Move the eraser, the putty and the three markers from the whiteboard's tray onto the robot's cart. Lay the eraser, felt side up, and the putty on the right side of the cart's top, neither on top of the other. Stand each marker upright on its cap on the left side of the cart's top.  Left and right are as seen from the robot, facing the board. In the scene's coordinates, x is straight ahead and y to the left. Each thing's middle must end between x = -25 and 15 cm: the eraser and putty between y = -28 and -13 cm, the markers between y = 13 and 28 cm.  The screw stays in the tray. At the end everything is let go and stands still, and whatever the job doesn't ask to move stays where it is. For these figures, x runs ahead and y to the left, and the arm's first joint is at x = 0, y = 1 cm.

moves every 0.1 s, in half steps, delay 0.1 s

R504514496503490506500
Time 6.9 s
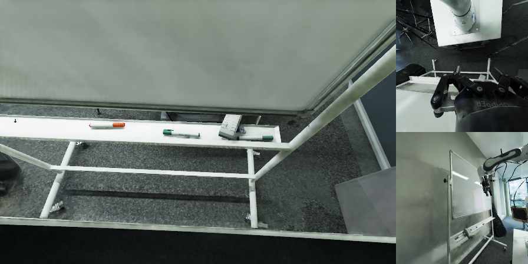C562 R519547406488597521598515487088e510481510

R507526490503482511500
R514550480506468520500
R514562474509458525500
R518572470509454531500
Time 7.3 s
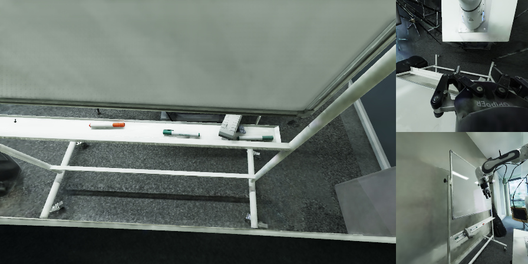C562 R521555404474594521597525506088e510480505

R519574466509452531500
R519572468509450531500
R516572469509450531500
R518572467508450530500
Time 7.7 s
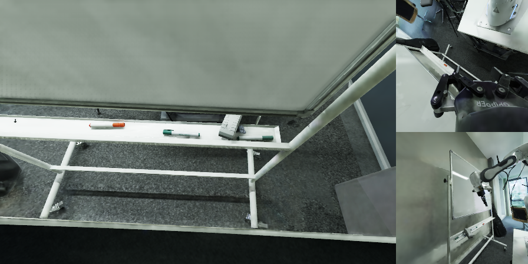C562 R525570398446583513579544543088e513478493

R518574467509450528500
R519574466511452529500
R518574464509452531500
R520574461508450530500
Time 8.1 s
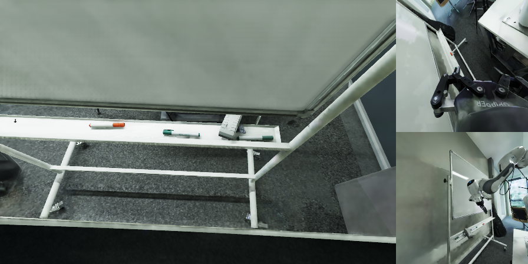C562 R529586391428569495546553571088e518478478

R520574464508450530500
R520574464508450530500
R520576461508450530500
R518576461508452530500
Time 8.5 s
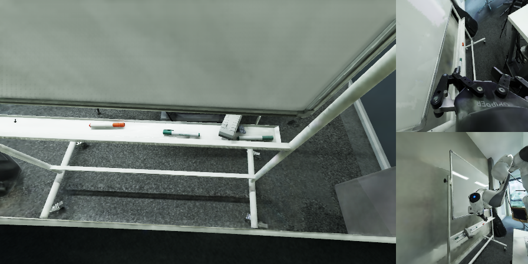C562 R533602384421553470502553585088e523482461

R519576463508452530500
R522576460508450530500
R522576457508450530500
R517578456509450531500
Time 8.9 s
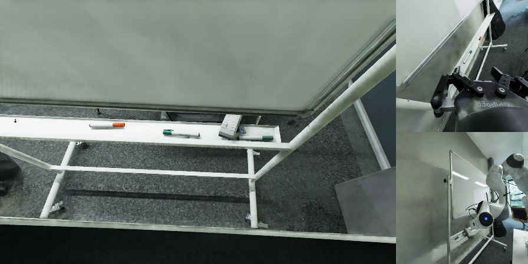C562 R537619376427539444459542581088e530492443

R519580454509450531500
R519582451508450530500
R517582450508452527500
R512574450506460522500
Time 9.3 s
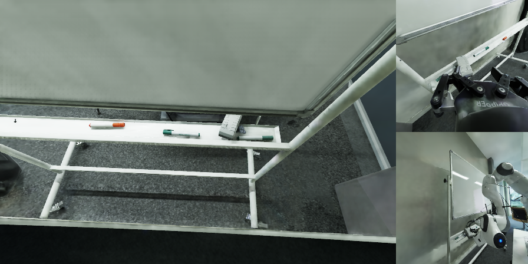C562 R541636367445529422424522561088e536505430

R507566452506466520500
R503546459505478513500
R498534468502488507500
R500514480
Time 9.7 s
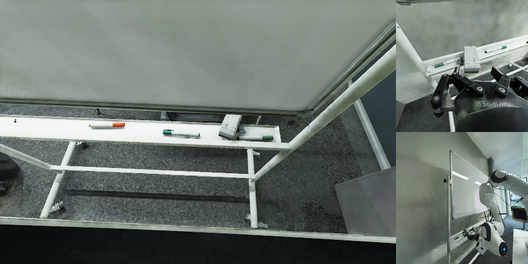C562 R542649359459526413411510545088e539515423

R501506493
hold
R503496500
hold
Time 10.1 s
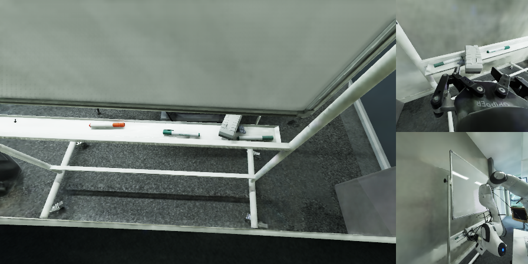C562 R542650357460526412410509543088e539517422

hold
R493500485
R485502469500498500500
R482508452
R479512450
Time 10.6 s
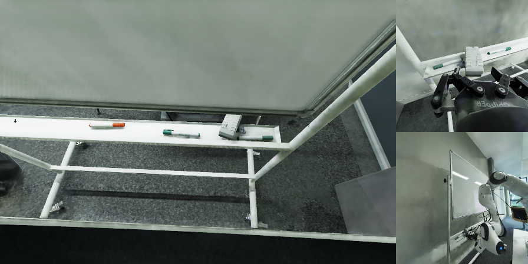C562 R540650353461526412410509543088e539517421

R486512459
R491512472
R498506487
R501504496
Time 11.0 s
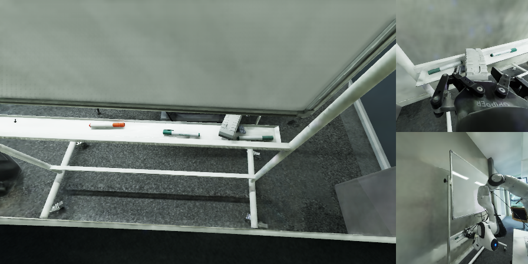C562 R537652346461526412410509543088e536519419

hold
hold
hold
R500502500500498500460
R500502500500498500460
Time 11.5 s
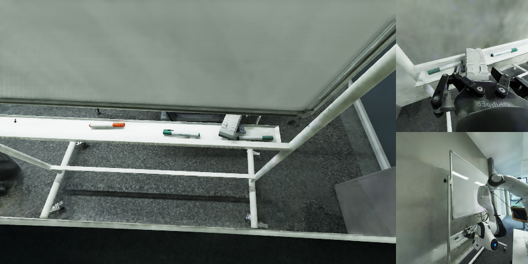C562 R537652346461526412410509542087e536519419

R499500501500500500460
R500500500500500500460
R500500500500500500460
R500500500500500500460
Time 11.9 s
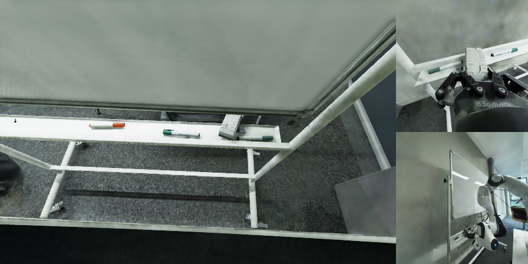C562 R537652346461526412410509542057e536519419

R500500500500500500460
R500500500500500500460
R496478510500500500460
R492458520
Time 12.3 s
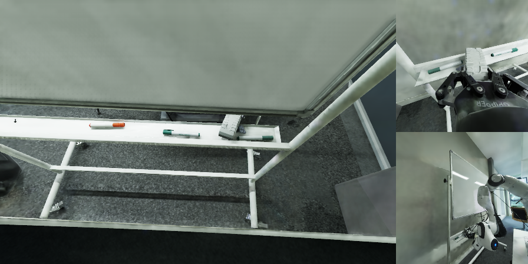C562 R537652346461526411410509542057e536518419

R480428544497512494490
R469418559491522489490
R465432566485534483490
R458454567480544478490
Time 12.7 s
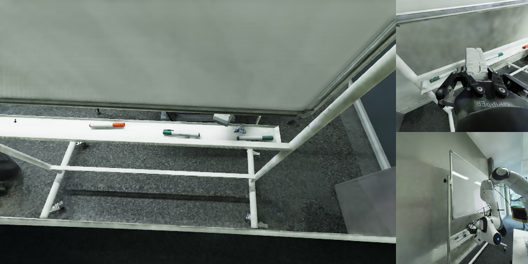C562 R532638355453525415416517552057e534508426

R458472562475548479490
R459474558473548482490
R463480556470548485490
R464484555469546487490
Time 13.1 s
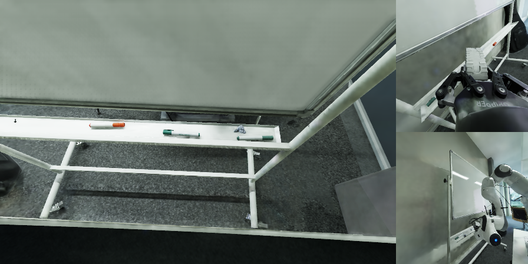C562 R522631368429519432443541571057e535505429

R464486555467544488490
R462484555466546489490
R466484553463544492490
R467488552462542497490
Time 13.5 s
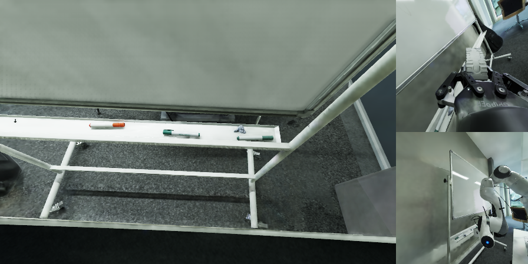C562 R514628380411512456473564572057e537508427

R464492555460542501490
R464492552460542501490
R466490550459540502490
R466488550458540507490
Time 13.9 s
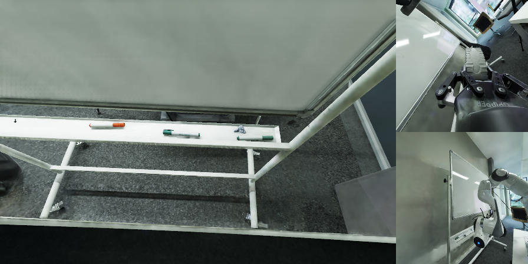C562 R506626391401503484494584554057e538513424

R464492552459538511490
R466496550459538514490
R467494552458536515490
R469492550458536518490
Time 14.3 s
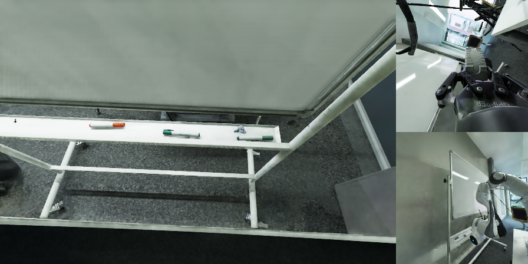C562 R498624402401494513498597526057e537516421

R466492550458536521490
R466496550461536524490
R466496550461534526490
R469496550462532531490
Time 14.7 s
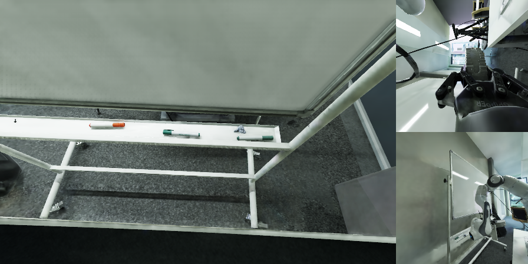C562 R490622413410487541484599497057e534519417

R469496550464532532490
R467498549464532532490
R467498549467532535490
R469500550468530536490
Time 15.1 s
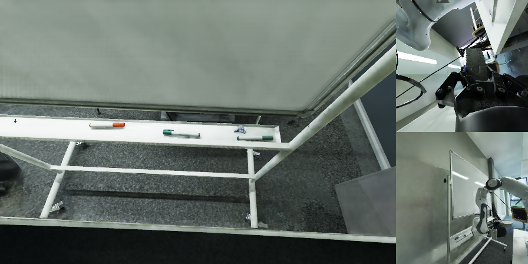C562 R483621424427482565458588477057e530522414

R469504550471530539490
R467504549473530540490
R466504550475530543490
R466508550477528544490
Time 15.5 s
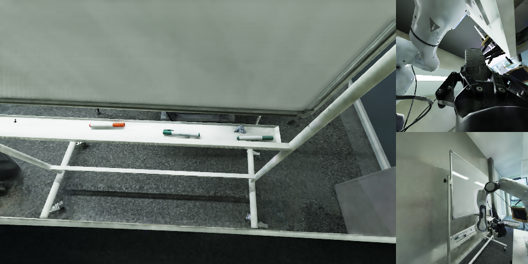C562 R476622435450479584428564474057e524524411

R469510550478528546490
R467512549481528546490
R467518549484528546490
R469524547487528546490
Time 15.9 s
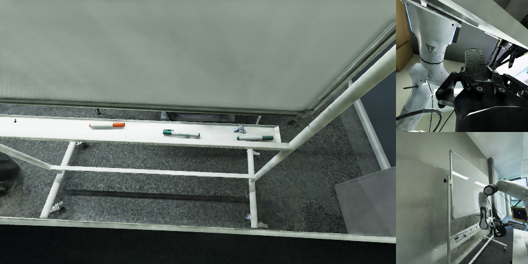C562 R469624446477479595406531484057e518528409

R474532539491524538490
R477536530494520533490
R486540517495512523490e521556487
R492540509497506511490e537560488
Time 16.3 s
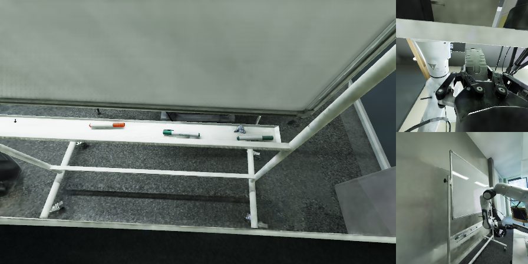C562 R463630454499482598400504500057e513536405

R500530497
R506522497
R497514497
R496514499e520526500
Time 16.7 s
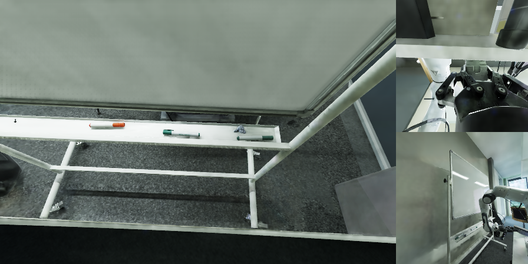C562 R463636455500482598400501500057e518545404

R499516499e534534499
R501514499
R503510497
R500508497
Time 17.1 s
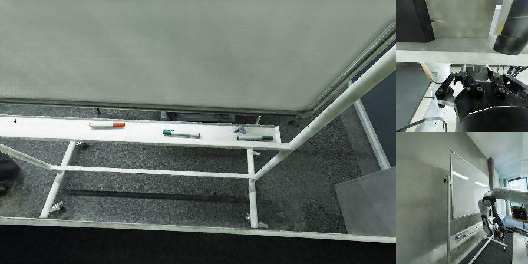C562 R463638455500481598400500500056e521549404

R497506497
R499506499
R500506497
R499506499
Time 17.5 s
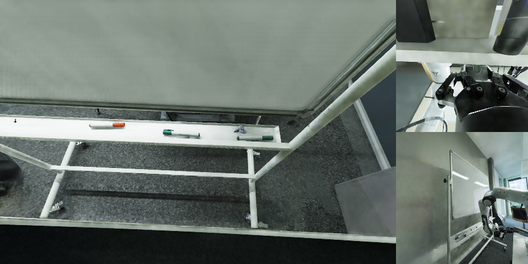C562 R463638455501482598400501501056e520549404

hold
hold
hold
R500500500499500501521
R500500500499500501521
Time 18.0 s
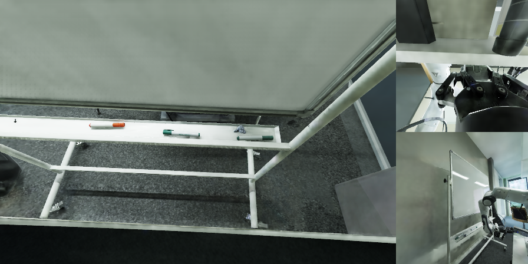C562 R463639455501482598400500501056e521549404

R500500500500500500521
R501494501503500500515e510508501
R500496500503500500507e510508501
hold
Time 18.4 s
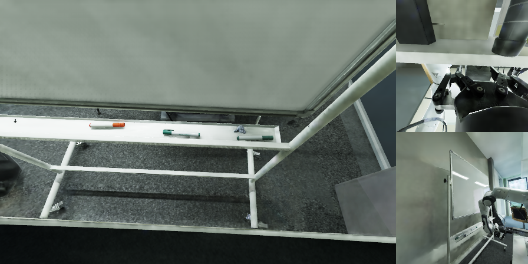C562 R462639455501483598400500501077e521549404

hold
hold
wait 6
R501494476
R500488453
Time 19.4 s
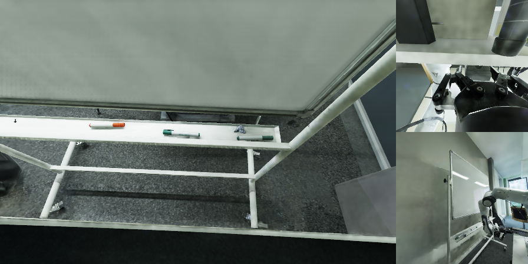C562 R462639454501482598400500501078e522549404

R517478422493500490500
R532470414485498481500
R562464438475496465500e527404526
R580464471469496454500e532376542
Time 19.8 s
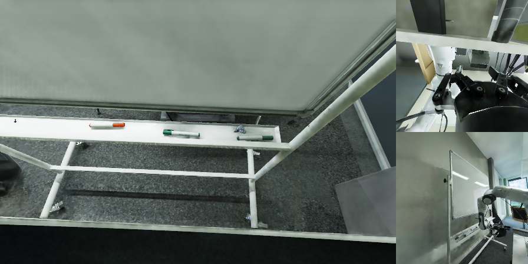C562 R468635438499490600401512500078e523542406

R588472504466494454500
R585476507464494454500
R582482501464494454500
R582484495462494456500
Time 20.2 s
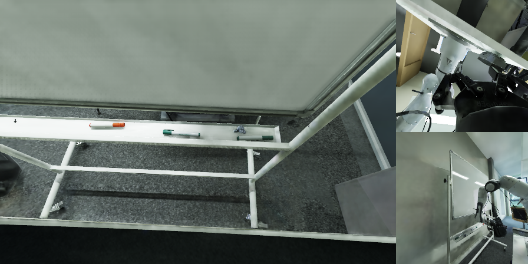C562 R486629435496517599412545489078e527516417

R580492485464492457500
R580496477462492458500
R577504463461490460500
R575508453459490458500
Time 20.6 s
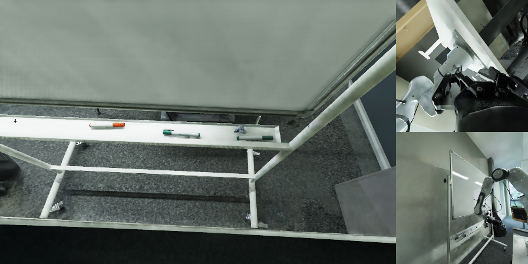C562 R504627430500544590432566468078e524498432

R575516439458490460500
R571522429457490461500
R567530415457488464500
R566534405457488467500
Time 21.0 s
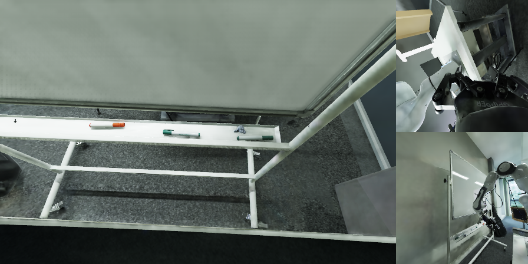C562 R520631415510569572457568441078e521490441

R566536397455488468500
R566534394454488470500
R566526394451488473500
R568522394450488474500
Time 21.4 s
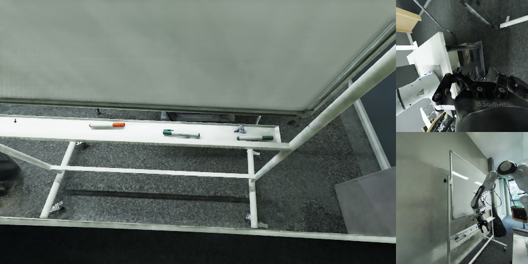C562 R534637393523586547479551416078e521491441

R571512394450488477500
R571508394449490479500
R574498394444490483500
R575490395445492486500
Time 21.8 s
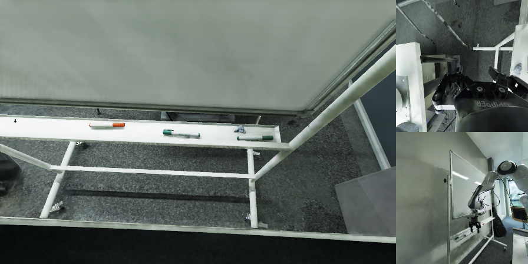C562 R550639370535593514495517402078e524492439

R573492398449494490500
R566498397452494493500
R550520398459496497500
R547532399463498498500e503562431
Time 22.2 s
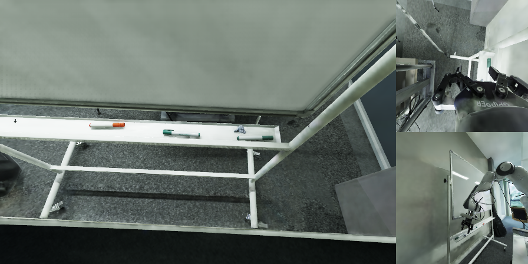C562 R565639348540590482501480402078e527497434

R532544412476500499500e498568429
R517548425484502499500
R507540449493500499500
R505530463
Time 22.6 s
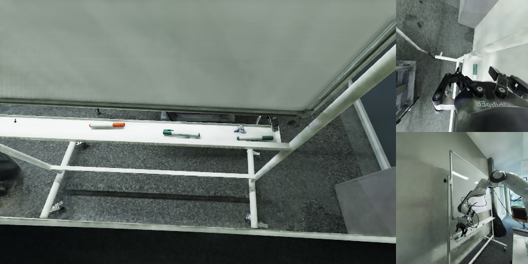C562 R571648332541586469502466406078e528510422

R500512483
R498498490
R499494499
R499494499
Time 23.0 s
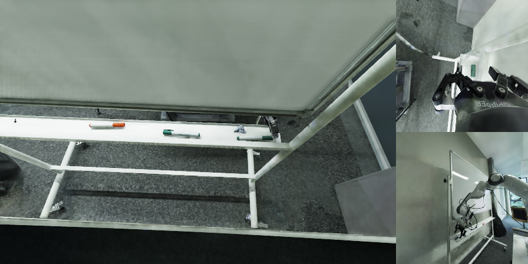C562 R571652329541585468501465406078e528514418

R499496499
R499496499
R499496499
hold
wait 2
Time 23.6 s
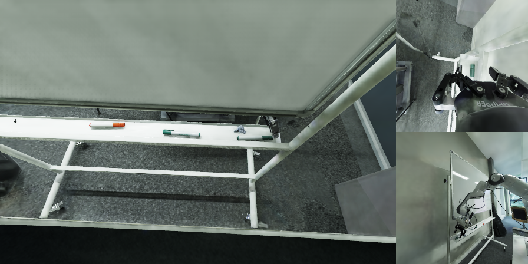C562 R571651329541585468501465406078e528514419

hold
hold
R497502500501500501460
R496504499504500501460
R496508499506500500460
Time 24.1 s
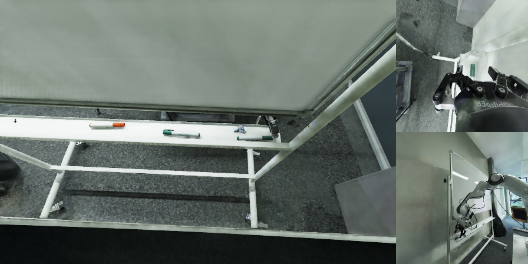C562 R571651329541586469501465406071e528514419

R497510497506498500461
R498514496503498500470
R501516493500500500479
R503514491500500500489
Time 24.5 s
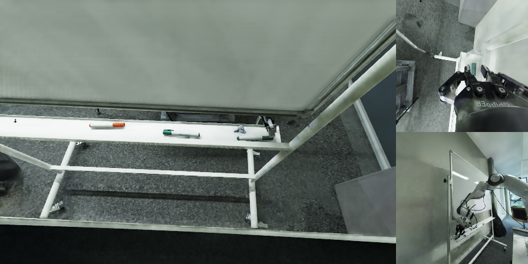C562 R570653328541587472502468405034e529515418

R501512493
R501512493
R501514493
R501516493
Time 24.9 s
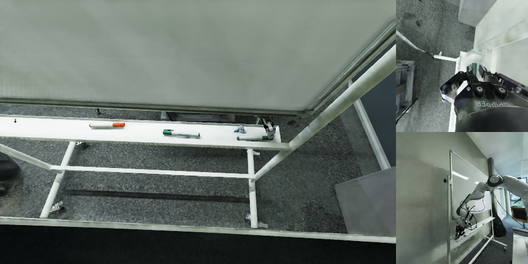C562 R570656328541587472502469405027e529517417

R500514492
R500510494
R500508494
R500510494
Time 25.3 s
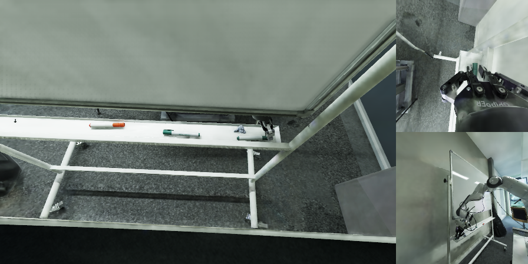C562 R570658327541587472502469405027e529519416

R501512493
R501512493
R501512496
R500516497
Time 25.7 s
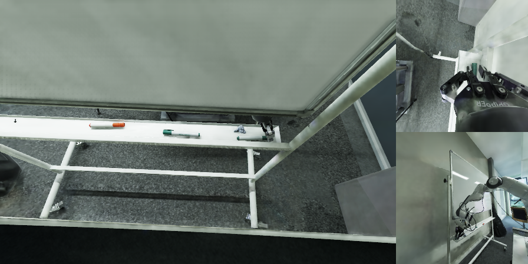C562 R570659326541587472502468405027e529520415

R499514499
R500500500
R500500500
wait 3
R500500500500500500473
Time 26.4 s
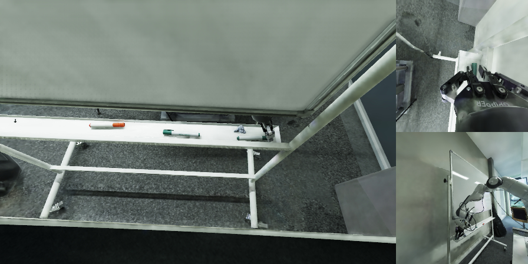C562 R570659326541587472502468405027e529520415

R500500500500500500473
R500500500500500500475
R500500500500500500484
R500500500500500500484
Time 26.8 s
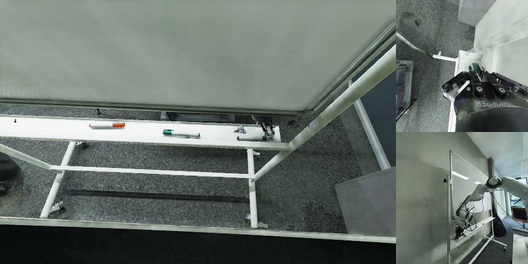C562 R570659326541587472502468405015e529519416

R500500500500500500484
R502478510
R500458520
R498434554503502506490
R493430579505504513490
R490446601506506522490
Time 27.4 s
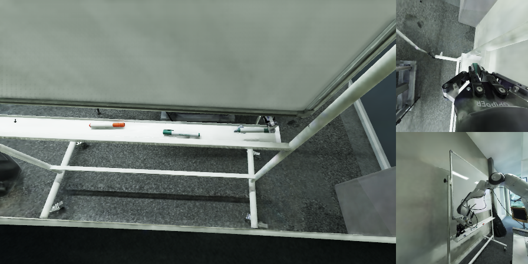C562 R570649333539588472502469405015e530511422

R490462601506508525490
R486482589509508525490
R488482577508508524490
R486484570508506521490
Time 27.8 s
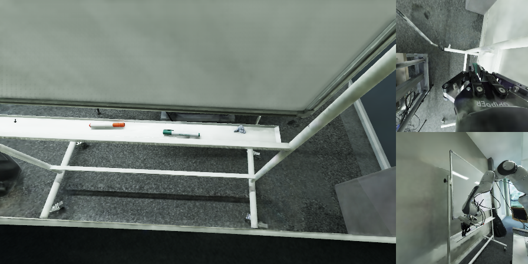C562 R568641352522594475501474403015e537498438

R486488572508506521490
R486488570506506522490
R490486568506506522490
R490488571506508522490
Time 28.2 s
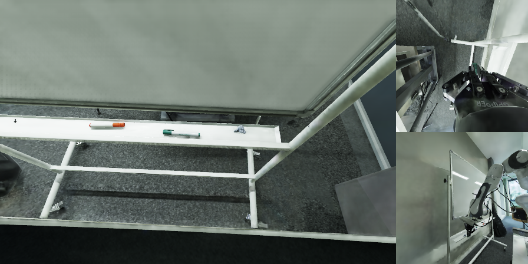C562 R566639367506598479500479402015e544493453

R485488568506508522490
R485488571506506525490
R486486575506506525490
R483486584508508530490
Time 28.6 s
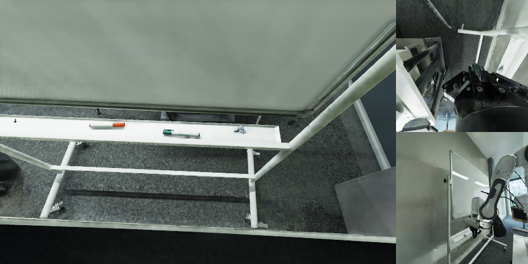C562 R563637383489598484498484401015e549491469

R481486592508510532490
R483484608508512538490e505500582
R481484618509512539490e499502576
R477484622511512541490
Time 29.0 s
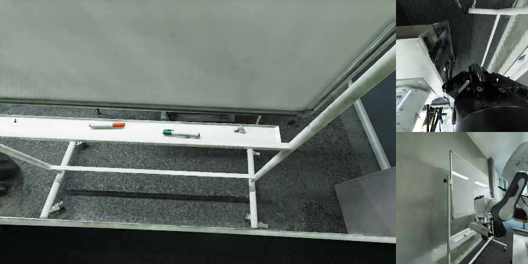C562 R560634406464593494493490401015e551490486

R479486618511512541490
R481490621511512544490
R486492622512512542490
R486498622511512541490
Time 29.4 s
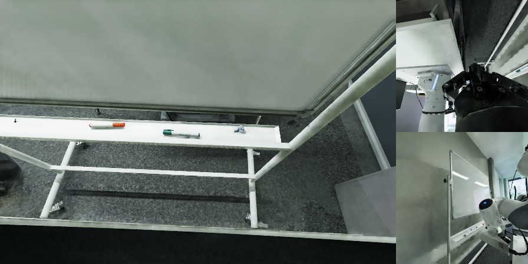C562 R555632433437578506486497401015e552493498

R486504622511512541490
R486514619511512541490
R487522615511512538490e555574555
R491534591509510531490e554580554
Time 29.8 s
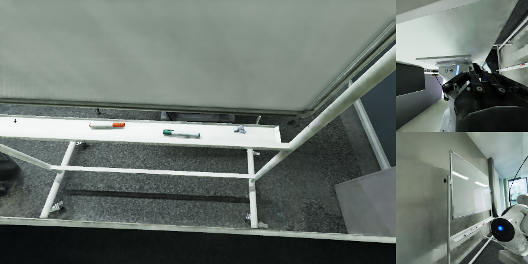C562 R550633460418555519477499403015e560502507

R495544572508506524490
R498546540505504513490
R503540517503504506490
R504520501e513532515
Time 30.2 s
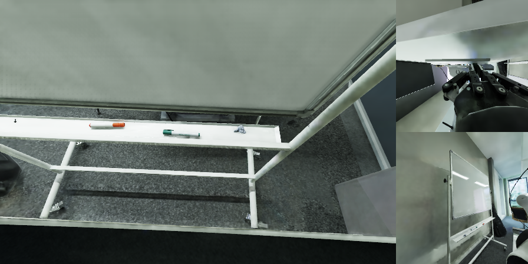C562 R549641473412541524473500404015e568515514

R501508501e505522518
hold
hold
hold
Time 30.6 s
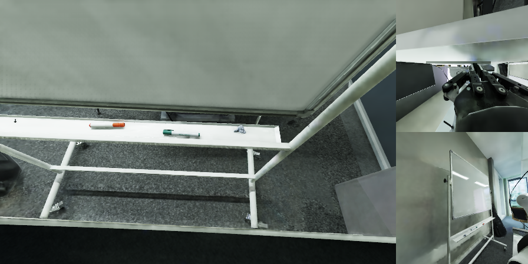C562 R549643473412541525473500404015e570519516

hold
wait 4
R501506499
R501514499
R500516497
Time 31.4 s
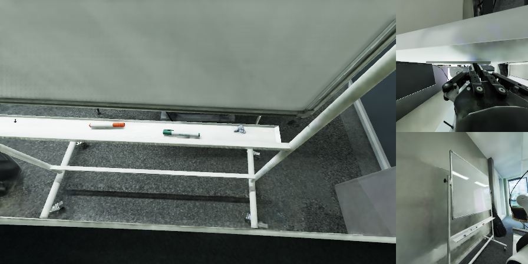C562 R549643473412541525473500404015e570519516

R499514499e503530525
R500512500e502530530
R501512501
R501512501
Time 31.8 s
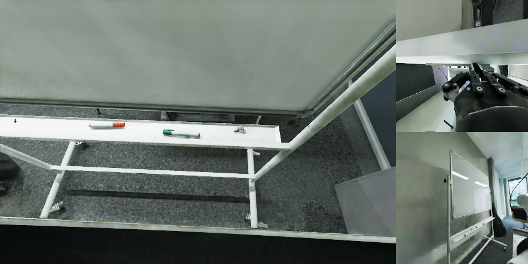C562 R549646473412540525473500404015e571523519

R500500500500500500490
hold
hold
hold
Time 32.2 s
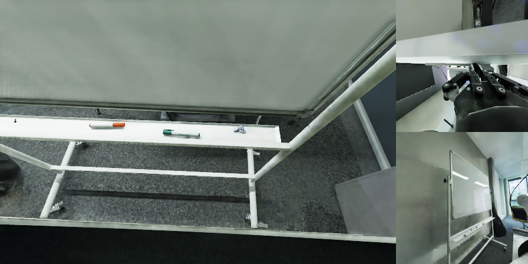C562 R549645473411540524473500404015e571524520

hold
R500502500500502500518
R500500500500502500518
R500500500500500500518
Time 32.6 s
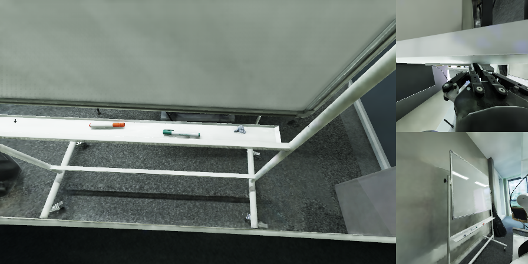C562 R549646473411540525473499404019e571524520

R500500500500500500510e497508511
Re497508511
hold
hold
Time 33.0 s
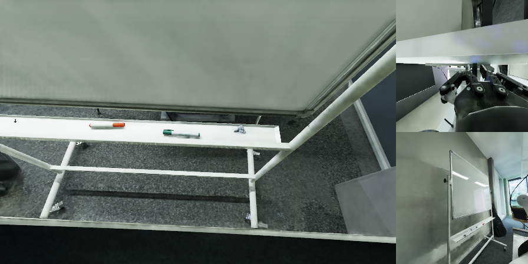C562 R548646473412540525473499404033e571525521

hold
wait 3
R518490495500500500525
R537478491500500500525
R553464459503498494523
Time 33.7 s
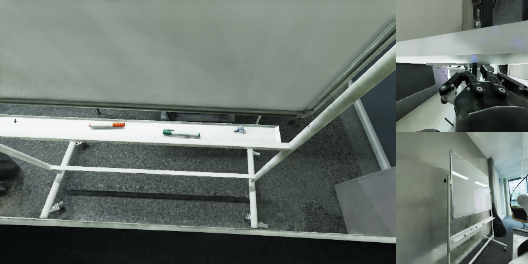C562 R551644473412540525473500404039e571525520

R552458434505498489514
R527466399509500479505e510474452
R507478382511498474500e510470443
R489490373509496470500
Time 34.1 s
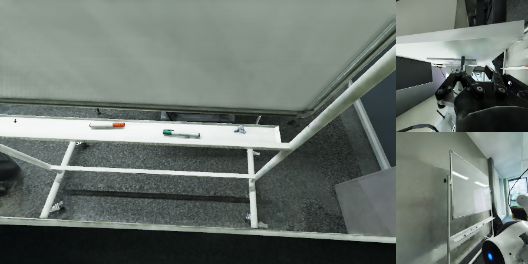C562 R560637456417549526474508404058e572521512

R487492380508494469500
R483492382505494466500
R480496382502494466500
R478498382501494465500e486458425
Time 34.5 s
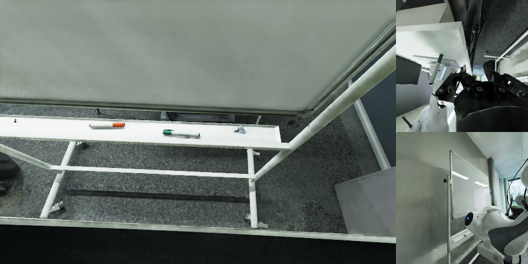C562 R557636429430567526481518404057e573514499

R479498380499494463500e480456417
R479500380495494462500
R479502380492494462500
R480508384488492463500
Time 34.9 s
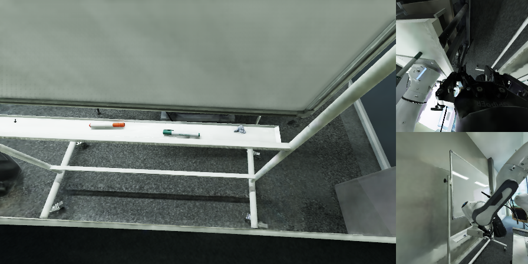C562 R553635403450584522491520402057e569507483

R480508382484494465500
R482512380478494465500
R485516380477494467500e463482417
R486522381474494469500e463492412
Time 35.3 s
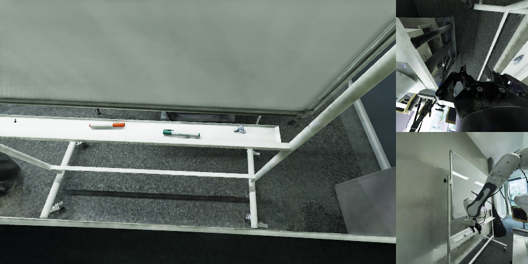C562 R549636377473596507499507400057e565504468

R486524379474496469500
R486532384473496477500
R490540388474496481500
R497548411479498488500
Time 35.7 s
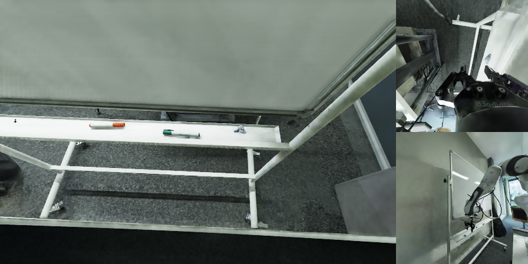C562 R545641351492599488502488401057e558505450

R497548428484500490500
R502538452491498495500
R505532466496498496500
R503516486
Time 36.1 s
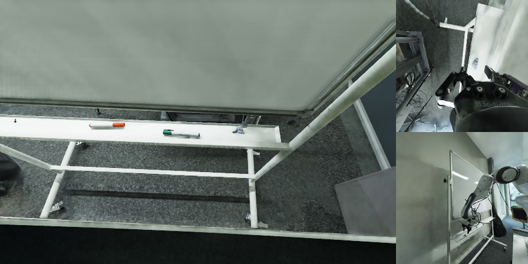C562 R543650338498598479501479402057e556513438

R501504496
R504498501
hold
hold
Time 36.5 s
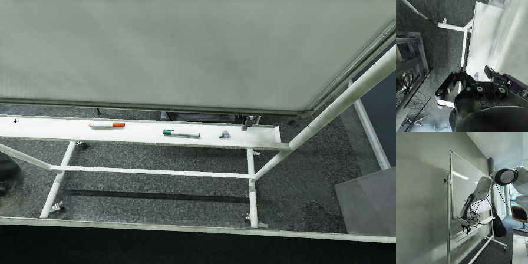C562 R544652337499598478501478402057e556514436

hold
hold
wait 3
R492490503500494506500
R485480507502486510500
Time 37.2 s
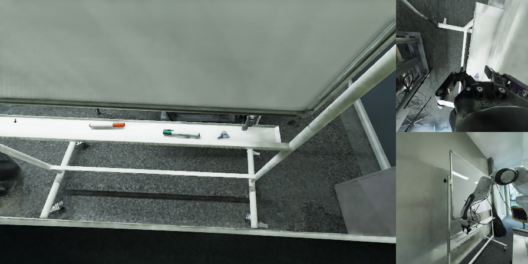C562 R544651337498597478503478403057e556514437

R471466513503474517500
R464458515506466522500
R452470507506464525500
R455484498508462527500
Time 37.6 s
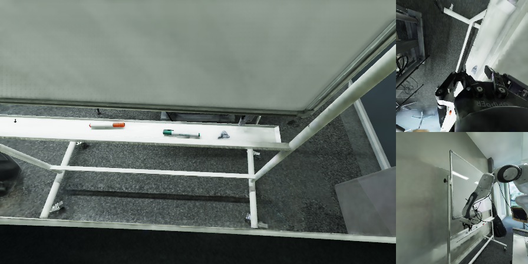C562 R537645339490597479526482405057e556511440

R457518481506472520500
R467540468503482514500
R482546466502490507500
R492534473
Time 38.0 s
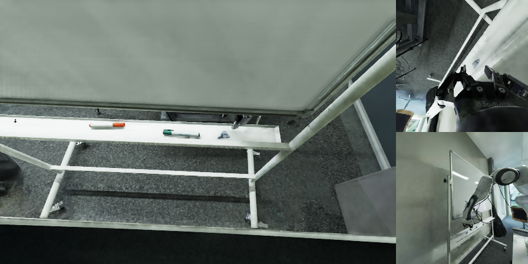C562 R530649335481596479545490411057e557515437

R503512489
R500502494
hold
hold
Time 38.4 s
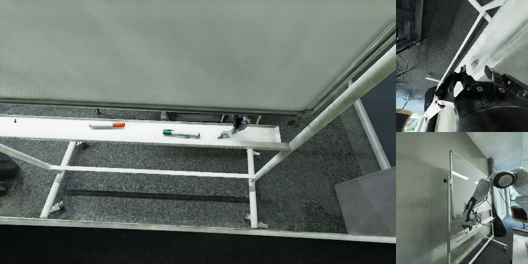C562 R529651333481596479546490412057e557518434

hold
R497508497499494501485
R497512497497486503485
R494514497497486503488
R496514499499492501500
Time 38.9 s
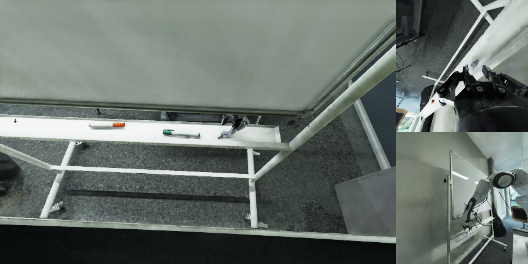C562 R529653333481595477551490415044e557519433

R497512494
R498512496499496501500
R497514494
R498514496
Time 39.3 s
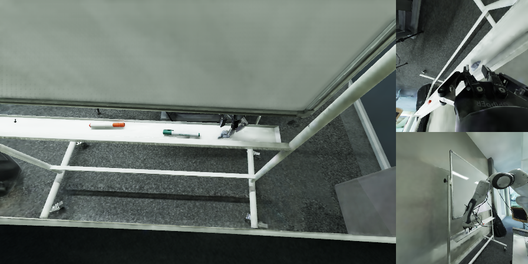C562 R528655333481595476554490417043e556520432

R497514494
R497512494
R498514493
R498512493
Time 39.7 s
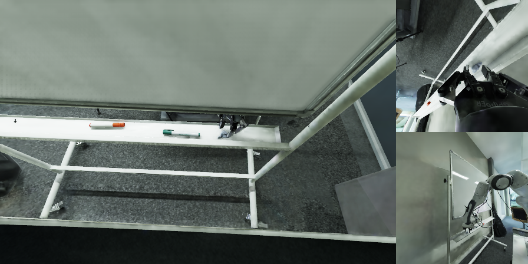C562 R528658332481595476554490417043e556521430

R497512494
R498510496
R500512494
R500512494
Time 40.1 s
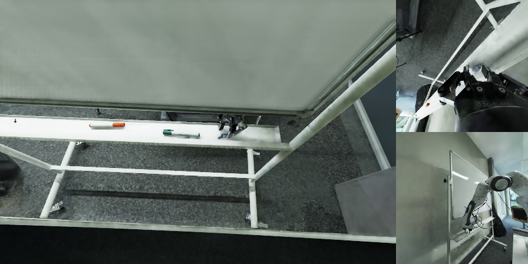C562 R527660331481595476554490417043e556523429

R497514497
R500500500
hold
hold
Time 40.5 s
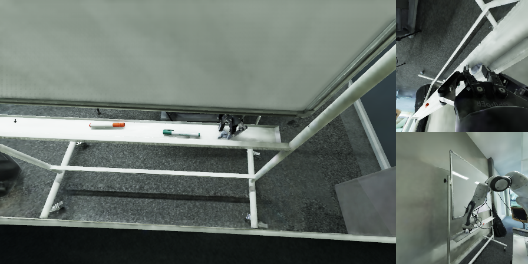C562 R527660331481595475555489417043e555523428

hold
R500500500500500500460
R500500500500500500460
R500500500500500500460
R500500500500500500469
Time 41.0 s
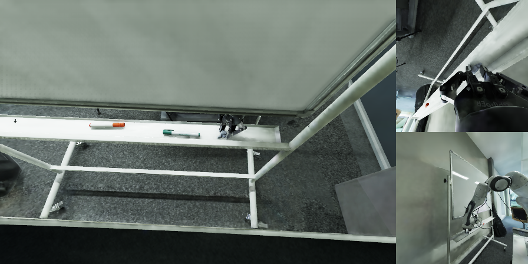C562 R527660331481595475555489417027e555523429

R500502503500500500478
R499504504500500500484
R499504504500500500484
R499504504500500500484
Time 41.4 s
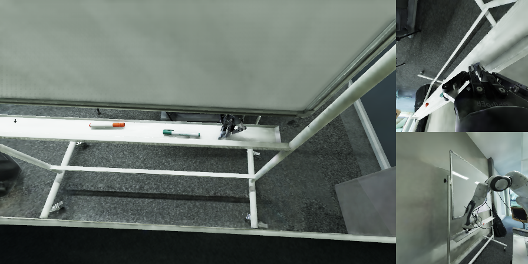C562 R527659330481595475555489417016e555523429

R499504504
R499504504
R499484513
R501462523
R488430544501496501485
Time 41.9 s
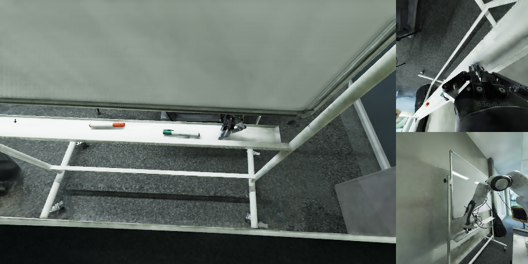C562 R527658332481595475555489417015e555520430

R477412556500492500485
R438426565501480499485
R412444560500470500490
R398466549497470500490
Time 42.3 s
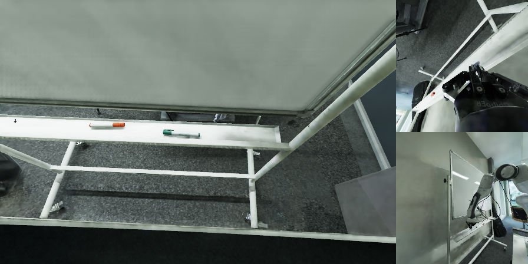C562 R519643343484595474563490423015e547505438

R413476542499470499490
R426484534499472499490
R427488530499474499490
R434490526499476499490
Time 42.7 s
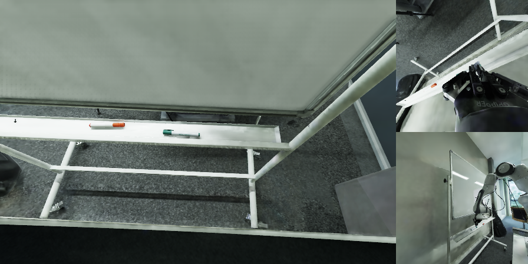C562 R500638352490595472578490439014e525493438

R437490525499478499490
R443490523497478500490
R441490524497478500490
R438492527499478499490
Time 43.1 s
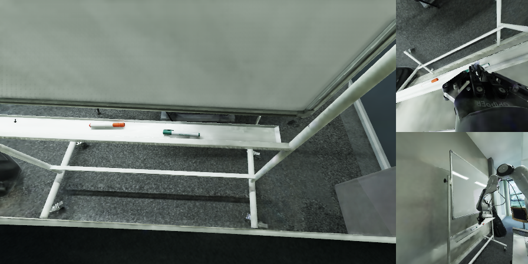C562 R487637358495595470588490453014e507489440

R437490528499478499490
R433488533499474499490
R430488538499472501490
R420486546500468500490e445488549
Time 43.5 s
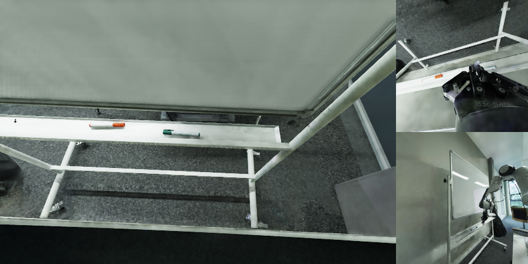C562 R473635365501595470595489470014e494487446

R416486550499464499490e452488551
R404484566499456499490
R400484573499452499490
R417482578499450499490
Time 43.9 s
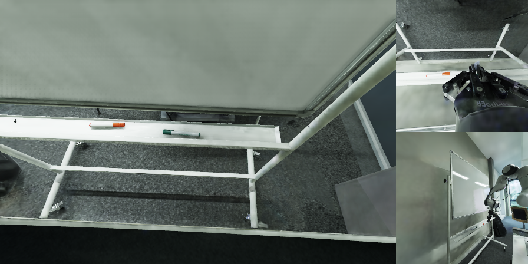C562 R454633378510595471599489499014e485485456

R420484589500448500490
R432482603500444500490
R444484607500442500490
R468484608500442500490
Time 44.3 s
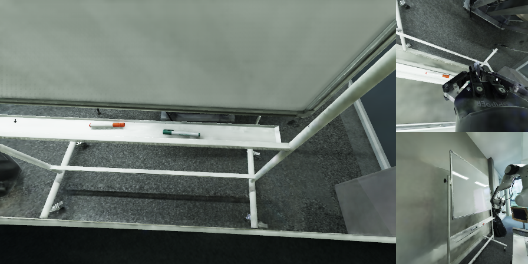C562 R439630398521595478591489540013e484482464

R480486614500444500490
R498484617500444500490
R508486619500442500490
R520490621500442500490
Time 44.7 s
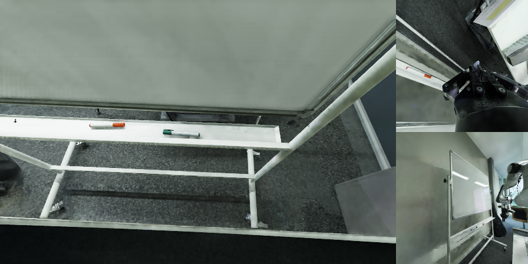C562 R436628423530595489565488575013e488480471

R523494621499444501490
R522510618499446501490
R521526614500448500490
R513550582500462500490
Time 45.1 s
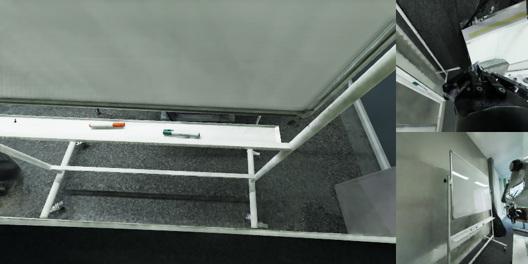C562 R442628448532595502528488595013e494478476

R505564555500476503490
R499560524500486503490
R496548510499494501490
R493526502
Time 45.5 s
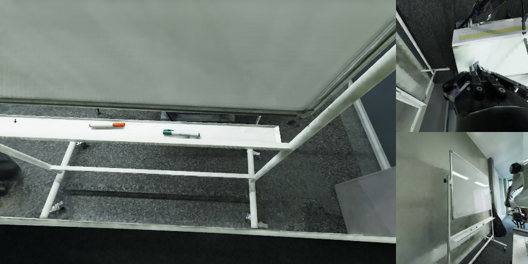C562 R444640458531595508512488599013e485480476

R494518500
R494512500
R493512499
R493510499
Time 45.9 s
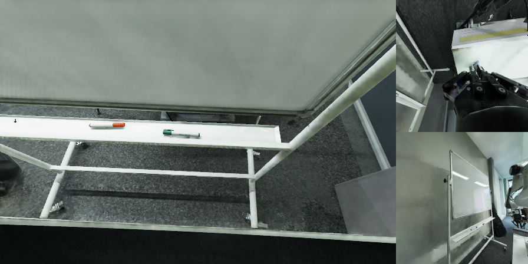C562 R444644458531595507511489599013e480482475

R494504500
R494500500
R494500500
R494500500
R494500500
R494500500
R494500500
R494500500500500503521
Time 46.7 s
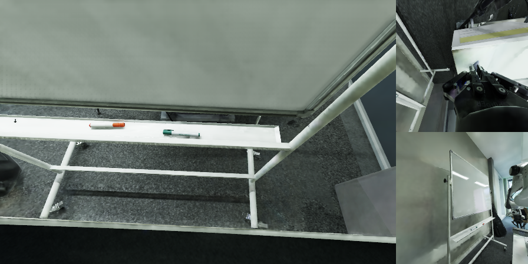C562 R444645458531595507511489599013e479482475

R494500500500500503521
R494500500500500503521
R497500500500500500513
hold
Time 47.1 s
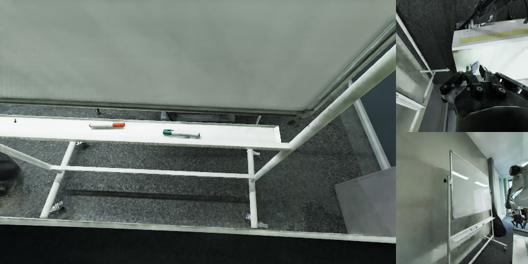C562 R444645458531595507512489599032e479482475

hold
hold
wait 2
R497478500500500500516
R497454500500500500516
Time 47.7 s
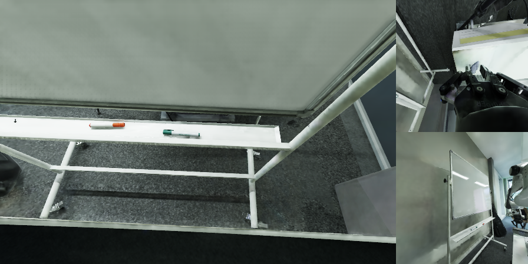C562 R444644458531595508511488599034e481482475

R488422483497500503514
R484408465496500507505
R469434423490500516500
R457464392486500520500
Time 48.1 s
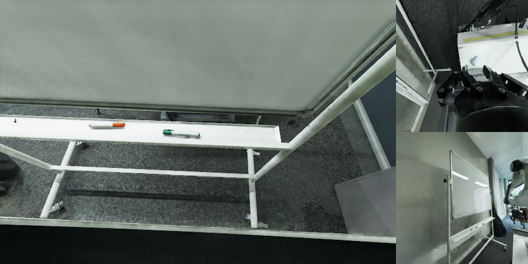C562 R439629453526596506512491599050e494478477

R452496377485500524500
R449502382486500523500
R451506384485500524500
R449510382485500524500
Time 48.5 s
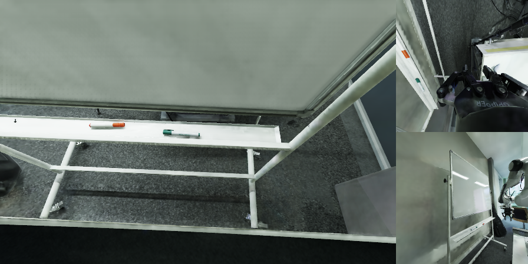C562 R428626428508600496511504599050e493479473

R449516382485500524500
R449518382486500523500
R448520384486500523500
R451522384488500524500
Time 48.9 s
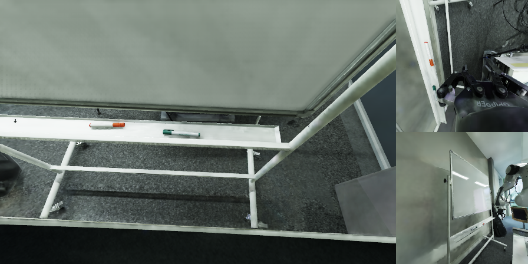C562 R417629403491598484509516598050e481483465

R451524384488500524500
R452526382488500524500
R451530384489500523500
R452534385488500521500
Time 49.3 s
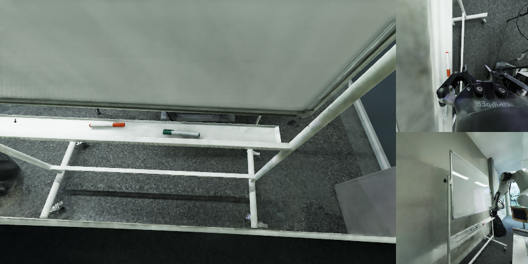C562 R407634378474593475505527596050e473493448

R457542389489500520500
R459546395491500519500
R473548410493500513500
R480544425495502509500
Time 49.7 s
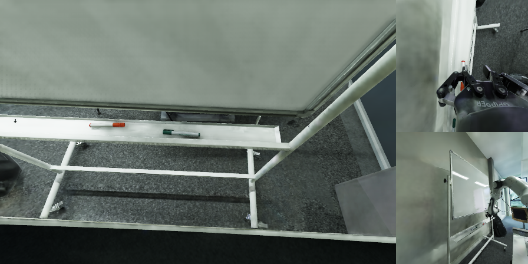C562 R400644356462587469500534594050e473509428

R482534455496502504500
R492528465
R500514483
R500502494
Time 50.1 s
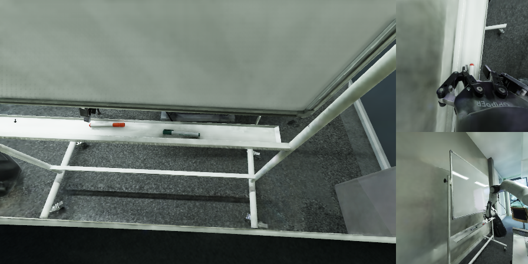C562 R397652347460586467499535594050e474519420

R503496500
R503496500
R503496500
R503496500
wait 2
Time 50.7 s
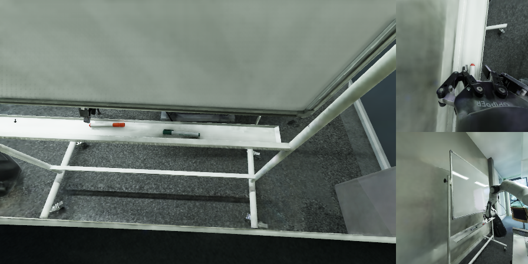C562 R397651346460585467499536593050e473519420

hold
hold
hold
R498504496500500500475
R497508492500502500475
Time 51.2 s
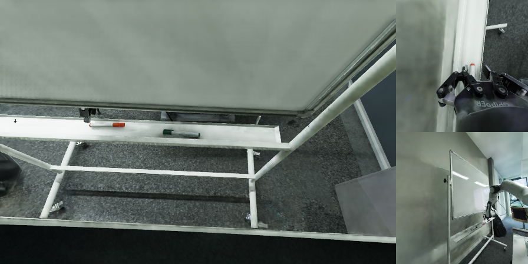C562 R397651346460585467499536593049e474519420

R496512490500502500477
R497514492501502501487
R497514494
R498512493
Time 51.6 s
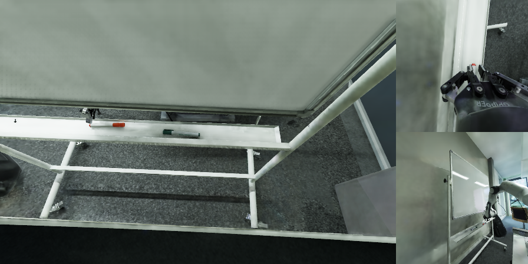C562 R397653345459585468500535594024e474521418

R497512492
R496514493
R500500500
R500500500500500500500
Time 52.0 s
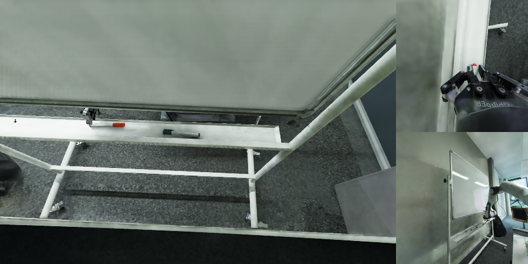C562 R397654344459585467500536593024e474523417

hold
hold
hold
R500508497
R498512496
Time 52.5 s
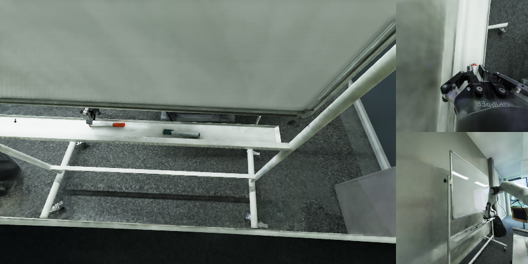C562 R397654344459585467501536593024e474523417

R498514493
R500500500
R500500500
hold
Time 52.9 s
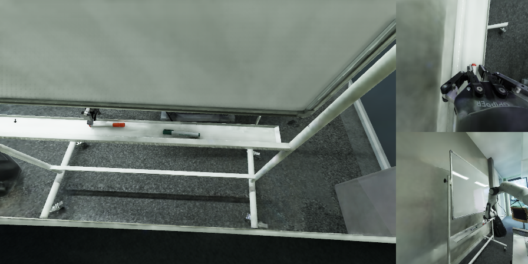C562 R397655344459585467501536593024e474524417

hold
hold
hold
R500488511497506497512
R501474523497510494512
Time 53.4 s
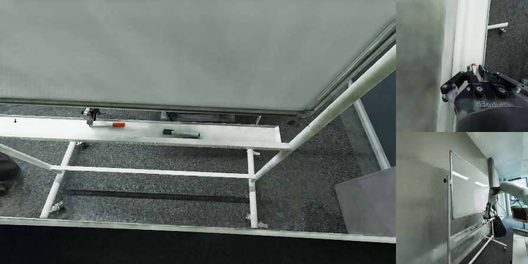C562 R397655345459585467501537593025e474523417

R502466527493528487509
R505472521488544480500
R507482510487548479500
R507486510487550476500
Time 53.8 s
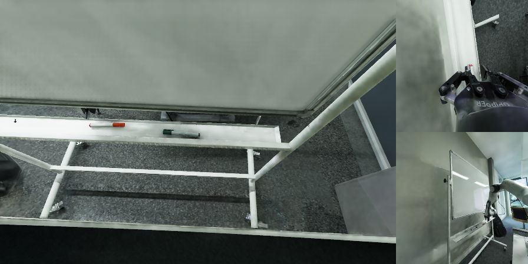C562 R397650349460587471528541587036e475517421

R504484510487552476500
R504484507487552476500
R504486504488554478500
R504488504488554478500
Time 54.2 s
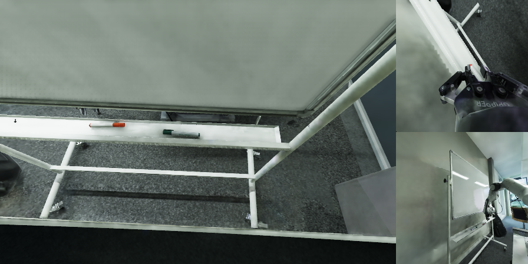C562 R398647351466591477566541563035e477513422

R503486503488552478500
R502488504488552478500
R500488506490554479500
R504488501490554479500
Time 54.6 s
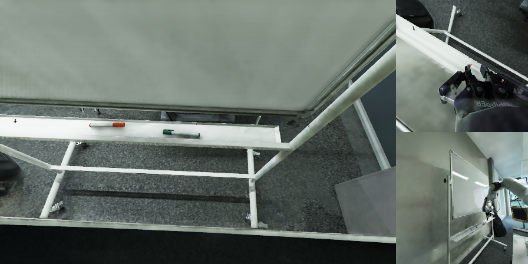C562 R399645352473594481591532527035e479512423

R507490501491554478500e500492506
R503490503491554478500e495494509
R499490504492552476500
R503490500492552476500
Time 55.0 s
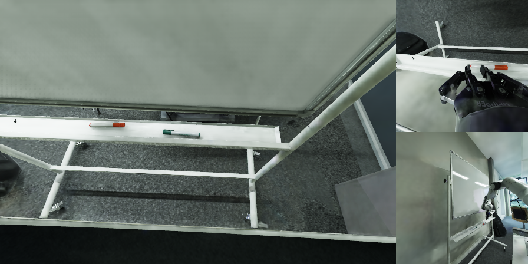C562 R400643353482597484598516485035e479511423

R504492498492554476500
R503494500494554478500
R504496498495554476500
R503496497495554476500
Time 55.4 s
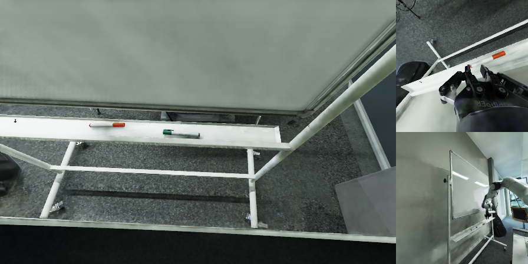C562 R401642353493598484584497446035e478511423

R501498496497552475500
R501502496497552475500
R500504492499552475500
R501506490499552475500
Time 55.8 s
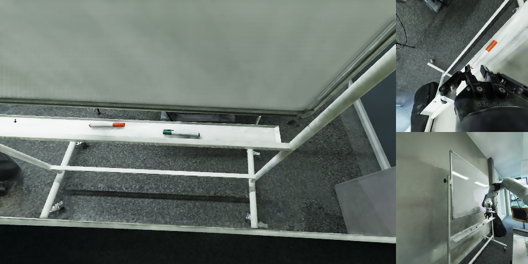C562 R402642352505598482554482418035e476513423

R502514483501552473500
R500520483501550473500
R498530476501542476500
R501536470500534480500
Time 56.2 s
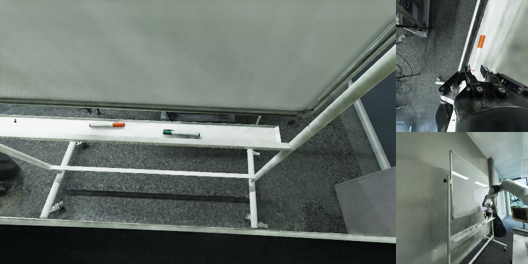C562 R402645350517596479515476404035e473518421

R501538470500520489500
R498536473501510496500
R497516483
R498504493
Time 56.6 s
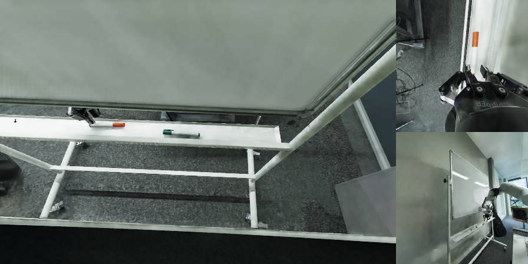C562 R403653344521595477500476403035e470525418

R499496501
R500496500
hold
hold
hold
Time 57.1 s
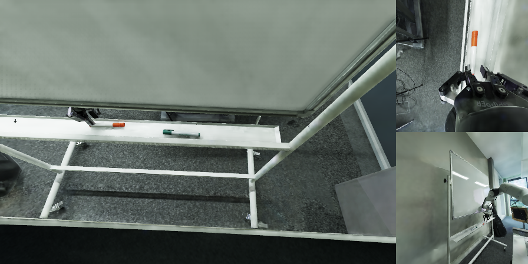C562 R402653344521595477500476403035e469526418

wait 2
R501506499500500500495
R501512499500500500495
R501514496
R497514494
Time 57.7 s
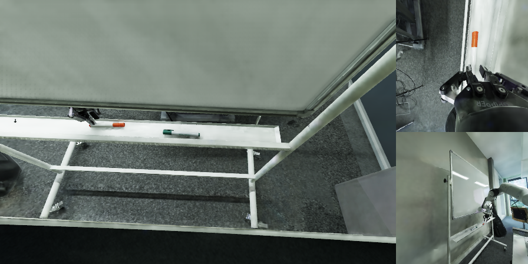C562 R403654344521595477499476403030e469527418

R498514493
R498514496
R497514494
R496514493
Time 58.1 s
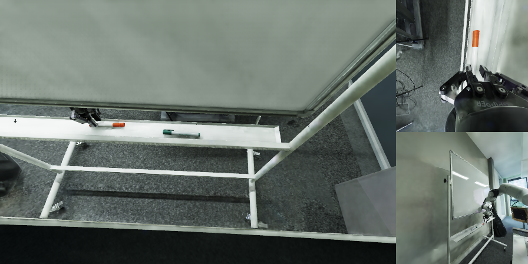C562 R403656343521595477499477403030e469529417

R496514493
R497512494
R497510494
R498510496
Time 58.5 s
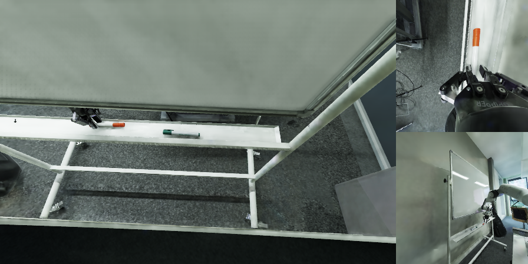C562 R403659343521595477499476403030e469531417

R497512494
R497512494
R497516494
R500500500
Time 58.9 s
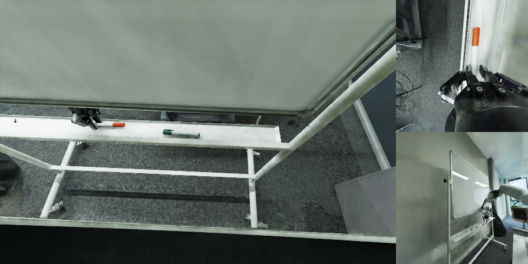C562 R403659342521595477499476403030e468531416

hold
hold
hold
hold
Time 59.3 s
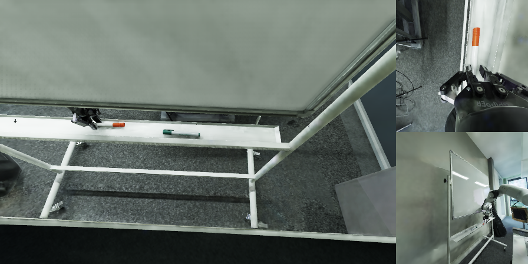C562 R403659342521595477499476403030e468531416

R500500500500500500469
R500500500500500500469
R500500500500500500472
R500500500500500500481
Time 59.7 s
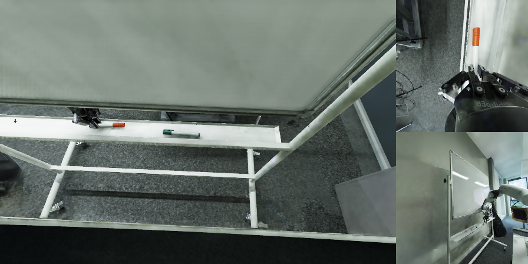C562 R403659342521595477499476403018e468531416

R500500500500500500483
R500500500500500500483
R499476507500500500483
R500452514
R519420529503502503490
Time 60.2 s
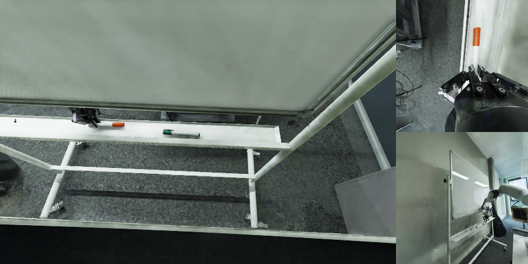C562 R403657343521595476499476403017e470528417

R539410540506504506490
R583436546510510518490
R610468550516514527490
R630500549519516532490
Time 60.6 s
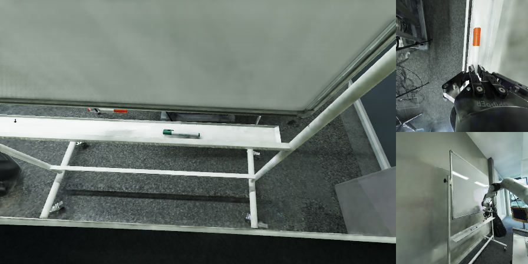C562 R414641350512597480496480402016e482511422

R624502541518518531490
R611504543515518528490
R608506543516516527490
R604506542516516527490
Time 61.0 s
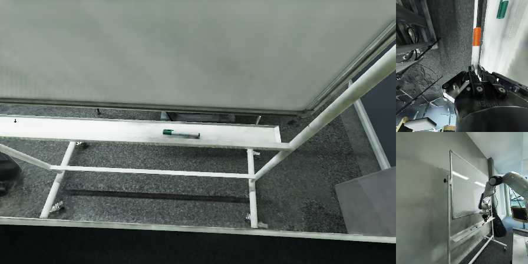C562 R441642359490599492488491401016e507502425

R598506539515516528490
R593504542515514528490
R593504545515514528490e628522537
R599500553515518528490e630528555
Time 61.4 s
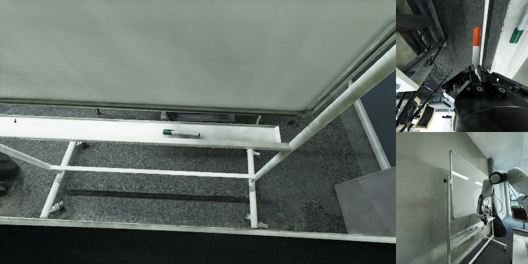C562 R463645368471596505479499402016e534504430

R602498559516518529490
R602496567516516532490
R602494570515518531490
R594488579513518529490
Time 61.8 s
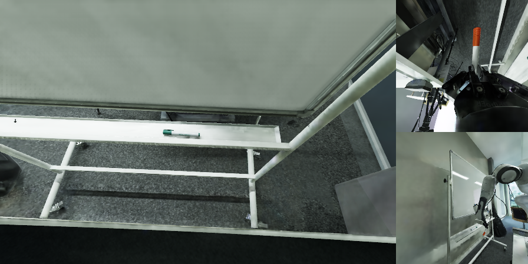C562 R486646382453586521467505406016e559511445

R591480579515516528490
R594470579515516528490
R595464577515516528490
R592456574513514527490
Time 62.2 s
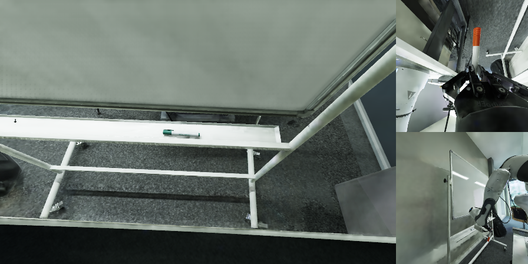C562 R507642401440572536455507411016e572515462

R592452571512514525490
R592446571510514524490e501488542
R595442571512514522490e495486531
R594438570513514521490
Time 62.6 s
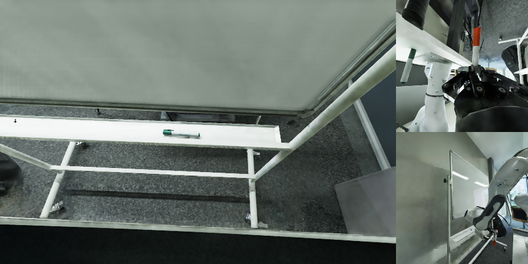C562 R526632417433556548445507417016e575515474

R592436569512514522490
R595440569510512524490
R599442573512512522490
R599454573512514522490
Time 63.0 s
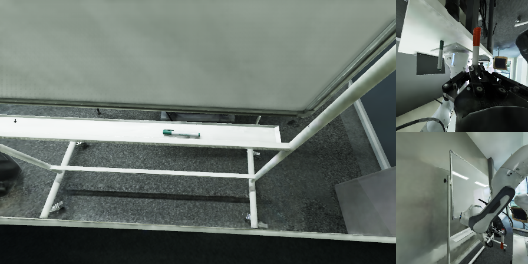C562 R546619433430539559437504422016e575514479

R598464571512514522490
R583498560510512518490
R570524548507510515490e540576513
R539542523504508510490e539580515
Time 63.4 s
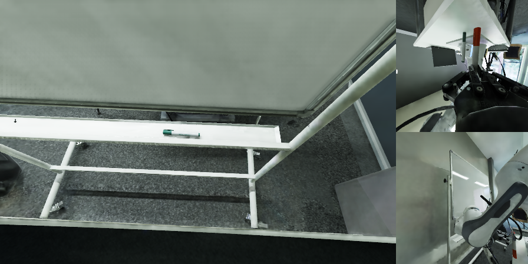C562 R564615448431524568430501428016e578520481

R520544508
R507522501
R507500498
R506494497e502504504
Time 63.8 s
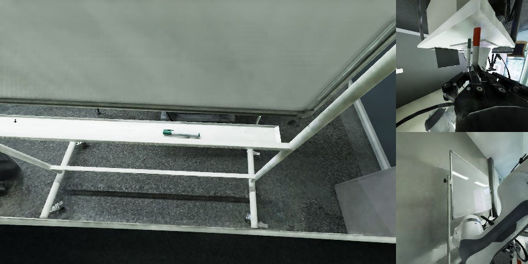C562 R567622450431521570429500430016e583530483

Re503508506
hold
hold
hold
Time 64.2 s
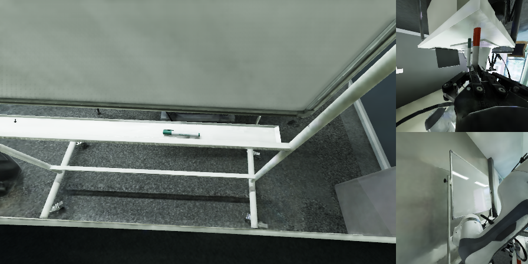C562 R567621450431521570429500430016e583531483

hold
hold
hold
hold
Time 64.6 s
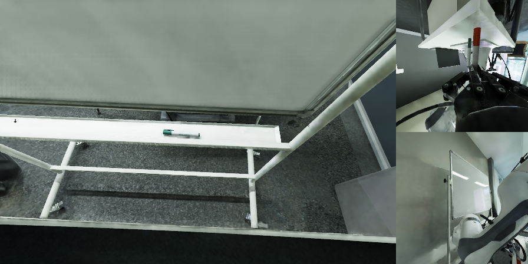C562 R568621450432521570428500430016e583531483

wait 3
R500506500
R500512500
R500514500e510530515
R500512500e510534518
R500508500
R500510500
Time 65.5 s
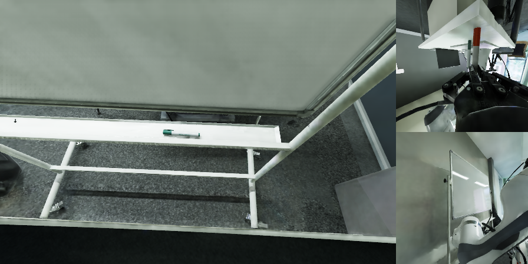C562 R568623450431521570429499430016e585536486

R500514497
R500518497e506528508
R500500500500500500490
hold
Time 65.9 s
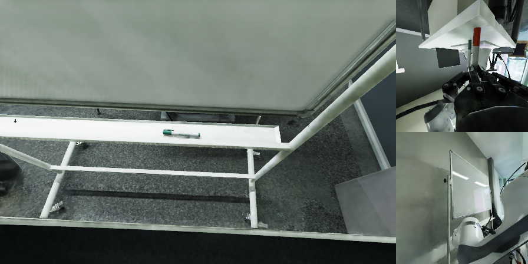C562 R568623450432520570428500431016e585537486

hold
hold
hold
R500502500500502500518
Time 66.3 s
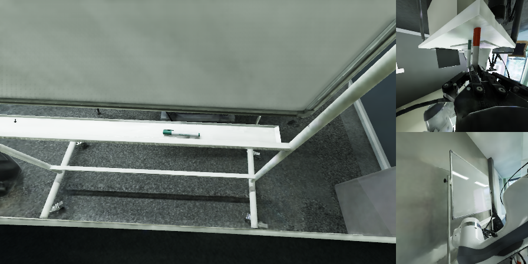C562 R568623450432520570428500430016e585539488

R500502500500500500518
R500502500500500500518
R500500500500500500511e502510504
Re503510506
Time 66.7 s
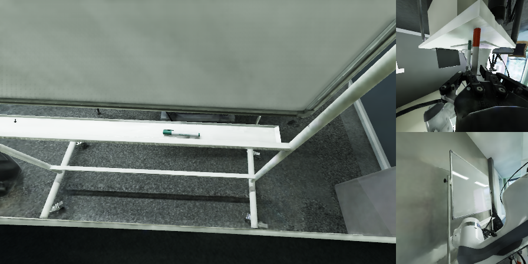C562 R568624450432520570428500431033e585539487

hold
hold
hold
hold
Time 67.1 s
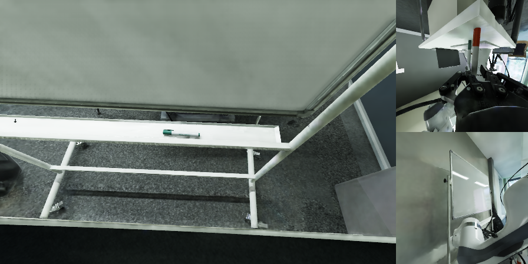C562 R567624450432520570428500431035e586540488

R514488486500500500515
R528480471500500500515
R523472436501502490513
R505474411502502480500
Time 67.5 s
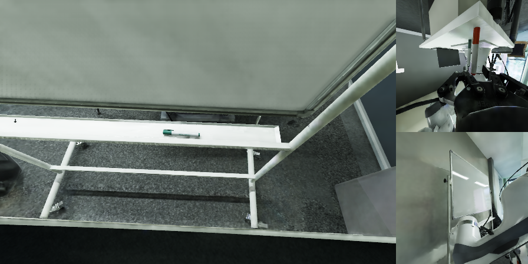C562 R571621446432522570428501430048e585539485

R462488398501504467500
R440500401498500459500
R419510408495498456500
R419512414495496456500
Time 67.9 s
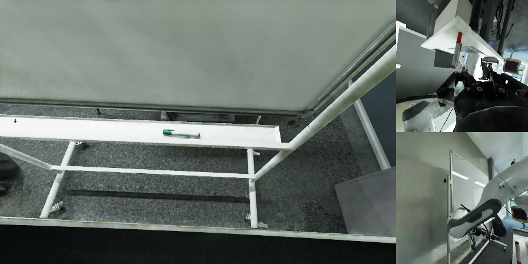C562 R563619425441538571430520431050e583534473

R415516416492494456500
R413518414489494456500
R412520419485492455500e464442460
R416520420482492455500e459442458
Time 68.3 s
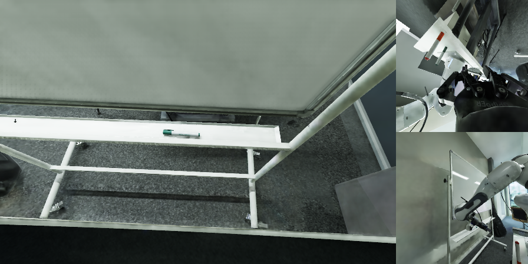C562 R545623406455561565443536426050e578525466

R413522420478490459500
R415522418474488461500
R416528420470486465500
R416526420467488465500
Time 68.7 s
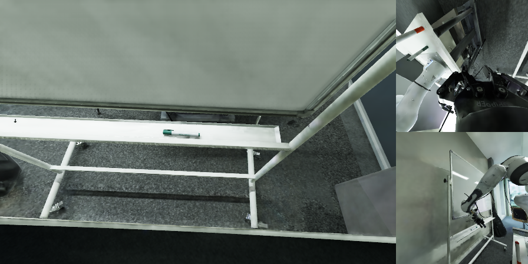C562 R527627387472582549461537416050e570515457

R418528418464488468500e445456456
R417530416461488471500e438460449
R423534415458486477500
R423538415457486481500
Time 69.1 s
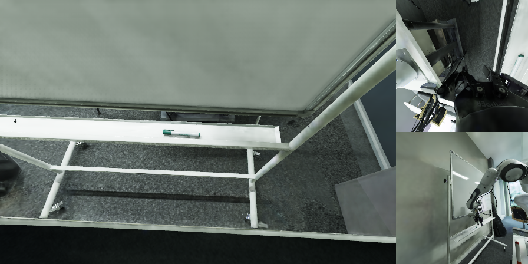C562 R509632368488597522477519405050e560508448

R429544415457488487500
R430544414456490491500
R439546416460490495500
R447548422463492498500e439520431
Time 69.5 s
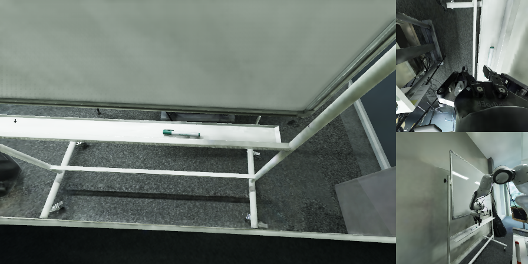C562 R493640350496599490486489402050e549508436

R462550430473494499500e449530437
R469550440480496500500
R486542454489498500500
R495534468493500502500
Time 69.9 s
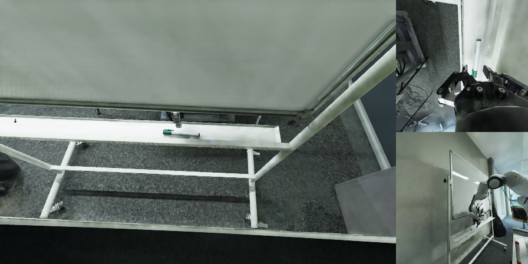C562 R485650337497596472490472404050e540514424

R501514484
R500502494
hold
hold
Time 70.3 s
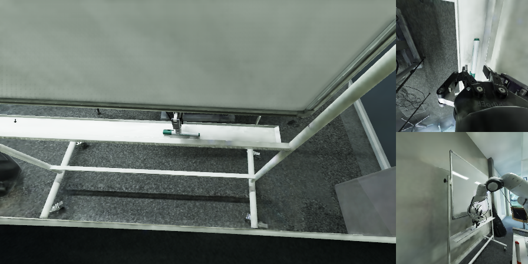C562 R484653334496596471490470405050e540519421

hold
R501504499499500499481
R503510497499502499481
R501512496500502500483
R501512493500500500493
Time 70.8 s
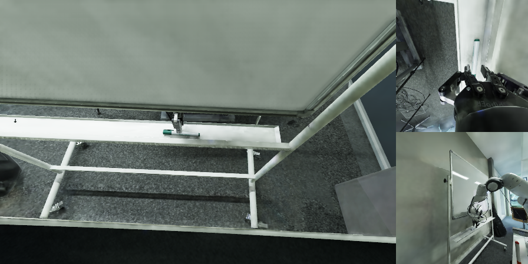C562 R485654334497595470489470405034e540519420

R500514494
R497512494
R498514493
R501514493
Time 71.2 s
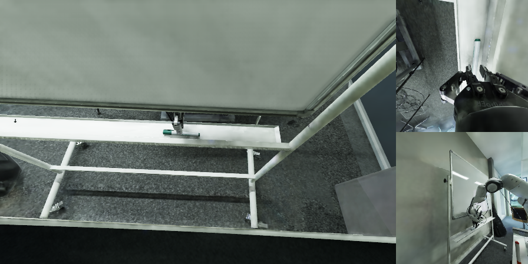C562 R485657334497595470489470405031e539521419

R500514494
R498510496
R498508496
R500510494
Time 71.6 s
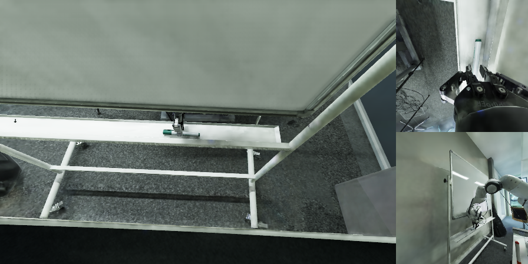C562 R485659333497595470489470405031e539523418

R500512494
R500512494
R500500500
R500500500
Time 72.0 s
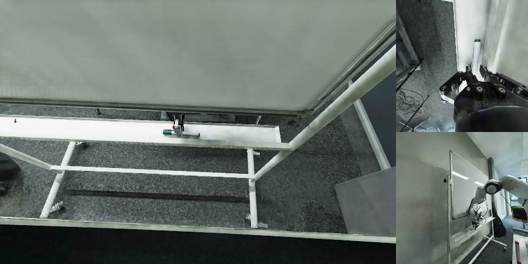C562 R485659332497595470489470405031e539523418

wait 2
R500500500500500500469
R500500500500500500469
R500500500500500500471
R500500500500500500481
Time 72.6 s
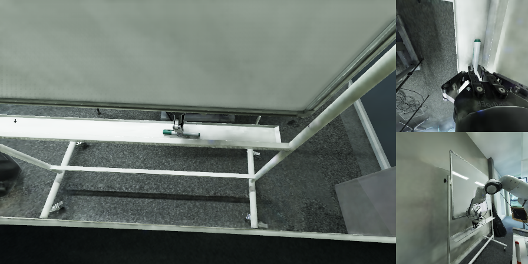C562 R485659332497595470490470405018e539523418

R500500500500500500484
R500500500500500500484
R500482514500500500484
R501462528
R511438563503496494490
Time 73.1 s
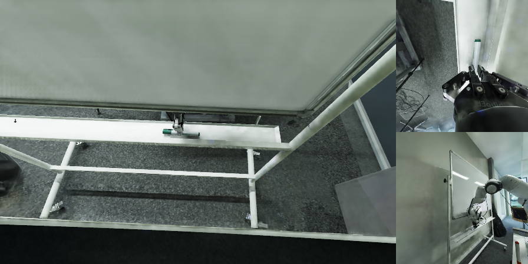C562 R485658333497595470489470405016e539520419

R522432587507492487490
R535440611512484476490
R545446612516478469490
R551452615520476461490
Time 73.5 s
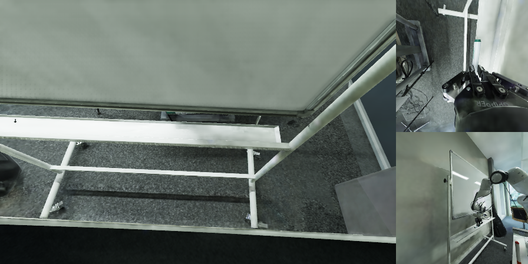C562 R491645352512596477494477403016e533503431

R555454613522476460490e425428564
R558456613522474460490e426444557
R556458612522474460490
R559462612523474458490
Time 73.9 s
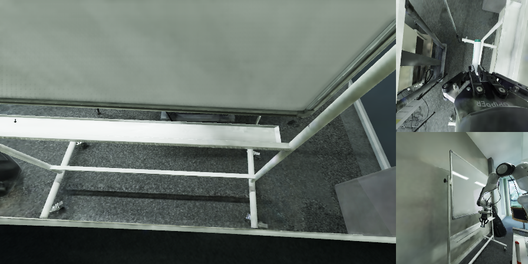C562 R503636377543590497509493401016e520489443

R558464610522472457490
R559466609523472456490
R558466608523472456490
R558470608523472456490
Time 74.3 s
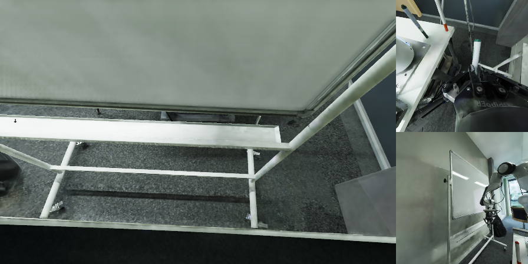C562 R517628402568569524529504404016e514487445

R559474609523472456490
R559480609523472456490e506534448
R560484608522472454490e509542442
R559492606522472454490
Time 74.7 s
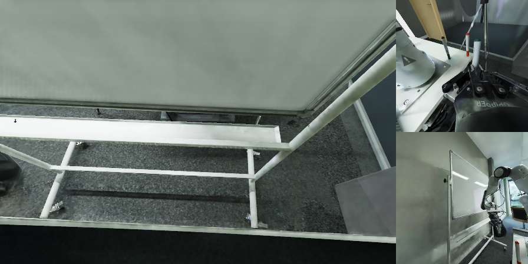C562 R530621426579537550551507414016e516493436

R558502605523472456490
R549522585518476464490
R538536564514482471490
R520540528507494484490
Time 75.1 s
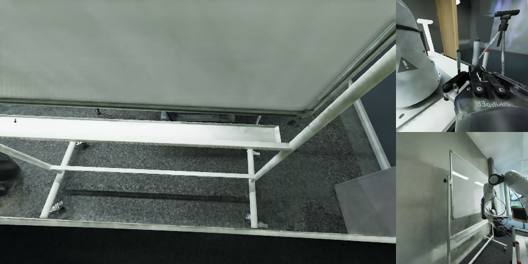C562 R541623448573505568568502427016e522506423

R509540508503498491490
R501522496
R503506497
hold
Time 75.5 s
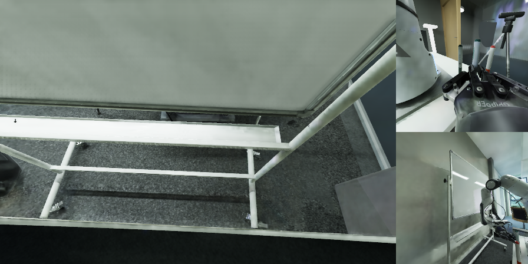C562 R543629451571499570570500429016e524516416

hold
hold
hold
R500508500
R500514500
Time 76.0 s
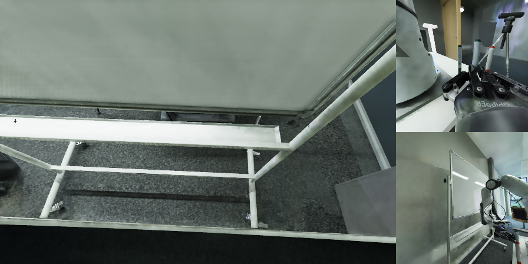C562 R543629451571499570570500429016e524516416

R500514500
R501512499
R500510497
R501512499
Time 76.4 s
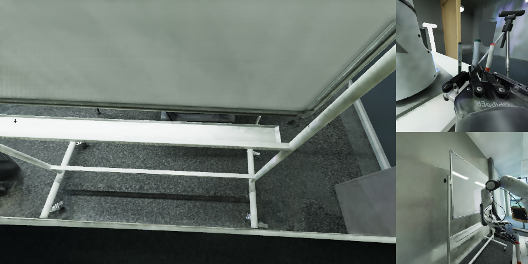C562 R543631451571499570570500429016e524517415

R500512500
R500516500
R500500500
R500500500500500500490
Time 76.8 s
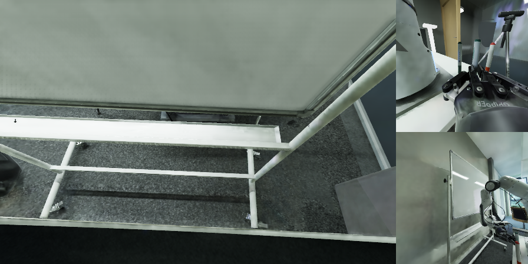C562 R543631451572498570570500428016e524518414

hold
hold
hold
R500502500500500500518
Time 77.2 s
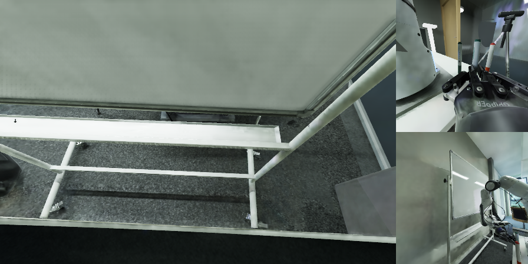C562 R543631451572499570570500428016e524518415

R500502500500500500518
R499502499500500500518
R499500499500500500511
hold
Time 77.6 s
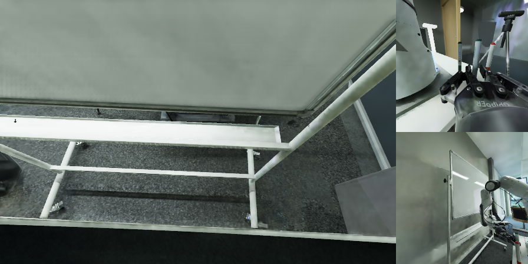C562 R543632451572499570570500428033e524518414

hold
hold
R490492490
R480486481
R461474460
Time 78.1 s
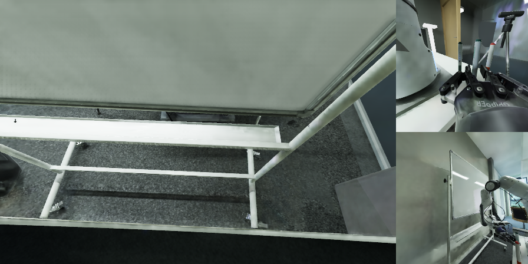C562 R542631450572498570570500428034e523518414

R451468450
R451468453
R460472461
R473480474
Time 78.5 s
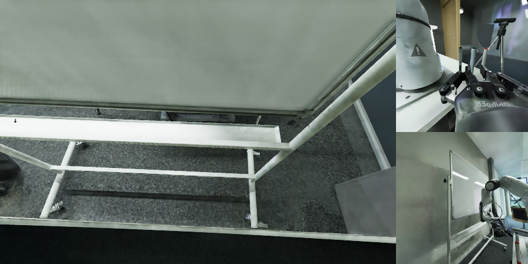C562 R533625440572499569569500428034e518516415

R481486479
R490492490
R496496499
hold
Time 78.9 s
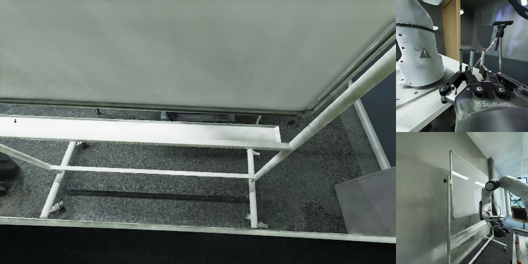C562 R529623437572498570570500428034e516515415

hold
hold
hold
hold
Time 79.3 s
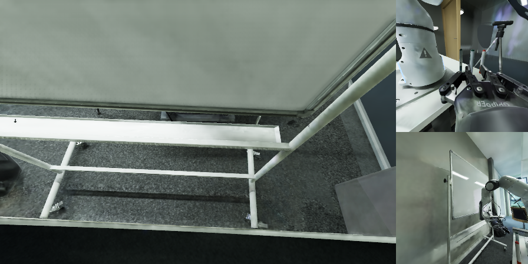C562 R529623437572498570570500428034e516515415

hold
hold
hold
hold
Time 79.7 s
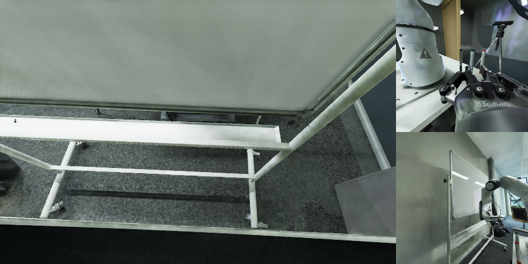C562 R529623437572498570570500428034e516515415

hold
hold
hold
hold
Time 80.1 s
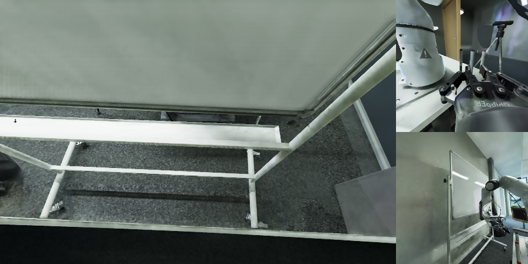C562 R529623437572498570570500428034e516515415

done
